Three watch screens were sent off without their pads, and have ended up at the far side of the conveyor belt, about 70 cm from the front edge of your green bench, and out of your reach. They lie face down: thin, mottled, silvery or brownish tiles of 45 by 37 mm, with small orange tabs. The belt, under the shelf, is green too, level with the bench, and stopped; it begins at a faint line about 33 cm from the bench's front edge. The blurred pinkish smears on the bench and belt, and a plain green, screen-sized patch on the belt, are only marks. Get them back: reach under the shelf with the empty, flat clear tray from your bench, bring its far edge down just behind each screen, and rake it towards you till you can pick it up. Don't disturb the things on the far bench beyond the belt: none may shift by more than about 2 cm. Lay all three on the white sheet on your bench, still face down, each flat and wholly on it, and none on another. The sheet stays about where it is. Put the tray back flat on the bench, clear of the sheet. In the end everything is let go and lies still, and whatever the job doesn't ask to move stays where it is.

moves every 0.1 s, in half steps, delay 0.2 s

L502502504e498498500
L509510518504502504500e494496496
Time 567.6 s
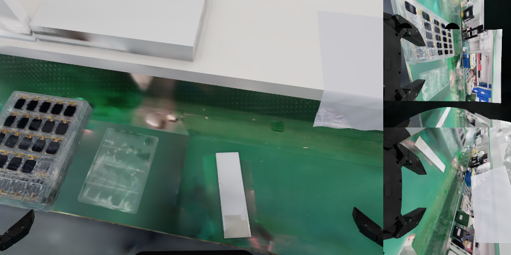C563 R610656282467556575592502539108e579633164 L388660282529557577593501464108e422641171

L522518533506506506500e488490493
L535528544508508506500e481486491
L547534553512508503500e479482487
L559538555516506501500e477480485
L567540550518504497500e475476483
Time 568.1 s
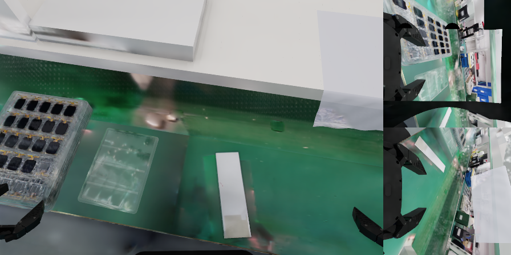C563 R610656282467556575592502539108e579633164 L393663292529552581592509461108e419638169

L572540540516500493500e475474483
L570542528513496489500e475474483
L565540514513492485500e477474483
L554542503509488483500e479474485
L544542491505486484500e481476487
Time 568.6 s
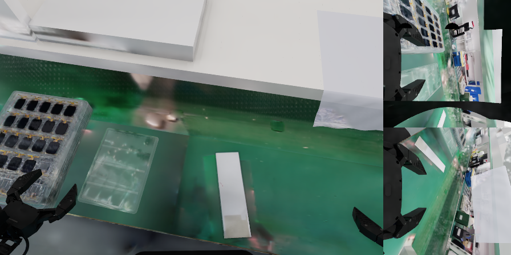C563 R610656282467556575592502539108e579633164 L409671303527534590594509468108e413632165

L531538486503486486500e485480489
L521532483499488488500e490484493
L513522487498494492500e494490494
L508510494e496496498
L502504498
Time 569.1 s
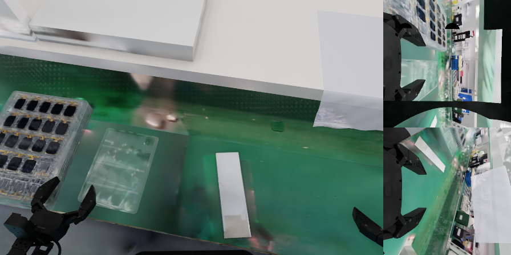C563 R610656282467556575592502539108e579633164 L414677301521529593598500478108e410629163

hold
hold
hold
L498508498500500500460
L494514496500500500460
L490522497500500500460
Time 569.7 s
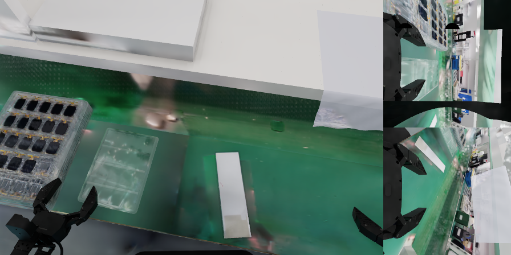C563 R610656282467556575592502539108e579633164 L414678301521530593598500478096e410629163

L488526497500498500460
L488528497500498500460
L490526497500498500468
L492528498500500500481
L496528498500500498493
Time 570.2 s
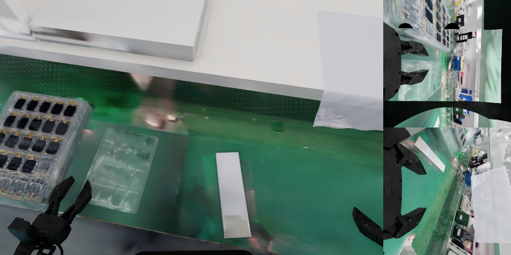C563 R610656282467556575592502539108e579633164 L412684300520530593598501479037e410630165

L498518500
L500516500e494504508
L500516502e493504510
L500518500
L500514502
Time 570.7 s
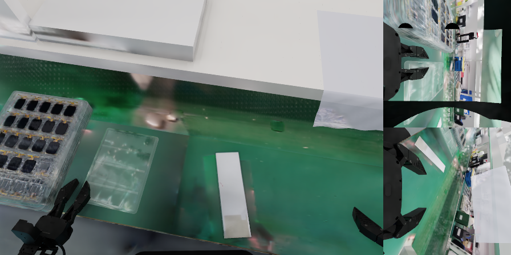C563 R610656282467556575592502539108e579633164 L411689299520530593598500479031e411632167

L502508502500500500469
L502506500500500500469
L500506498500500500478
L498506498498500500493
L498506498498500500493
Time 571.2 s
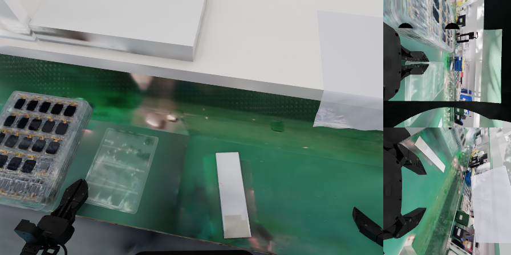C563 R610656282467556575592502539108e579633164 L411690300520528594598500479008e410633168

L500506498498500500493
L500502498
L500496498
L500488498
L500480498
L498470500
L498462504
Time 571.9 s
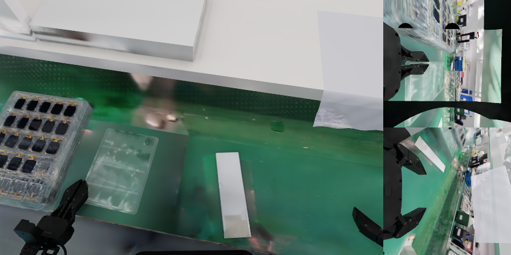C563 R610656282467556575592502539108e579633164 L411689299520530593598499479008e410632167

L500460504
L502462504
L500474502
L500484502
L500490502
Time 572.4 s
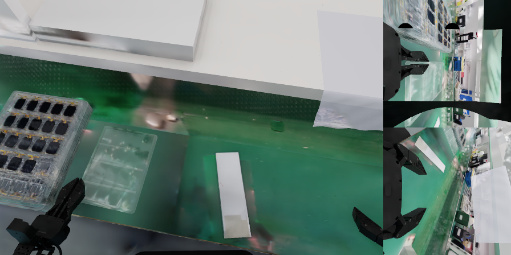C563 R610656282467556575592502539108e579633164 L411683299520530593598499479008e409629164

L500490504
L500490504
L500490504
L500494504
L500496502
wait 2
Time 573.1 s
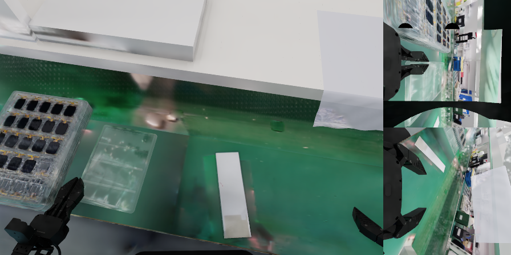C563 R610656282467556575592502539108e579633164 L411682300520530593598500479008e408630167

hold
L504500508e500504504
L514504529502498496493e497518520
L528508561501498490493e490534543
L541514588501500486493e486546567
L552512609499500484493e481552587
L563510625497502486493e478550605
L570504634497504490493e477544620
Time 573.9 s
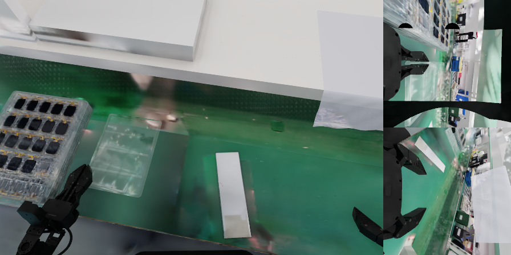C563 R610656282467556575592502539108e579633164 L417684316521527594598491481008e405636178

L568498636496504494493e475532630
L562494631494506500493e476518632
L551488625492506506493e475504630
L533486614493502510493e477492622
L516482601493500512493e478480609
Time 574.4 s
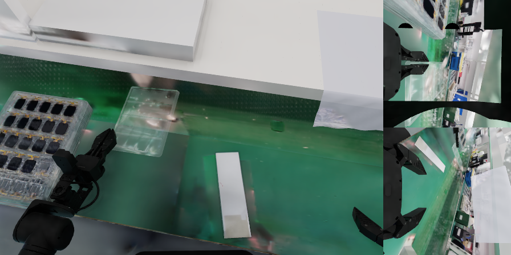C563 R610656282467556575592502539108e579633164 L432684349524532592597487479008e399642206

L501484584493498514493e481474593
L490484569495498516493e484474573
L489488549497498512493e489478553
L490494529496498508493e494486532
L497500510e497494514
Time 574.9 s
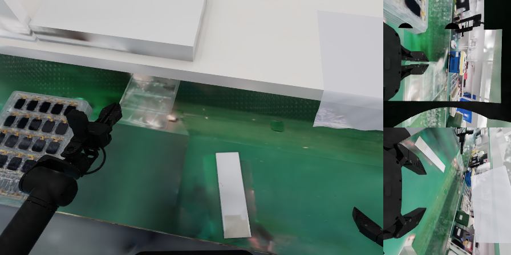C563 R610656282467556575592502539108e579633164 L431679369518539590598497481008e395638228

hold
L502506498
L502504500
L500504500
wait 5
L503500512
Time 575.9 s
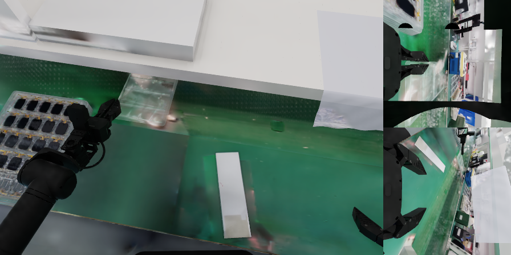C563 R610656282467556575592502539108e579633164 L431679370517540590598499482008e395637232

L505498524
L508494530
L508494530498500500493
L506496530
L508494530
L508496530
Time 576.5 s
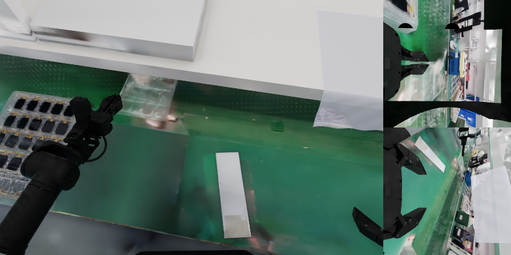C563 R610656282467556575592502539108e579633164 L432679377517541590598499482008e397637237

L507496526498502500493
L506496528
L506496530
L508498530498500500493
L508498530
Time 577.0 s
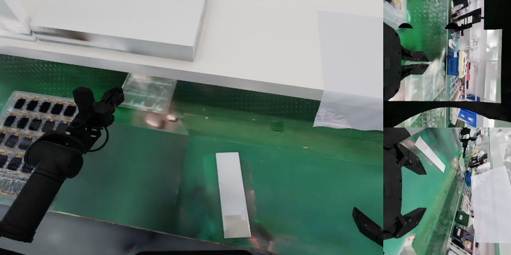C563 R610656282467556575592502539108e579633164 L433678384518542589598499481008e400637243

L506494532
L508496530498500500493
L506498530
L507496526
L505498526
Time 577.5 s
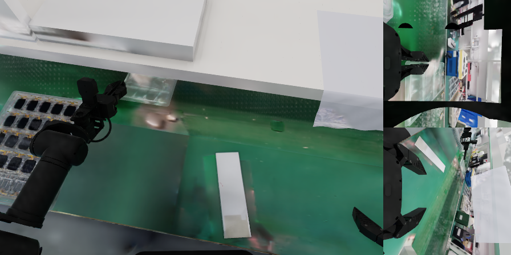C563 R610656282467556575592502539108e579633164 L434678391517544588598499481008e405635250

L508500528498500500493
L508498532
L508498532
L506500530498500500493
L506500530
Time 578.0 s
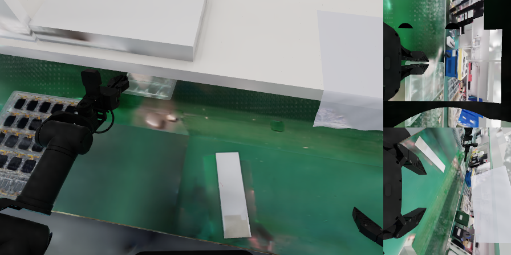C563 R610656282467556575592502539108e579633164 L435678398517545588598499481008e410633257

L506498530
L505502524
L505504520498500500493
L505508510
L504506504
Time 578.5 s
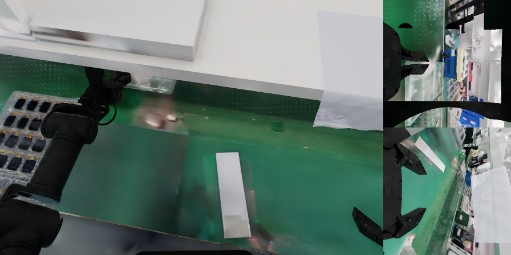C563 R610656282467556575592502539108e579633164 L436679404517546587598499481008e415630263

L502510500
L502510500
L502508498
L502508496
L502506492
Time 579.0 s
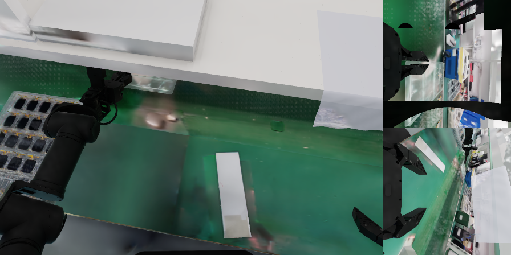C563 R610656282467556575592502539108e579633164 L436681404517546587598499481008e416630264

L501506488
L499504482
L495504476498500500493
L492502472
L492502470496500502493
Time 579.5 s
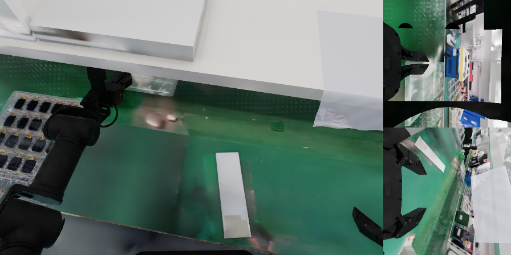C563 R610656282467556575592502539108e579633164 L437681401517546587598499481008e414632261

L494502470
L494502470
L494504468
L494502468498500500493
L494502470
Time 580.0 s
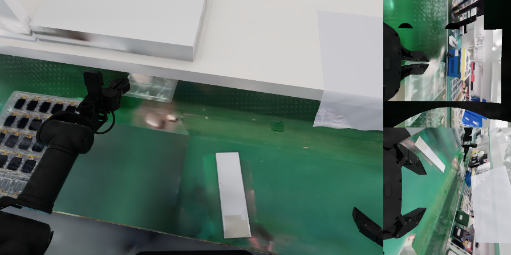C563 R610656282467556575592502539108e579633164 L435681394517548586598500481008e408634255

L492502470
L492502468498500500493
L492502468
L494500470496500500493
L494502470
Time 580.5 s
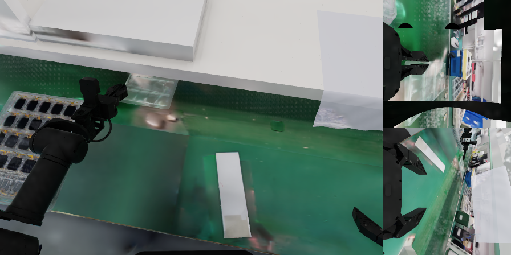C563 R610656282467556575592502539108e579633164 L434681386517549585598500481008e403635248

L494502470
L494502468
L492502468498500500493
L492502470
L492502470498500500493
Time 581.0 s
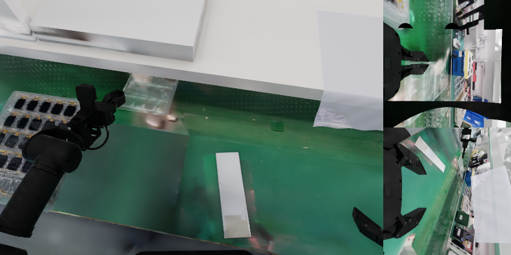C563 R610656282467556575592502539108e579633164 L432681380517551585598499481008e398635243

L494502468
L492500468496500502493
L494500470
L494500470
L494504468
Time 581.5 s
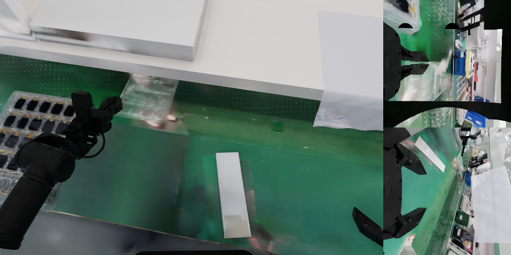C563 R610656282467556575592502539108e579633164 L431681373516552584598500481008e394634237

L492502468498500500493
L492502470
L492500470
L494502470
L494502470
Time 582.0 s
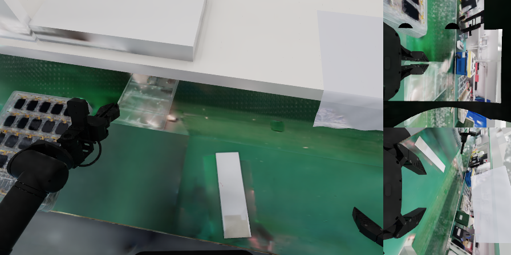C563 R610656282467556575592502539108e579633164 L429682365516553583598500481008e390633230

L494500468498500500493
L492500468
L492500470
L494502470
L494502470
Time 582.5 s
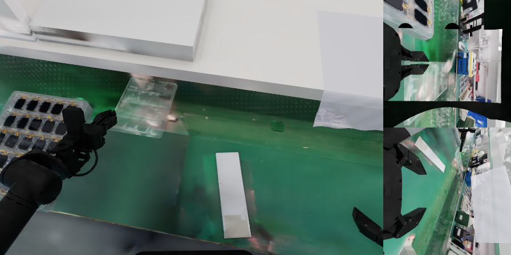C563 R610656282467556575592502539108e579633164 L428682358516554583598499481008e386631225

L494500470
L494500470498500500493
L494500470
L494500470
L494502468
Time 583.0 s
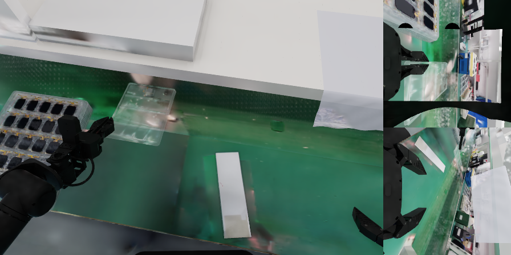C563 R610656282467556575592502539108e579633164 L427682351516554582598499481008e383628219

L494500468
L494500470498500500493
L495500474
L495500482
L497500484
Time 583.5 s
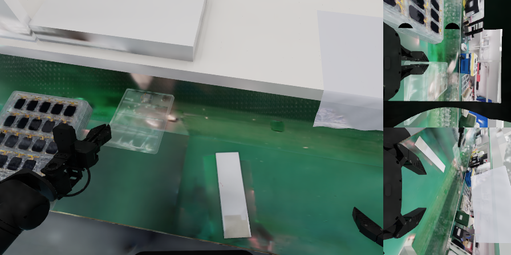C563 R610656282467556575592502539108e579633164 L425682344516555582598499481008e380624214

L497500484
L497500486
L497498490
L500484494504500500493
L500472498506500500493
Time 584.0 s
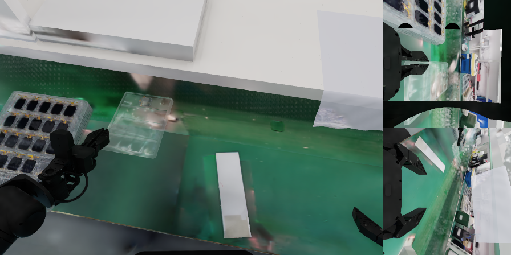C563 R610656282467556575592502539108e579633164 L425682341516555582598499481008e378622212

L500466500508500500493
L500466502508500500493
L502468500508500498493
L500474502506500498493
L500486500
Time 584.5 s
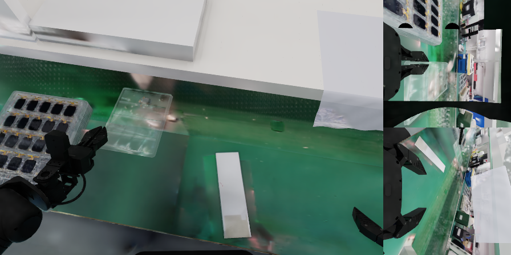C563 R610656282467556575592502539108e579633164 L425675341516550585598499482008e377620210

L500494500
L500496500
L500496502
L500496502
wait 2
L502500504e500502502
L511506509500498498493e507510510
L523516517500494494493e513522519
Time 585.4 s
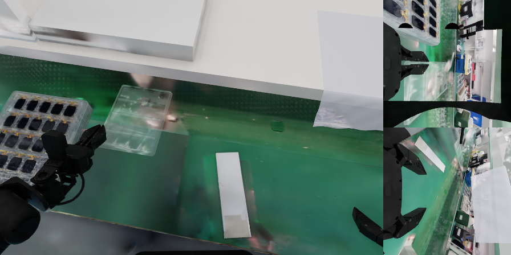C563 R610656282467556575592502539108e579633164 L425673341517549585598499481008e378621211

L539524524498492492493e522534531
L558528533495494490493e529540544
L576524540497496490493e533540558
L591520545498498492493e538536570
L607516546498500494493e541532580
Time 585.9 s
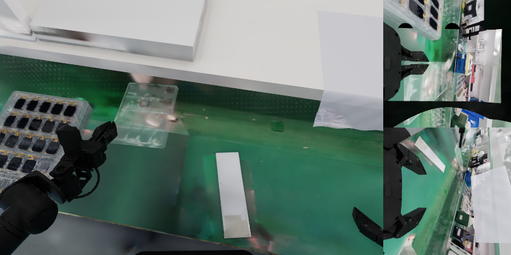C563 R610656282467556575592502539108e579633164 L437679349515550585599492488008e384627221

L615506547498504498493e543522588
L617498541500506502493e543512588
L606490540502508508493e541502586
L594488533503508510493e537494578
L576486528503508510493e530488566
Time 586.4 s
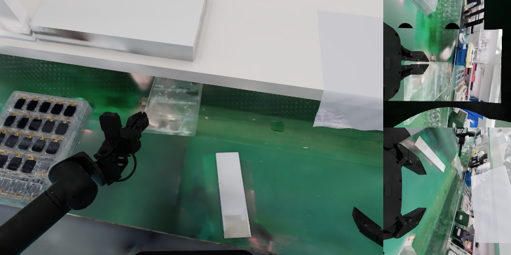C563 R610656282467556575592502539108e579633164 L461679358516550585599493485008e392632238

L555490519502506508493e523488551
L533494512500504506493e516492531
L514500505e509498514
L504502502
L502504498
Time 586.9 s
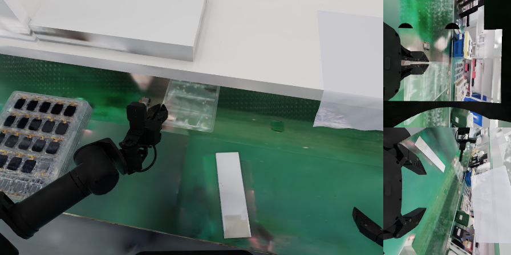C563 R610656282467556575592502539108e579633164 L473677363517550585598498482008e397630249

L504502498
L504502498
L504502500
hold
hold
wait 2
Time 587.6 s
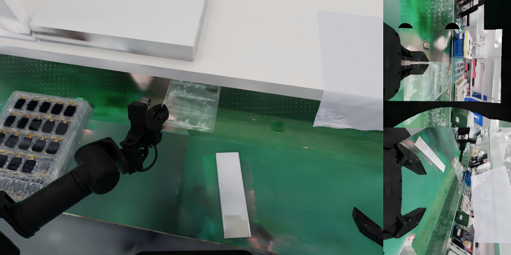C563 R610656282467556575592502539108e579633164 L473677363517550585598498481008e398630250

L503500512
L503500524
L506498530
L504500530498500500493
L504500530
L504498532
L504498532498498502493
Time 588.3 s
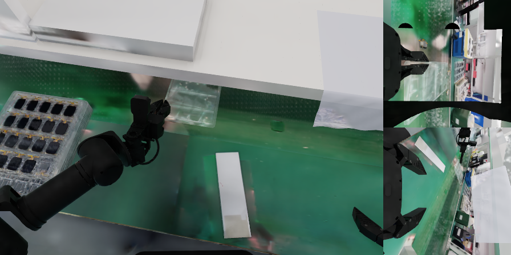C563 R610656282467556575592502539108e579633164 L474678369517551584598498481008e401630254

L504496528
L504496528
L504498528
L504498530
L504498532498500500493
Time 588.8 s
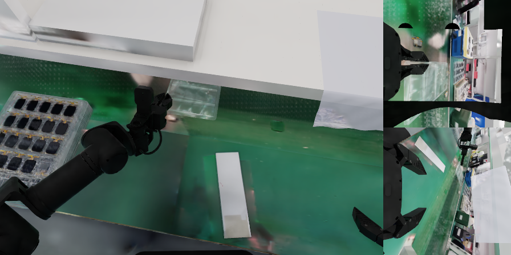C563 R610656282467556575592502539108e579633164 L476678376516552584598499482008e406630258

L504500530
L504498530
L504500530498500500493
L503500526
L502498528
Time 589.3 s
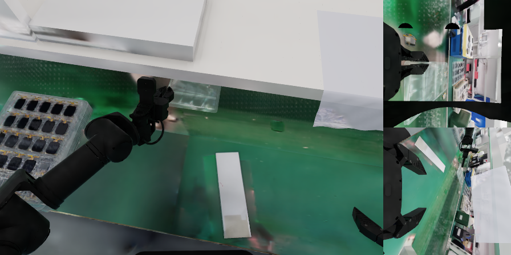C563 R610656282467556575592502539108e579633164 L477678383516554583598499481008e411628263

L504502528498500502493
L504502530
L504500532
L504502530498500500493
L504502530
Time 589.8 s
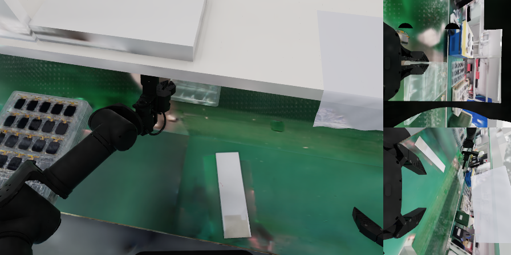C563 R610656282467556575592502539108e579633164 L478678391516555582598499481008e418626268

L504500530
L502502528
L501504522498500500493
L501504520
L501506512
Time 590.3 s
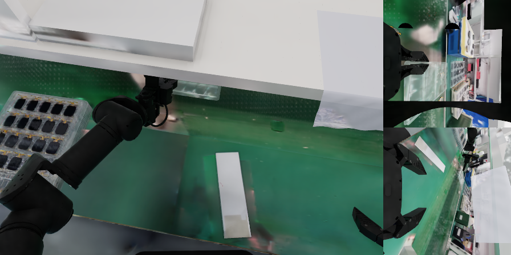C563 R610656282467556575592502539108e579633164 L480679397516556581598499481008e423624272

L500508504
L498510500
L500512498
L500512496
L502512494
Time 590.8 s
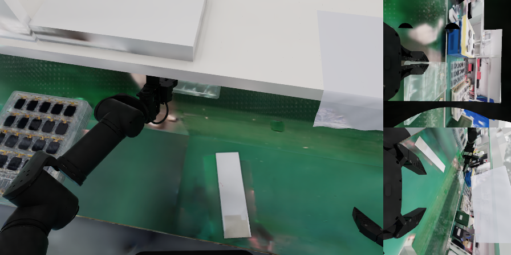C563 R610656282467556575592502539108e579633164 L479680399516556581598499481008e425624273

L499508490
L499506486
L497506480496500502493
L495504476
L495502474
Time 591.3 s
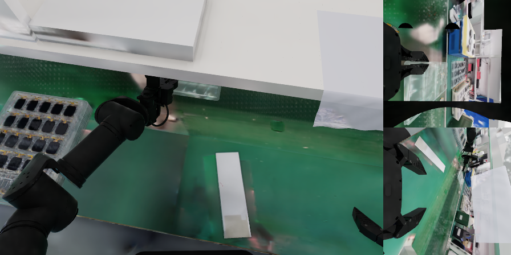C563 R610656282467556575592502539108e579633164 L480681396516557581598500481008e424625271

L492504470
L492504468498500500493
L492504468
L492502470496500500493
L492502470
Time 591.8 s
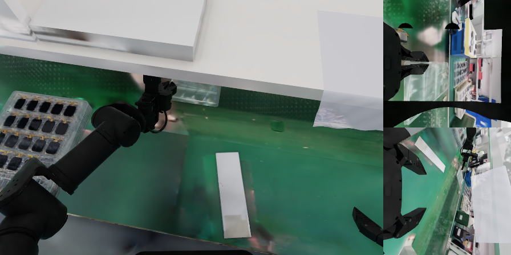C563 R610656282467556575592502539108e579633164 L478682389515558580598500481008e417627268

L492500470
L494502470
L494502470498500498493
L494502470
L490500471498500500493
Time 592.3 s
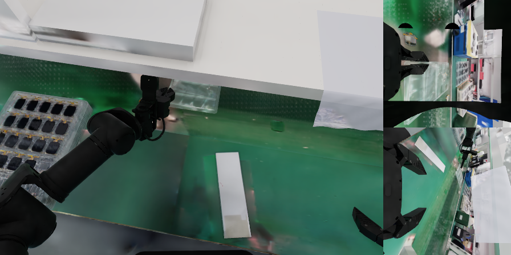C563 R610656282467556575592502539108e579633164 L477682382516559579598499481008e412628264

L492500470
L492502470498500500493
L494502468
L492502468498500500493
L492502470
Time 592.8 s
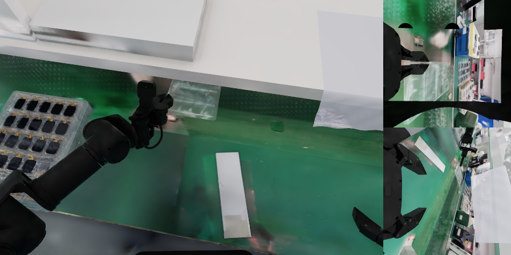C563 R610656282467556575592502539108e579633164 L476682375515560578598499481008e407629260

L492502470496500500493
L494502470
L492502470
L492502468
L492502468498500500493
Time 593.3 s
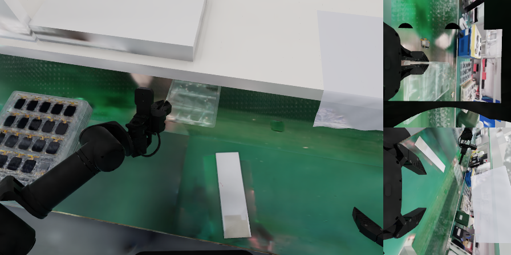C563 R610656282467556575592502539108e579633164 L474682368515562577598499481008e403629257

L494502470
L492500470498500502493
L492500470
L492500470498500500493
L492502468
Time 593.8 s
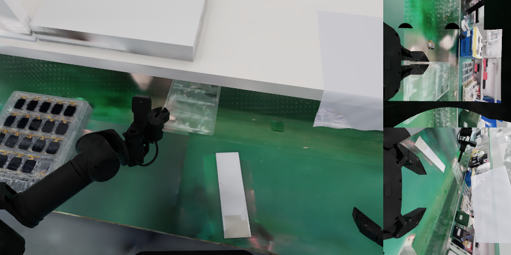C563 R610656282467556575592502539108e579633164 L473682361515563577598500481008e399629253

L492502468
L494502470
L494500470
L492500470498500500493
L492500470
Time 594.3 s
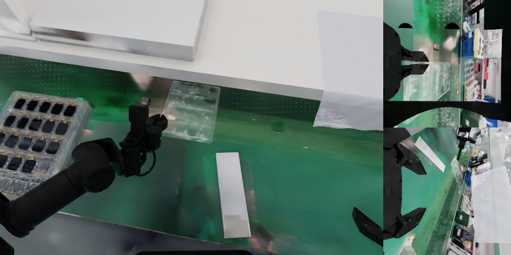C563 R610656282467556575592502539108e579633164 L471682353515563576598500481008e395628249

L492500470
L492500470
L492500470
L494500470
L494500470498500500493
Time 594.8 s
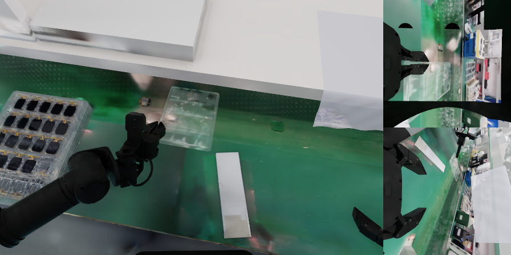C563 R610656282467556575592502539108e579633164 L470682346515564576598500481008e391627244

L494500470
L492500472
L495500480
L495500486
L495500486
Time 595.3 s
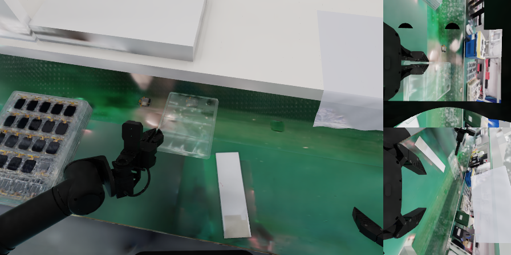C563 R610656282467556575592502539108e579633164 L469682340515564575598499481008e388626241

L495500486
L497498490
L498486494504500500493
L498474498506500498493
L500468498506500498493
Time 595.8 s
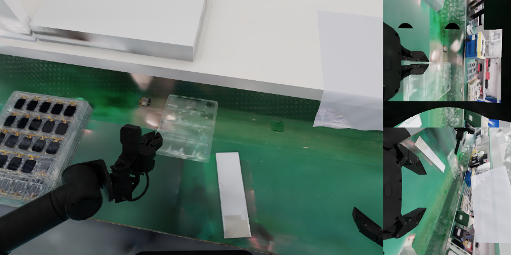C563 R610656282467556575592502539108e579633164 L468681338515564576598500481008e386625240

L498466502508500498493
L498466502508500498493
L498476500506500500493
L500486500
L498496500
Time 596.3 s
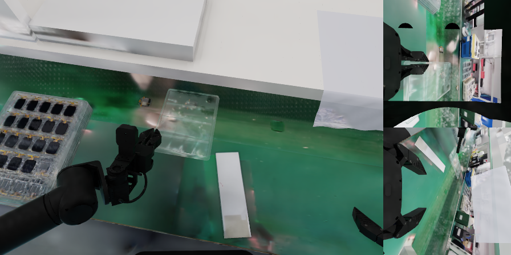C563 R610656282467556575592502539108e579633164 L468674338516560579598499481008e385623238

hold
hold
hold
hold
hold
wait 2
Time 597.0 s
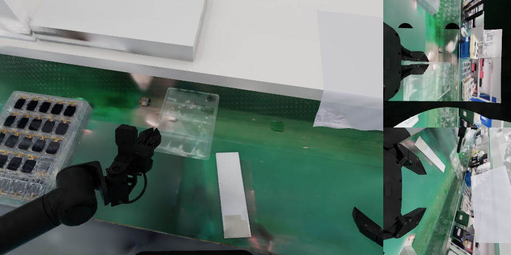C563 R610656282467556575592502539108e579633164 L468674338516559579598499481008e387624241

hold
L508504508500500498493e506504508
L533514524498500494493e526514531
L569526544494500492493e551524559
L602528558494504492493e575522586
L620520569498506496493e588508603
L622510571500508502493e594490607
L610498566502510508493e592474597
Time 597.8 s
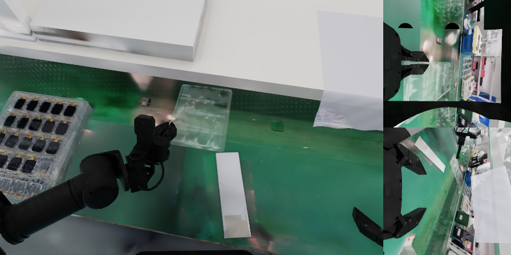C563 R610656282467556575592502539108e579633164 L487679348521561577598493479008e397626253

L581490557507508510493e574468576
L548490539507506510493e549476547
L519498517502502506493e521488521
L504502504
hold
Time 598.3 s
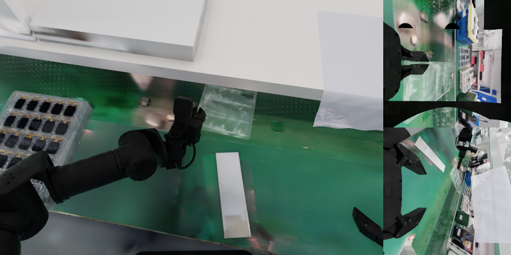C563 R610656282467556575592502539108e579633164 L505677360522560577597499474008e413622269

hold
hold
L505502512
L507502524
L508502530498500500493
L508502530
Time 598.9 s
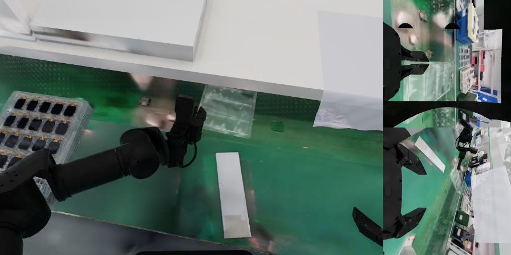C563 R610656282467556575592502539108e579633164 L506678362522560577597499474008e415622271

L506498532
L506498530498500502493
L506498530
L508496528
L506498528
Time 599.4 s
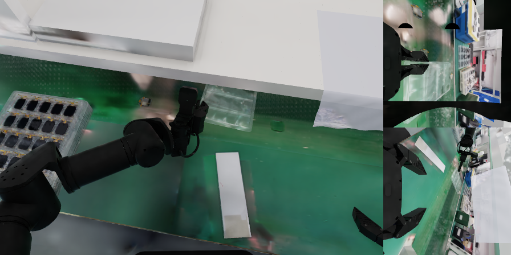C563 R610656282467556575592502539108e579633164 L508678369522561576596499474008e420620274

L508500528498500500493
L506498532
L506498532
L506498530498500502493
L508498530
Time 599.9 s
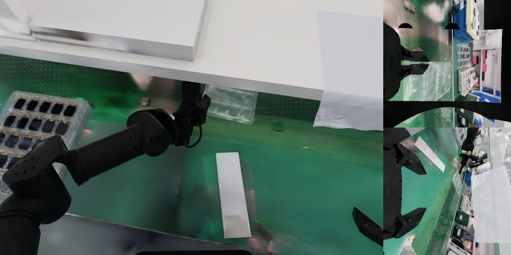C563 R610656282467556575592502539108e579633164 L510678376522562575596498474008e426618276

L508496532
L504500528498498500493
L503502526
L506500530
L508500530498500500493
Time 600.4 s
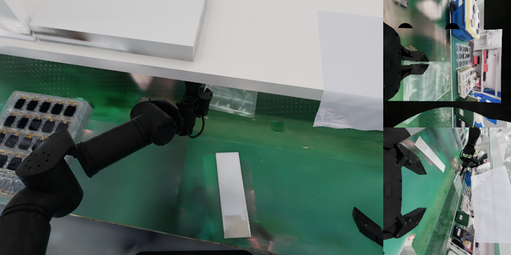C563 R610656282467556575592502539108e579633164 L512679383521563574596499474008e434616279

L506502530
L506502530
L504504530498500502493
L503504524
L499504520
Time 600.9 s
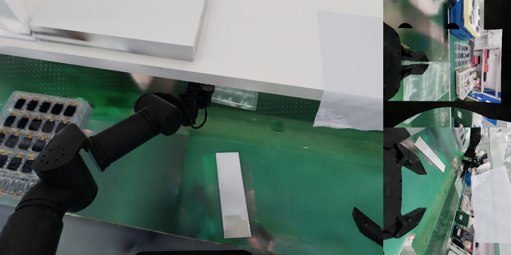C563 R610656282467556575592502539108e579633164 L514679390522564573596498473008e441614281

L501508516
L501508510
L500508504
L498510500
L500512498
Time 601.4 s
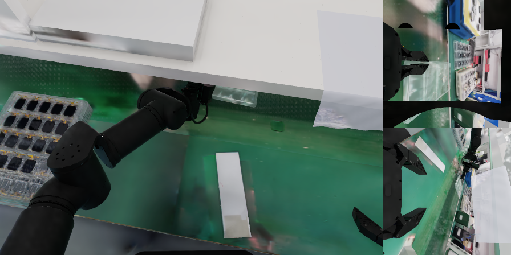C563 R610656282467556575592502539108e579633164 L514680393521565573596499474008e447613281

L500514494
L500512494
L497508490498500502493
L497506486
L495506480496500500493
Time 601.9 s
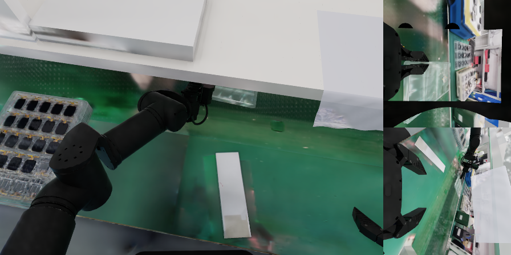C563 R610656282467556575592502539108e579633164 L514682392521565574596499474008e446614281

L493506476
L493504474
L494504470496500500493
L494504468
L494502468
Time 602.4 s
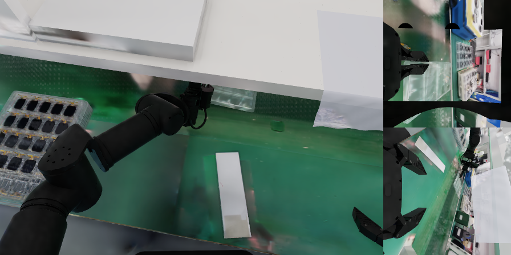C563 R610656282467556575592502539108e579633164 L513682387520566572597499474008e440615280

L494504468e468498498
L494502468498502500493e470496498
L492504470
L492502470496502502493
L494504468
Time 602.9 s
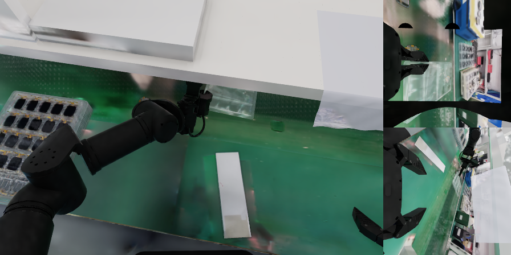C563 R610656282467556575592502539108e579633164 L511682379520567571597499474008e432615279

L492502468
L492504468
L494502468498500500493
L494502470
L494502470496500500493
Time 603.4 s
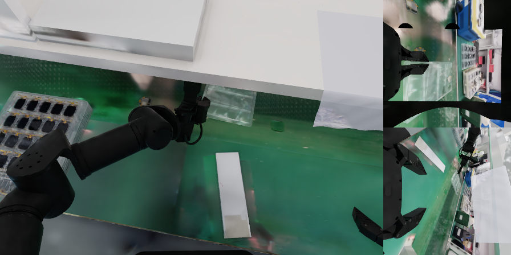C563 R610656282467556575592502539108e579633164 L509682373519568570597500474008e426616278

L492502470
L492502470
L492502468
L492502468498500500493
L492502468
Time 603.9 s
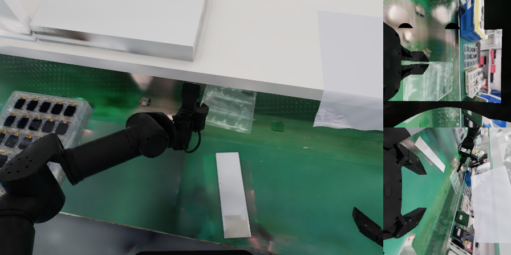C563 R610656282467556575592502539108e579633164 L507682365519569569597499474008e421617276

L492502470496500500493
L492502470
L494500470
L492502470
L492502470498502500493
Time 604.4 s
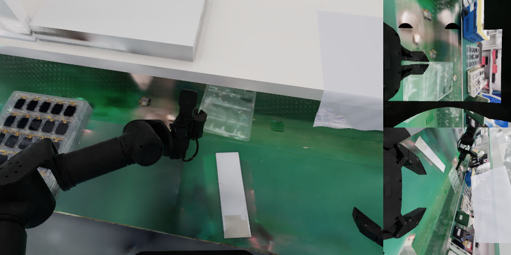C563 R610656282467556575592502539108e579633164 L505683358519571568597499474008e416618273

L492502470
L492502468
L492502468
L492504468498500500493
L492504470
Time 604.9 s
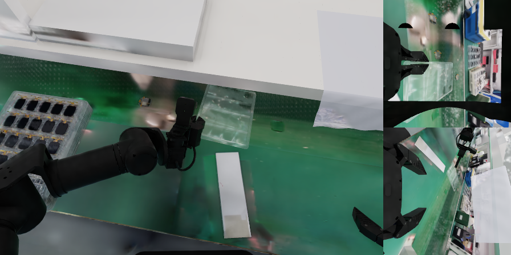C563 R610656282467556575592502539108e579633164 L503682352519571568596499474008e412619271

L494504472
L495504478
L495504482
L495502484
L495500486
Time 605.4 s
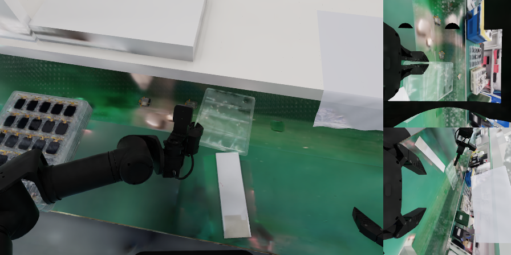C563 R610656282467556575592502539108e579633164 L502682346519571567596499474007e409620269

L497500488
L498488494502500500493
L498478496504500500493
L498472498508500498493
L500466502508500498493
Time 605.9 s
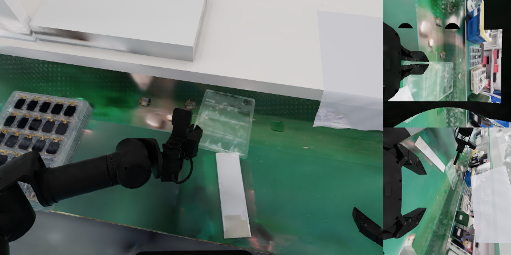C563 R610656282467556575592502539108e579633164 L501681344519571568596499474007e407619268

L500468500506500498493
L500476500
L498488502
L498494502
L498496502
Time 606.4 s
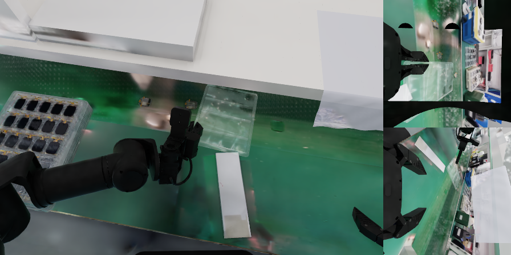C563 R610656282467556575592502539108e579633164 L501675344520568571596499474007e406618268

hold
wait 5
L505502510
L509504522
L514504529
L514502529498500500493
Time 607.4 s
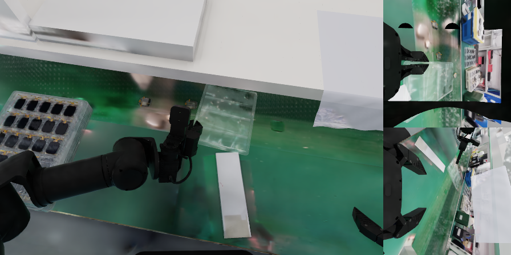C563 R610656282467556575592502539108e579633164 L502675347520567571596499474008e407618269

L512502527
L512502529498500500493
L514504529
L512502527498500502493
L511502525
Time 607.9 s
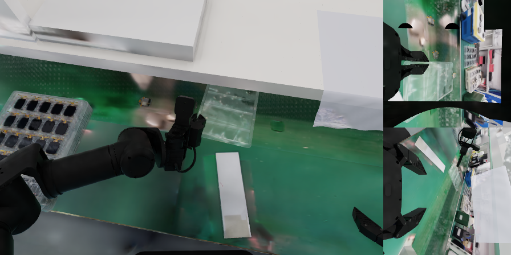C563 R610656282467556575592502539108e579633164 L505676353520569570596499474008e412617272

L512500527
L514502527498500500493
L514502527
L514502529496500500493
L512502529
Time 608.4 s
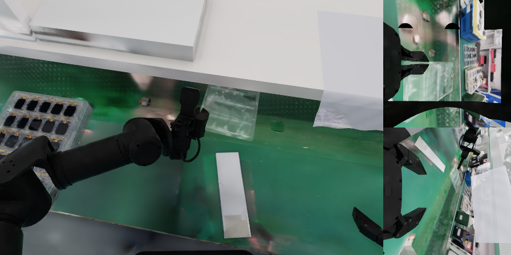C563 R610656282467556575592502539108e579633164 L508676360520570568596499473008e418616275

L512500531
L509502525498498500493
L511502523
L512502527498500502493
L514502527
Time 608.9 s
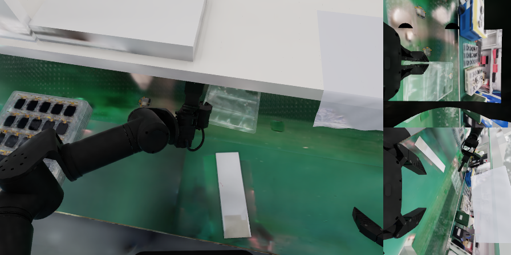C563 R610656282467556575592502539108e579633164 L511677366519572567597499474008e424614278

L512502529498500500493
L512504527
L510504527496500502493
L512504527
L511502525
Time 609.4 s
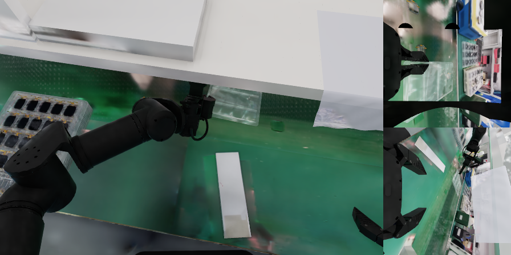C563 R610656282467556575592502539108e579633164 L513677373519573565596498474008e430612281

L505506516
L505506510
L505508510498500502493
L509508514
L505510510
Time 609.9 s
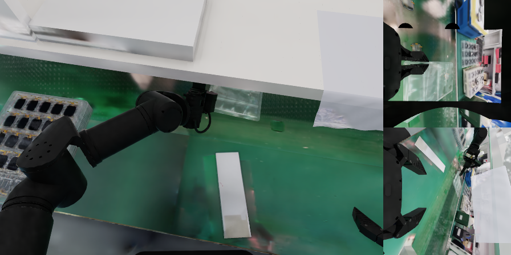C563 R610656282467556575592502539108e579633164 L515678377519574564596499474008e436611282

L500514502
L500516498
L502518496
L502518494
L502516494
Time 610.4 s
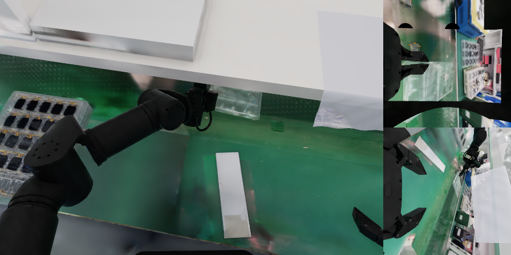C563 R610656282467556575592502539108e579633164 L515680378518574564596499474008e438611282

L501512490
L499510486498500500493
L497508478
L495506476496500500493
L494506472
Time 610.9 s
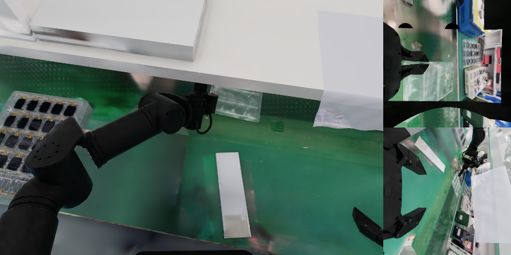C563 R610656282467556575592502539108e579633164 L515681376518574564597499474008e436612282

L494504470
L494504468498502500493
L496504468
L494504468496500500493
L496504468
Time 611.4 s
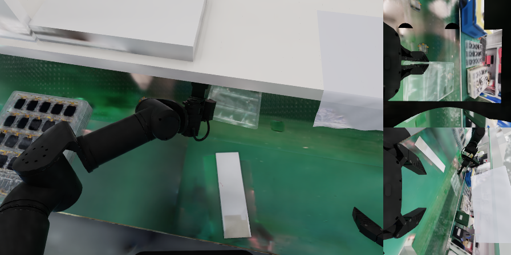C563 R610656282467556575592502539108e579633164 L513681369518576563596499474008e430613280

L494504470
L494504468
L494504468498500500493
L496504468e482498497
L496504468496500500493e482498497
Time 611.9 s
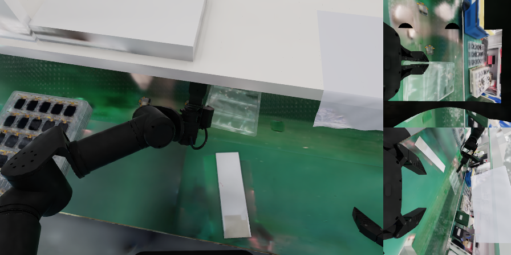C563 R610656282467556575592502539108e579633164 L511681362517577562597499474008e425615278

L492504468
L494504470
L494504470
L494504468496502500493
L494504468
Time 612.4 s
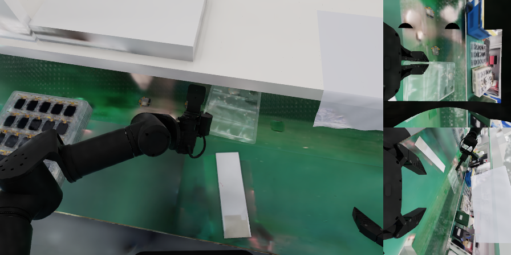C563 R610656282467556575592502539108e579633164 L509681355517577561597499474008e421615277

L494502468
L494504468
L494504470498500500493
L494504472
L497504478
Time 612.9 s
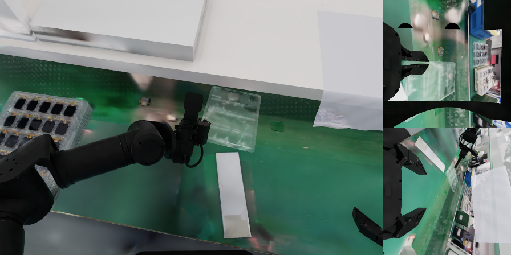C563 R610656282467556575592502539108e579633164 L507681348517579560596499474008e417616275

L497504482
L497504484
L497502486
L499500488
L500488494502500500493
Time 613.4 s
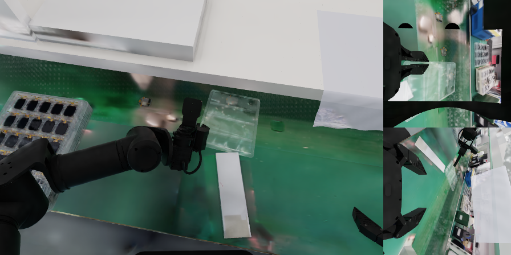C563 R610656282467556575592502539108e579633164 L507681344517579559596499473008e414617273

L500478498504500498493
L500472500506500498493
L500468502508500498493
L502468500508500498493
L502478500506500498493
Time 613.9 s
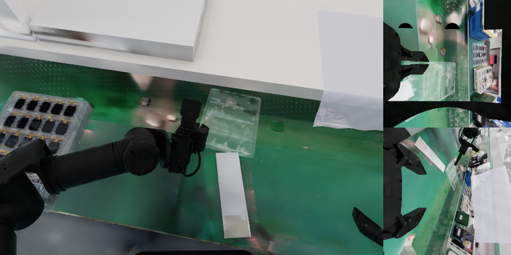C563 R610656282467556575592502539108e579633164 L506676343518576562596499473008e412616273

L502490502
hold
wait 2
L502498500e500504498
L510498495500500494493e500510494
L523498487499502488493e499520488
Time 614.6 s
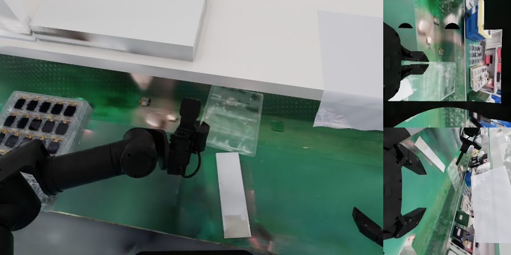C563 R610656282467556575592502539108e579633164 L507673344519574564596498473008e411617271

L531498480497504484493e499532480
L535494478497504478493e498540470
L537490478499504474493e496548462
L531490476498504472493e495554454
L521486479498502470493e495556444
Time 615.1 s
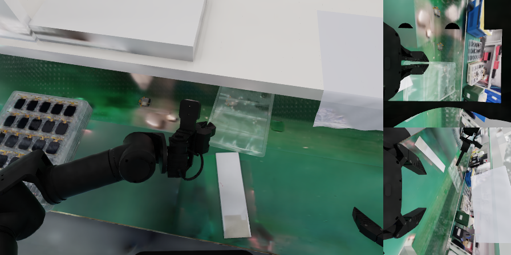C563 R610656282467556575592502539108e579633164 L514671340532570563594483470008e411624266

L507484484498498470493e492558434
L493484488500496470493e492558426
L474488494502492472493e489556416
L452496497503490474493e487550407
L432502498505488478493e484544399
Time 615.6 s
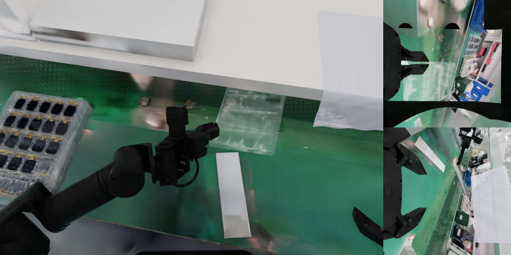C563 R610656282467556575592502539108e579633164 L515666338549558565587460471008e408637249

L408512499505484484493e484536393
L391522492505484490493e481526387
L373530487506484496493e479516383
L361536478504484502493e479504383
L354542468503484510493e479494383
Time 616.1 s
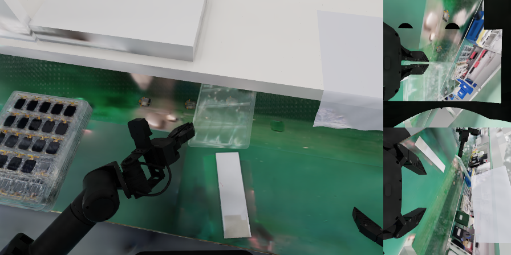C563 R610656282467556575592502539108e579633164 L492668337548547574584451477008e404645224

L351544456503486514493e479482385
L351544446501488518493e477472387
L352544436499492524493e478462393
L360538432499496526493e478454401
L370534427495498526493e481448411
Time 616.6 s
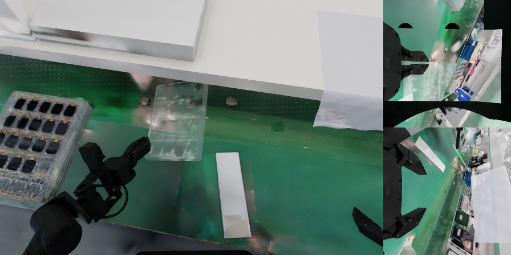C563 R610656282467556575592502539108e579633164 L452678325532550580593466484008e398639195

L380530427494498526493e481446421
L392522430494502528493e484444431
L406516433494504526493e485446441
L420510438493504522493e487448451
L435508448493504520493e490454461
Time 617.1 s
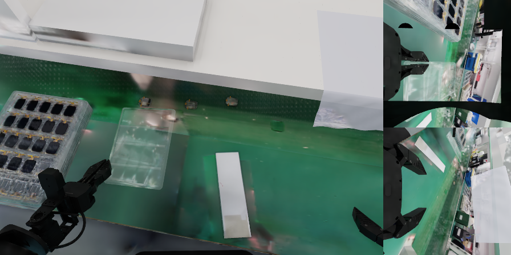C563 R610656282467556575592502539108e579633164 L426683310521559578598486484008e395629178

L449506457493504516493e492464470
L464504468495504512493e495472480
L479502481496502506493e495482488
L493502490e498492494
L500500496
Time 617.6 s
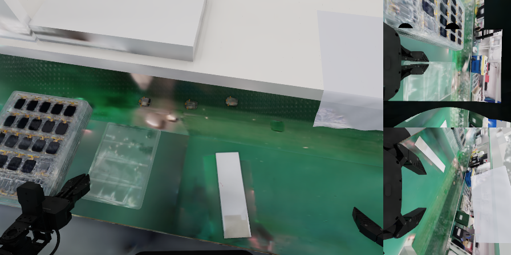C563 R610656282467556575592502539108e579633164 L414684301516564575598498481008e393620171

hold
hold
L502502498
L502502498
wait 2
L502508498
L502514500
L500524500
L500528500
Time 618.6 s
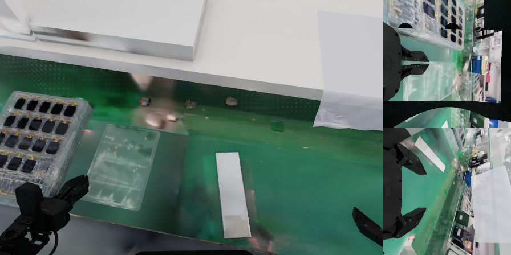C563 R610656282467556575592502539108e579633164 L415685301516565574598498481008e392620171

L500526500
L500522500
L500516502
L500514500
L500508500498500500514
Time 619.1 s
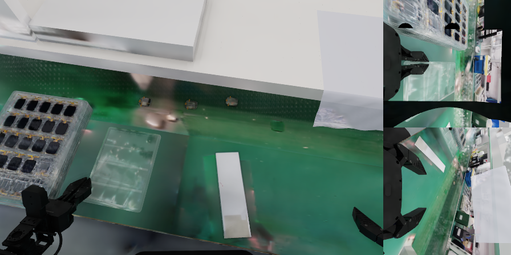C563 R610656282467556575592502539108e579633164 L415690301516565575598498481008e393621171

L500506498498500500513
L500500498498500502540
L500494498498500500540
L500482500500500500540
L498474502500500502524
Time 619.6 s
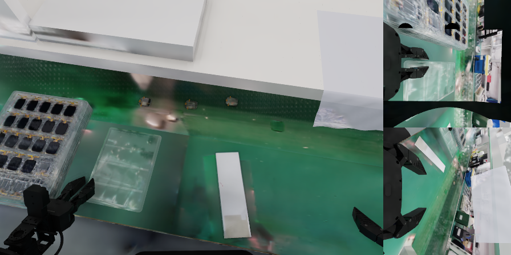C563 R610656282467556575592502539108e579633164 L415690301516565574598498481042e393621172

L498474504500500500512
L498474506
L499474510
L501474512
L501476516
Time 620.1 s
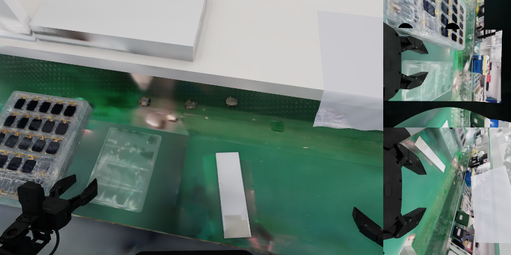C563 R610656282467556575592502539108e579633164 L415684302516566574598497481065e391621172

L501476520
L501478522
L501478522
L501478522
L501478522
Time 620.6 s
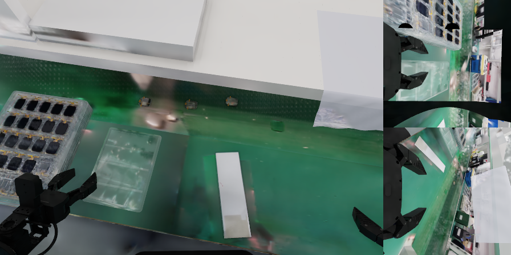C563 R610656282467556575592502539108e579633164 L416679305516566574598497481065e390621175

L501480518
L501484516
L499490510
L498496506
hold
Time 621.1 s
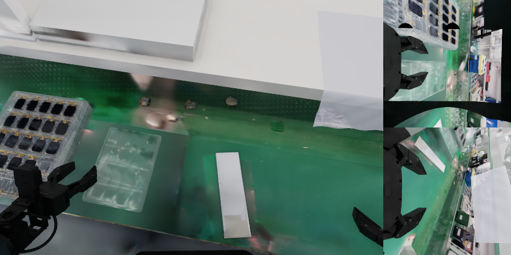C563 R610656282467556575592502539108e579633164 L417675309516565574598498481065e389623179

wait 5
L500502504e500504502
L503506516502496498500e503512510
L510510533504494494500e507526524
L519514549505492490500e512538537
L528516567507490488500e515548551
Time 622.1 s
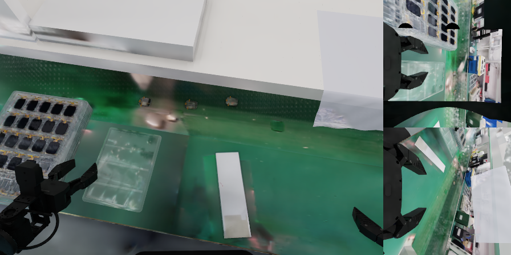C563 R610656282467556575592502539108e579633164 L417677312515564575598497483065e389626183

L539522578507490488500e520552565
L551522589507492488500e520554577
L562518597507494488500e523550589
L570514602505496490500e526544599
L578508604506496494500e526536607
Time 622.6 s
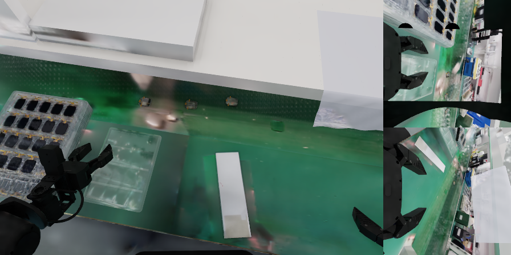C563 R610656282467556575592502539108e579633164 L427681332515558580599488490065e393636199

L580500604506498500500e526524609
L580496598506500502500e524514609
L574488594506500506500e524502605
L565484586507502510500e522494599
L555478579509502512500e519488589
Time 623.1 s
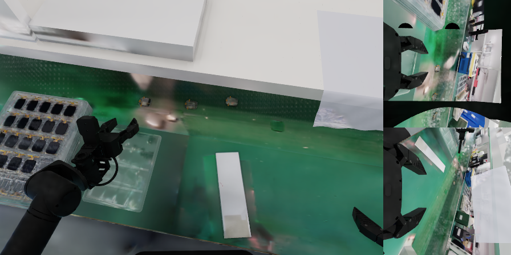C563 R610656282467556575592502539108e579633164 L446682359512554583599490492065e399641226

L540478568507500512500e516484575
L531480554507500510500e514484561
L522482541506500508500e511486545
L513490523502500506500e508490528
L509496510e505496512
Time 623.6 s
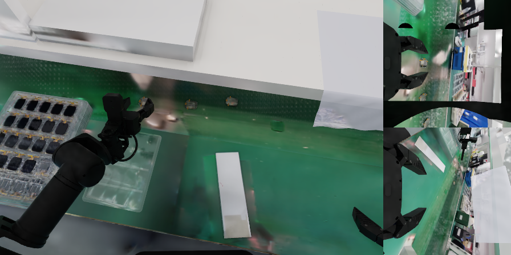C563 R610656282467556575592502539108e579633164 L453677373507550586600499492065e402639241

L504498502
L504502500
L504502500
hold
hold
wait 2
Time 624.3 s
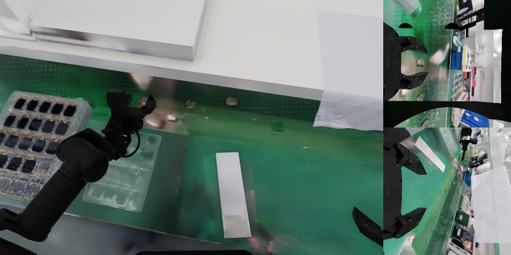C563 R610656282467556575592502539108e579633164 L454677374506550586600500492065e403638244

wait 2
L500506504
L500510508500504500500
L501516514500506500500
L497518518502506500500
L497520518500506500500
L497522518500506500500
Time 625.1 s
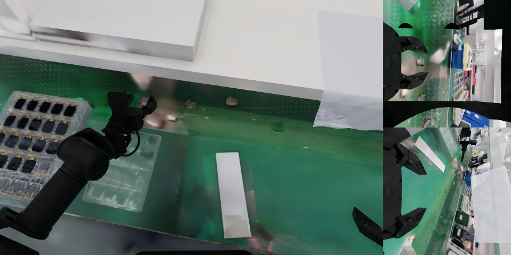C563 R610656282467556575592502539108e579633164 L454681377510550586599500488065e404638246

L499518520500506500500
L499522518500506500500
L499520520500506500500
L497520518500506500500
L497520518500506500500
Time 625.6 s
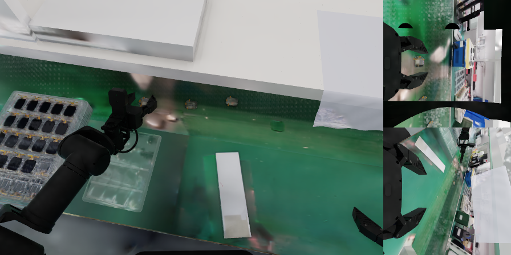C563 R610656282467556575592502539108e579633164 L454686381516551585598500482065e407637249

L497522516500506500500
L498514508
L498514504
L500516502
L500514500
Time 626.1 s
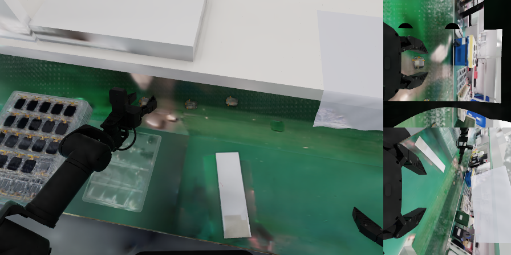C563 R610656282467556575592502539108e579633164 L454690384519550584598500478065e409637251

L500510500
L500510500
L500506500500500500470
L500502500500500500470
L500500500500500500477
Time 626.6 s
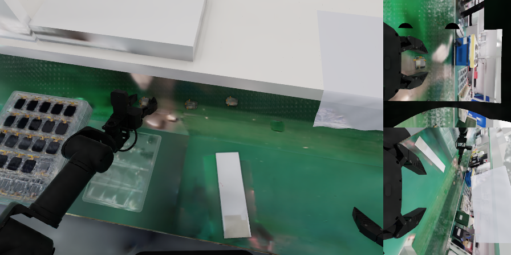C563 R610656282467556575592502539108e579633164 L454692384519550585598500479052e410638251

L500504498500500500491
L500502498500500500492
L500498498500500500492
L500490496
L500482496
L496472498
L494464500
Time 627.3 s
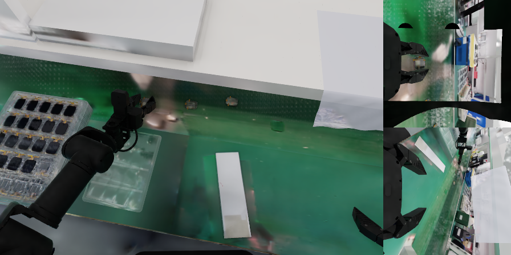C563 R610656282467556575592502539108e579633164 L455691383519551584598500478044e409637251

L494464500
L496464500
L496476500
L496486502
L494496502
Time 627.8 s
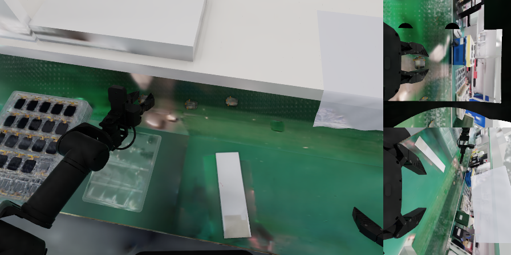C563 R610656282467556575592502539108e579633164 L455685383519550584598500478044e406636250

L494496502
L494496502
L496496502
hold
hold
hold
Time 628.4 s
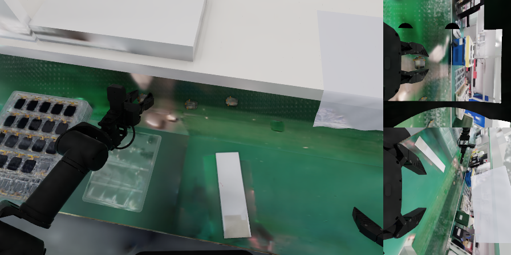C563 R610656282467556575592502539108e579633164 L454684383519550584598500478044e406636250

L525500491500504502490e502502500
L592504461500516504490e506506498
L679512412500532504490e514512493
L744516356500542504490e519518489
L773514306498550502490e523522487
L673508366498534500490e516514491
L650500357498530498490e514512491
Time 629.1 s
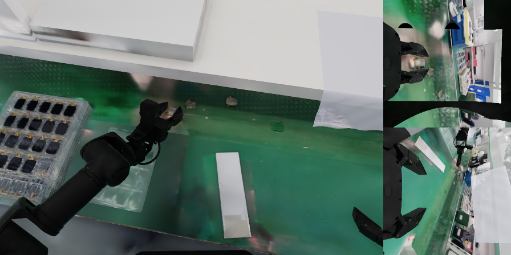C563 R610656282467556575592502539108e579633164 L496686358538550578589504454044e408639249

L658492323498534498490e513512489
L672486294496540492490e515516487
L600488364498524494490e510510491
L539496442498510498490e504504496
L511500485
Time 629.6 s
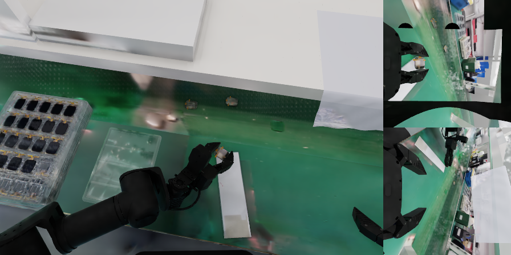C563 R610656282467556575592502539108e579633164 L530684320557550565575500434044e412642246

L504500498
hold
hold
hold
hold
hold
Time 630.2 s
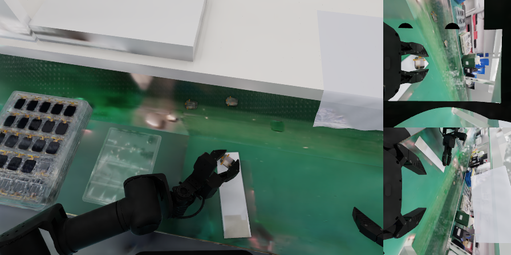C563 R610656282467556575592502539108e579633164 L531684318558550564574500433044e412642246

hold
L502508500
L502514500
L504524500
L506530498
L504522498
L500520498
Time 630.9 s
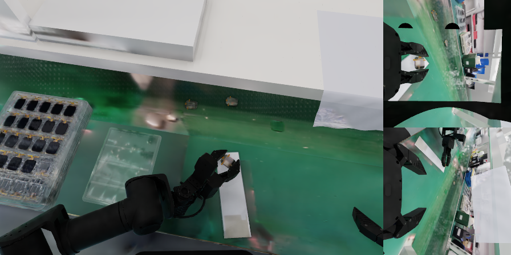C563 R610656282467556575592502539108e579633164 L532687319558550564574500433044e413643246

L500520498
L500520496
L502516496
L502512498
L500510496500500500514
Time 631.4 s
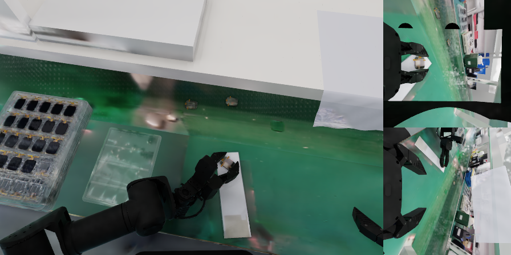C563 R610656282467556575592502539108e579633164 L532690319558550564574500433044e414644245

L500506496500500500512
L500500496500500500512
L500498498500500500506
L500488498500500500511
L500480498500500500509
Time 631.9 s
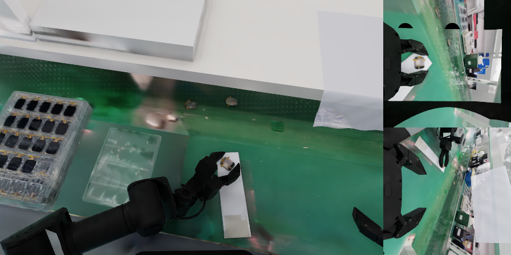C563 R610656282467556575592502539108e579633164 L533691319558550564574500433058e414644245

L498472502500500500506
L496472504
L496470504
L498470502
L498480502
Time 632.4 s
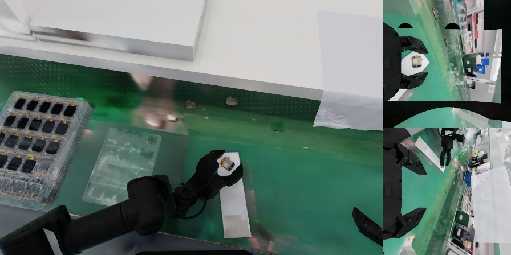C563 R610656282467556575592502539108e579633164 L533685318558550564574499433065e414643246

L498492502
L496502500
L494502502
L496502502
hold
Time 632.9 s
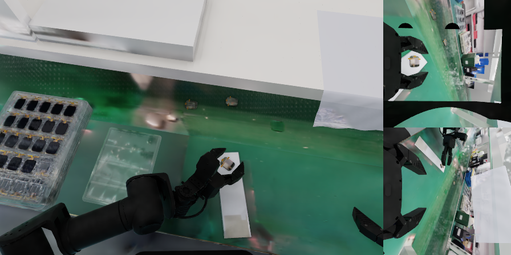C563 R610656282467556575592502539108e579633164 L533683318558550564574500433065e413643246

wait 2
L493498520502498500500e504500502
L478492575506488502500e516504507
L450486643508474502500e533506514
L422484685508464500500e545508519
L393490698504458500500e551508519
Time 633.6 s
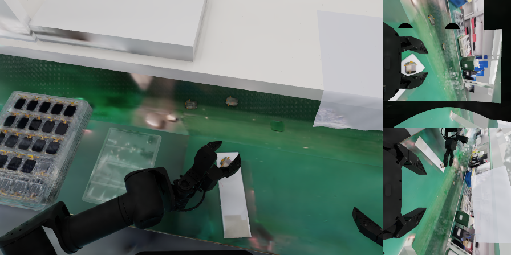C563 R610656282467556575592502539108e579633164 L528682332553548570579502439065e416643248

L378504681498456500500e553506519
L378518645494460496500e549504515
L398528602492468496500e539502512
L433524556492480496500e524502507
L475514519496492498500e512500503
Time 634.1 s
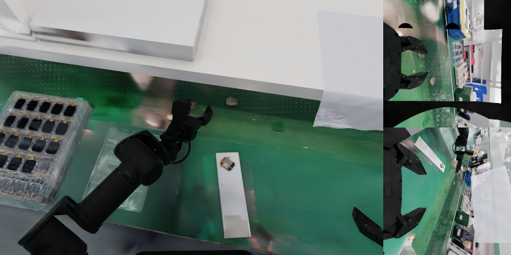C563 R610656282467556575592502539108e579633164 L501683373527548583595501469065e427644252

L496502504
hold
L504502498
L504502498
L504502498
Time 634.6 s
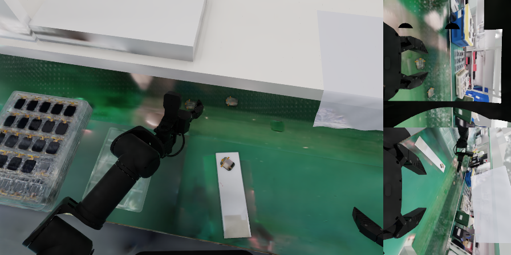C563 R610656282467556575592502539108e579633164 L497684375524550583596500472065e429644252

hold
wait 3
L502504506498496500500
L505508510498492500500
L505512516500488500500
L501516518500484500500
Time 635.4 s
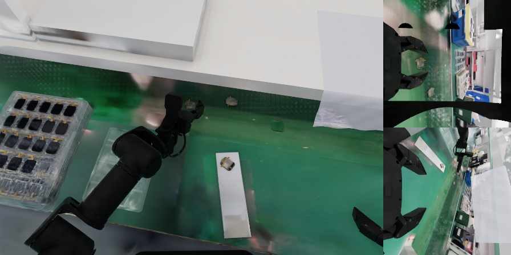C563 R610656282467556575592502539108e579633164 L499685376522551583597500474065e431644253

L503520516500486500500
L503520516500488500500e519490519
L497522510500492500500e505488518
L498522504
L494518500
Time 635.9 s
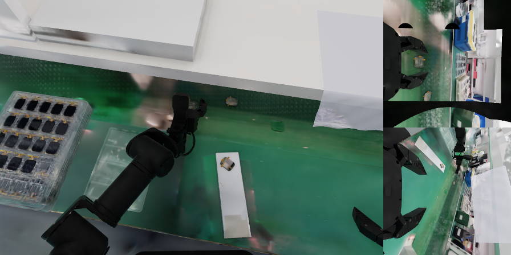C563 R610656282467556575592502539108e579633164 L500690379513550586599499485065e438644255

L496512500
L500508502
L500506500500500500471e491490513
L500502500500500500471e485488515
L494502500500500502477
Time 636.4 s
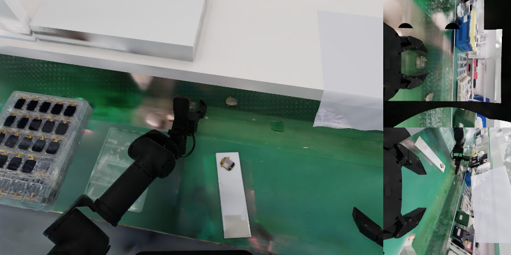C563 R610656282467556575592502539108e579633164 L500692379513550586599499485059e438643256

L494504500500500502491
L494500500500500502492
L494498500498500502492
L496490498498500500492
L496482498
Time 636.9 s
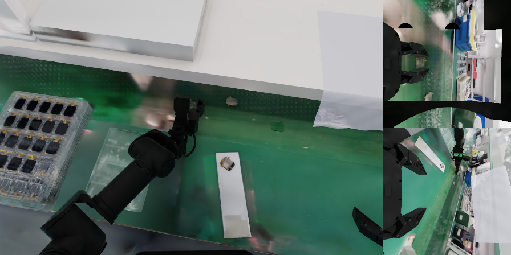C563 R610656282467556575592502539108e579633164 L500692379513550585599500485044e436642258

L496472500e477488511
L496470498e475486513
L498464500
L504466498
L500478500
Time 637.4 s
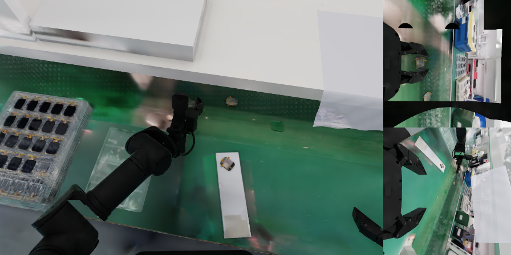C563 R610656282467556575592502539108e579633164 L499687379513551585599500485044e433640259

L498488502
L496496502
L496498502
L496496502
L496496502
hold
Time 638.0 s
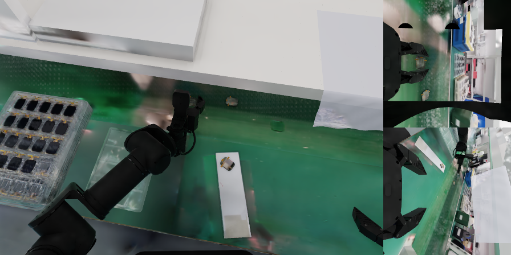C563 R610656282467556575592502539108e579633164 L499685378513551585599500485044e431640259

hold
hold
L506500494502502502490e498502496
L524500471502510502490e487506489
L550502435504522504490e471510480
L572506398504534506490e458514468
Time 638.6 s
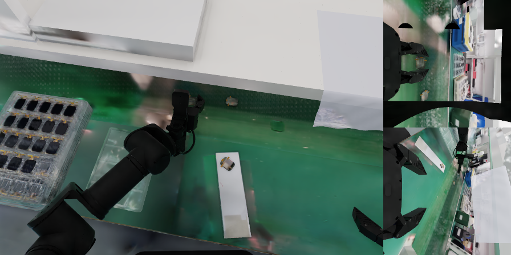C563 R610656282467556575592502539108e579633164 L500683377515549586599501483044e429640258

L588510361502544506490e450514459
L594510328500548502490e443512453
L593510302498550500490e439508449
L584510289496550500490e441504449
L570504292494546498490e447500453
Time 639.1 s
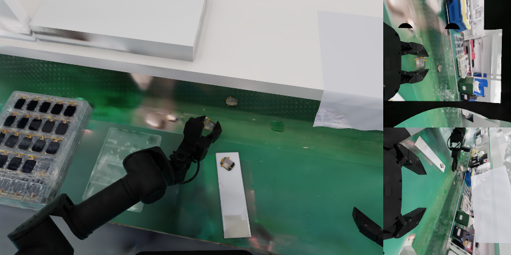C563 R610656282467556575592502539108e579633164 L520684342543548576586505449044e418642249

L553498311494538496490e456498458
L537492348494530496490e466498468
L522496403494518498490e479498481
L510498459498508498490e494500492
L503502488
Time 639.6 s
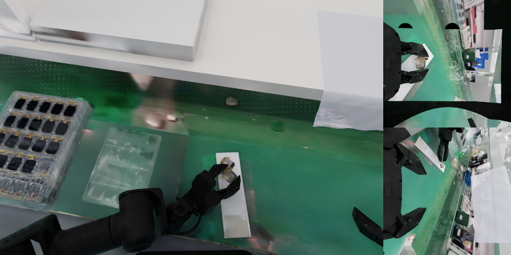C563 R610656282467556575592502539108e579633164 L532683302564550558567500426044e407642240

L500502496
L502502496
L502502496
L502502496
hold
hold
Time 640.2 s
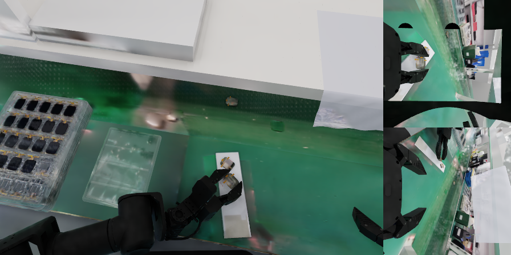C563 R610656282467556575592502539108e579633164 L532683301565550558566500425044e406642240

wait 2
L502508500
L502514500
L504524500
L506526502
L504518500
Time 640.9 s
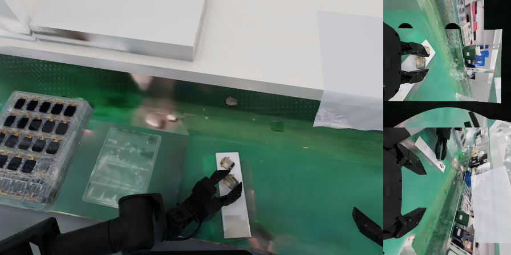C563 R610656282467556575592502539108e579633164 L533686301565550558566500425044e407643239

L502518500
L502520500
L500518500
L500512500
L502508500
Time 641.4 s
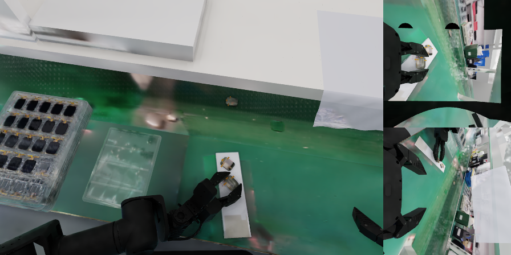C563 R610656282467556575592502539108e579633164 L533691301565550557566500425044e408644238

L502508500500500500514
L502502500500500500512
L500498500500500500512
L500494500500500500506
L500484500500500500511
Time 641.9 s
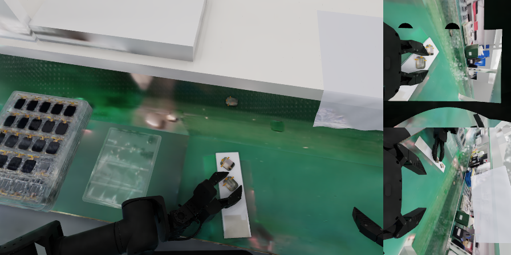C563 R610656282467556575592502539108e579633164 L533691301565550557566500425056e408644238

L500478502500500500509
L498470506500498500506
L496470506
L498468506
L498468506
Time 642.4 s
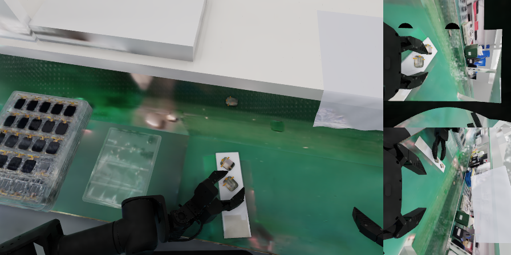C563 R610656282467556575592502539108e579633164 L534687300565550557566499425065e408643239

L498478506
L498490504
L496500504
L496500504
L496500504
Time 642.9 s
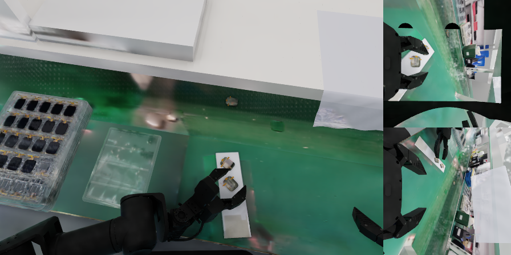C563 R610656282467556575592502539108e579633164 L534683300565550557566499425065e407643240

L496498504
L498498504
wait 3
L473502514498496500500e483494491
L402504546496482496500e446480467
L318502581496466494500e402456439
L265488592500460498500e384428427
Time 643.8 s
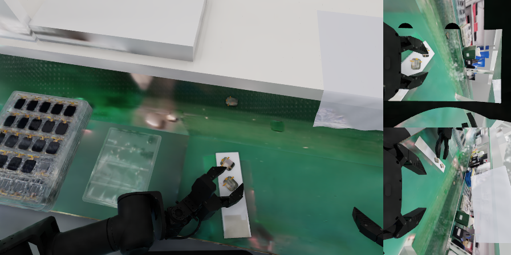C563 R610656282467556575592502539108e579633164 L520683307561550562573497431065e399637235

L262462582506464502500e388408430
L307446559510474501500e411408447
L384454531508488502500e446434469
L456480509e479472487
L494496500
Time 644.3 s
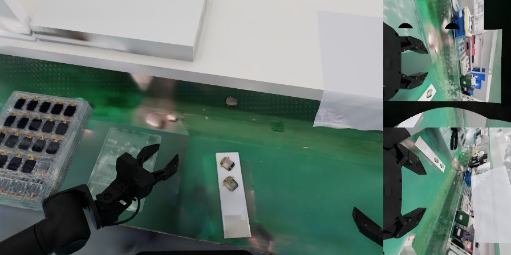C563 R610656282467556575592502539108e579633164 L476675323545547576586500449065e380623224

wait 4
R500502504e500502502
R499506518504502502500e498508508
R498514538508506506500e497516518
R497522558510510507500e498524528
R492530575513512511500e496530538
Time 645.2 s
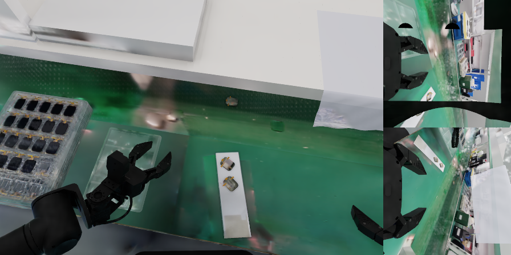C563 R610658287468553578593503536108e579635167 L475674323545547576586500449065e378621223

R483534591515512513500e495534546
R474540606515512515500e495538554
R463542620515514515500e494538564
R451544629515516515500e492538571
R434542634513514517500e488536577
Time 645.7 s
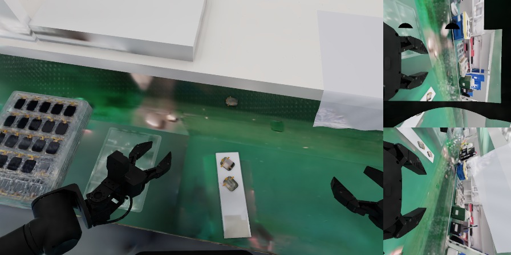C563 R607667308473541587596508526108e577642178 L475674323545547576586500449065e378621223

R420544637511512517500e489534583
R406540638509512514500e487530587
R394538634505512512500e487526589
R383532627503510510500e485520591
R379526617502510506500e485514591
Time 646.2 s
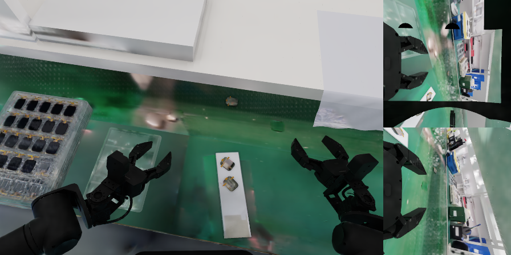C563 R588678342482531593597519513108e574650197 L475674323545547576586500449065e378621223

R376522605500510500500e485508589
R375518591498508496500e485504587
R382512577500506494500e485498583
R396508564500508492500e486494577
R409506551499508488500e488490573
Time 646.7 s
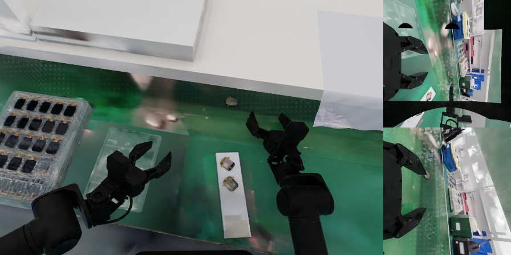C563 R557684368493531595598518501108e570652219 L475674323545547576586500449065e378621223

R420500543501506486500e490488567
R438498534501508484500e489488559
R453496525501508484500e491488551
R463494520501506486500e494488542
R475494513501506488500e496490534
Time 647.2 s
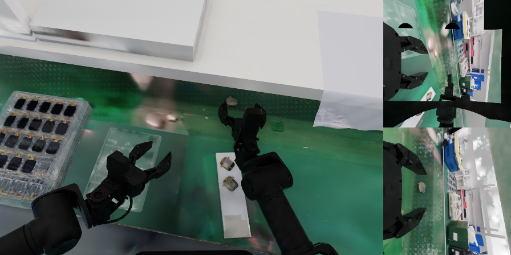C563 R541685376504531595600506494108e567650233 L475674323545547576586500449065e378621223

R487494511502504492500e497492524
R492496506502502494500e499496514
Re500498506
hold
R506500500
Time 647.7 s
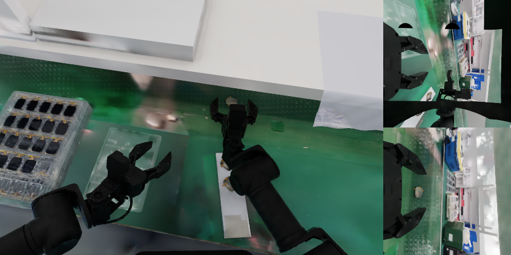C563 R538684378508530595600501492108e566648239 L475674323545547576586500449065e378621223

R506500500
hold
hold
hold
hold
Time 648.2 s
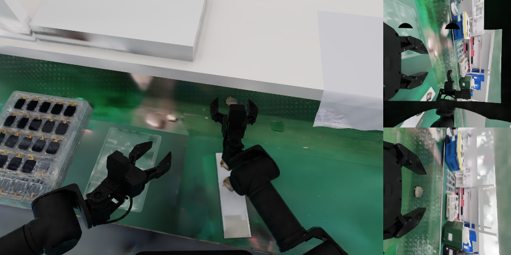C563 R539684378509529595600500491108e566648239 L475674323545547576586500449065e378621223

R502506504494504500460
R503510510488506503460
R501512516482510505463
R505512520478512505478e499478550
R501512520478512505493e503472556
R505510522480508501500
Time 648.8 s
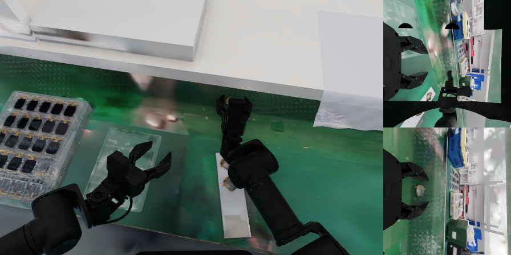C563 R540688380514542590599502484067e564646243 L475674323545547576586500449065e378621223

R499516514488504501495
R496516508
R496516500
R492512498e515490513
R488510501e517488515
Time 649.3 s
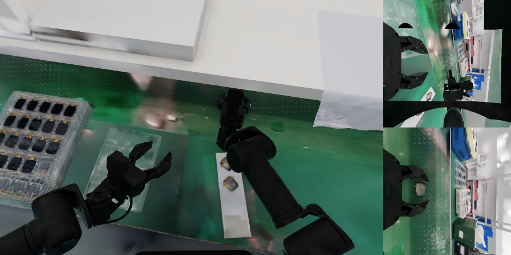C563 R541692382518550585598500479062e564642251 L475674323545547576586500449065e378621223

R500506502500500498474
R500502502500500500474
R498500500500500502480
R496504498498500502492
R496500498498500500492e517492511
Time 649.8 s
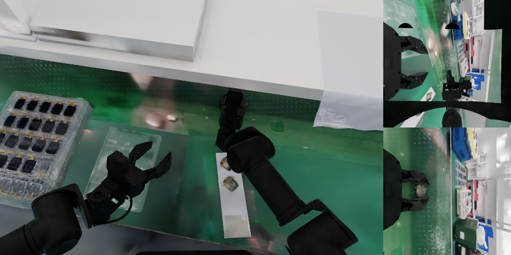C563 R541693383518549585598500479044e566641253 L475674323545547576586500449065e378621223

R496498498500498500492e521490511
R500490498
R500482498
R498472498
R498470498
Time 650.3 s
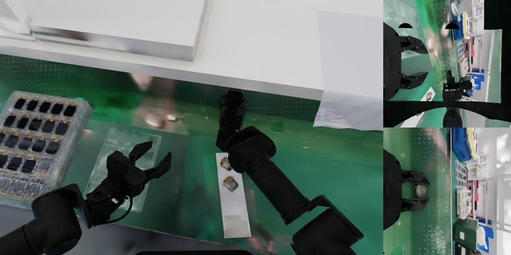C563 R541691382517550585598500480044e569640254 L475674323545547576586500449065e378621223

R500468498
R500470498e523490509
R500480498e519490509
R500488502
R496496500
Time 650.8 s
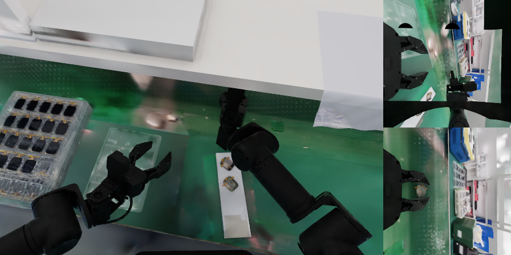C563 R541685381518550585598500480044e572639254 L475674323545547576586500449065e378621223

hold
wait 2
R500494500e504500500
R500482494508494494490e520498495
R497470482515486485490e543498485
R488470459519480481490e565496476
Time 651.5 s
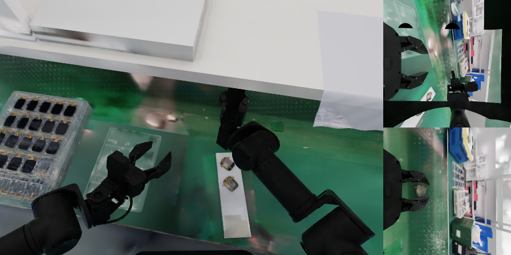C563 R540683381517548586598500481044e576638253 L475674323545547576586500449065e378621223

R474478431519472481490e580490467
R460492398517464481490e594484459
R456510360511460483490e601474450
R454532324503458488490e603464444
R462544296496458492490e603454440
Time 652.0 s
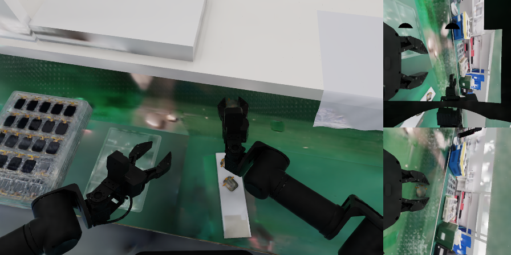C563 R533677362499531595599486505044e595634245 L475674323545547576586500449065e378621223

R475546275486462499490e597444436
R491538272478468505490e589436437
R503524281475476509490e577432442
R515510307475484509490e561434448
R515500341475492509490e548442457
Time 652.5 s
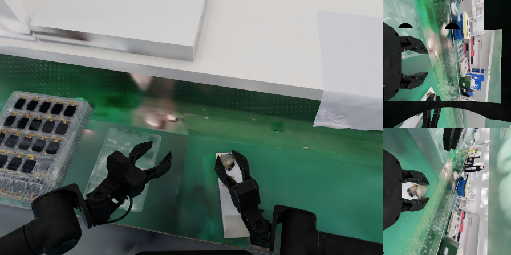C563 R528684309471540587593490536044e617621232 L475674323545547576586500449065e378621223

R515494385480496509490e532454468
R508492431488498507490e519472481
R504498472494500500490e508488492
R500498492
hold
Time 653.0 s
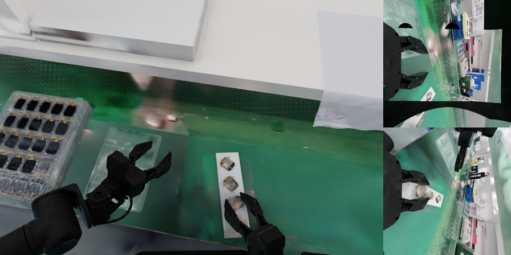C563 R531684284465550579592500540044e626611224 L475674323545547576586500449065e378621223

hold
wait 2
R500506502
R502514502
R502522502
R498526500
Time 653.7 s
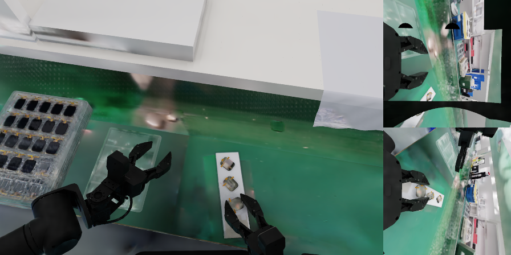C563 R532685284466550580592500539044e625611224 L475674323545547576586500449065e378621223

R494528498
R492528496
R492522496
R492518496
R490508497500496502514
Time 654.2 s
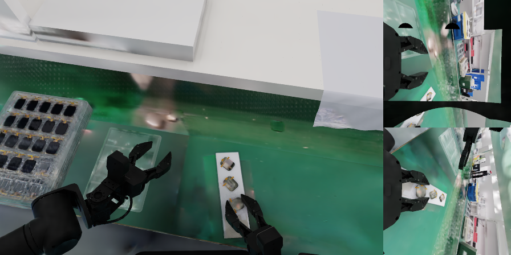C563 R533691285467550580592499538044e624614224 L475674323545547576586500449065e378621223

R490504497500496502512
R492500494498496502512
R492496494498498502506
R494490496
R496486498
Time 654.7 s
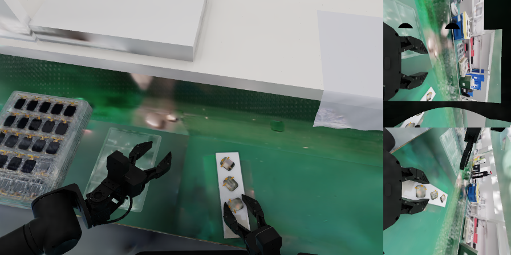C563 R532691284466550580592500539056e624614224 L475674323545547576586500449065e378621223

R502478498
R504472498
R510474499502498502522
R514476499504498502522
R514478495504496502517
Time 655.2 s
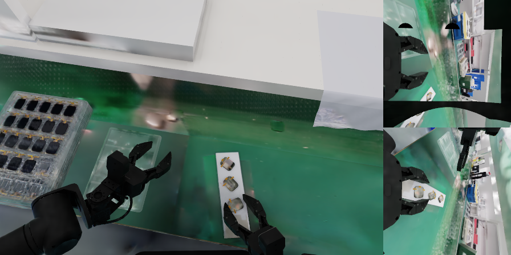C563 R534685284466549580592500540067e626610223 L475674323545547576586500449065e378621223

R512480491502496502507
R518484491502496502500
R518484491
R518484491502496502500
R516482491504496504500
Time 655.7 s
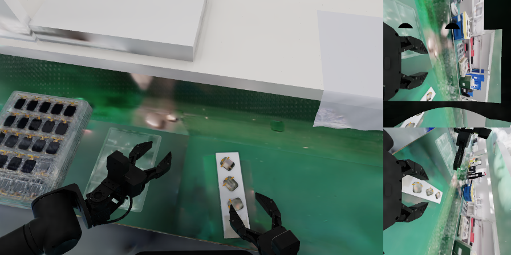C563 R538681284464547581591500541079e629604221 L475674323545547576586500449065e378621223

R517486489504496504500
R519488489
R518490491502496500500
R512490493
R504496494
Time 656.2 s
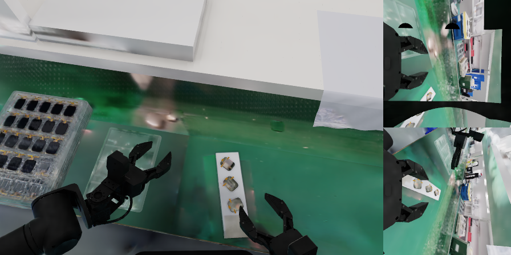C563 R544676282462543582591500542079e631599219 L475674323545547576586500449065e378621223

R498500494
R492500494
R494502496
R494502496
R494502496
R496502496
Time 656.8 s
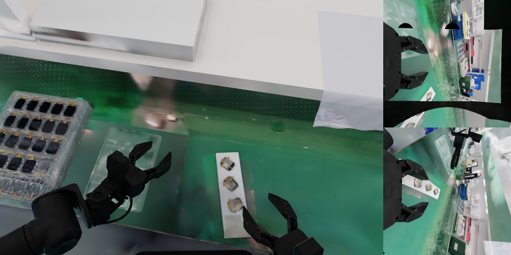C563 R545675282462542582591500542079e632597218 L475674323545547576586500449065e378621223

hold
hold
hold
hold
hold
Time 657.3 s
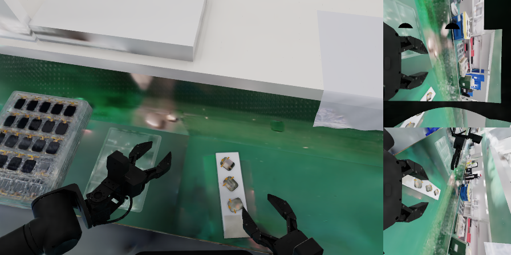C563 R544675282461543582590500543079e632597218 L475674323545547576586500449065e378621223

hold
hold
hold
hold
hold
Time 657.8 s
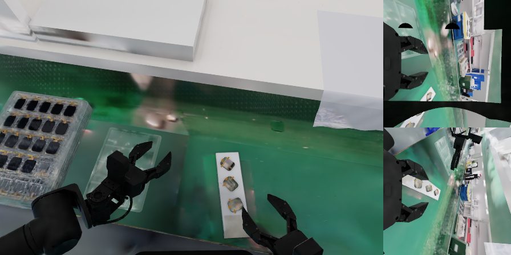C563 R544675282461543582590500543079e632597218 L475674323545547576586500449065e378621223

hold
hold
hold
hold
hold
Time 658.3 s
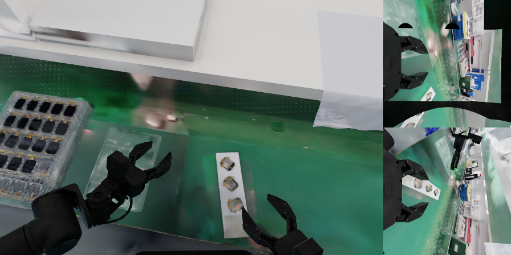C563 R544675282461543582590500543079e632597218 L475674323545547576586500449065e378621223

done
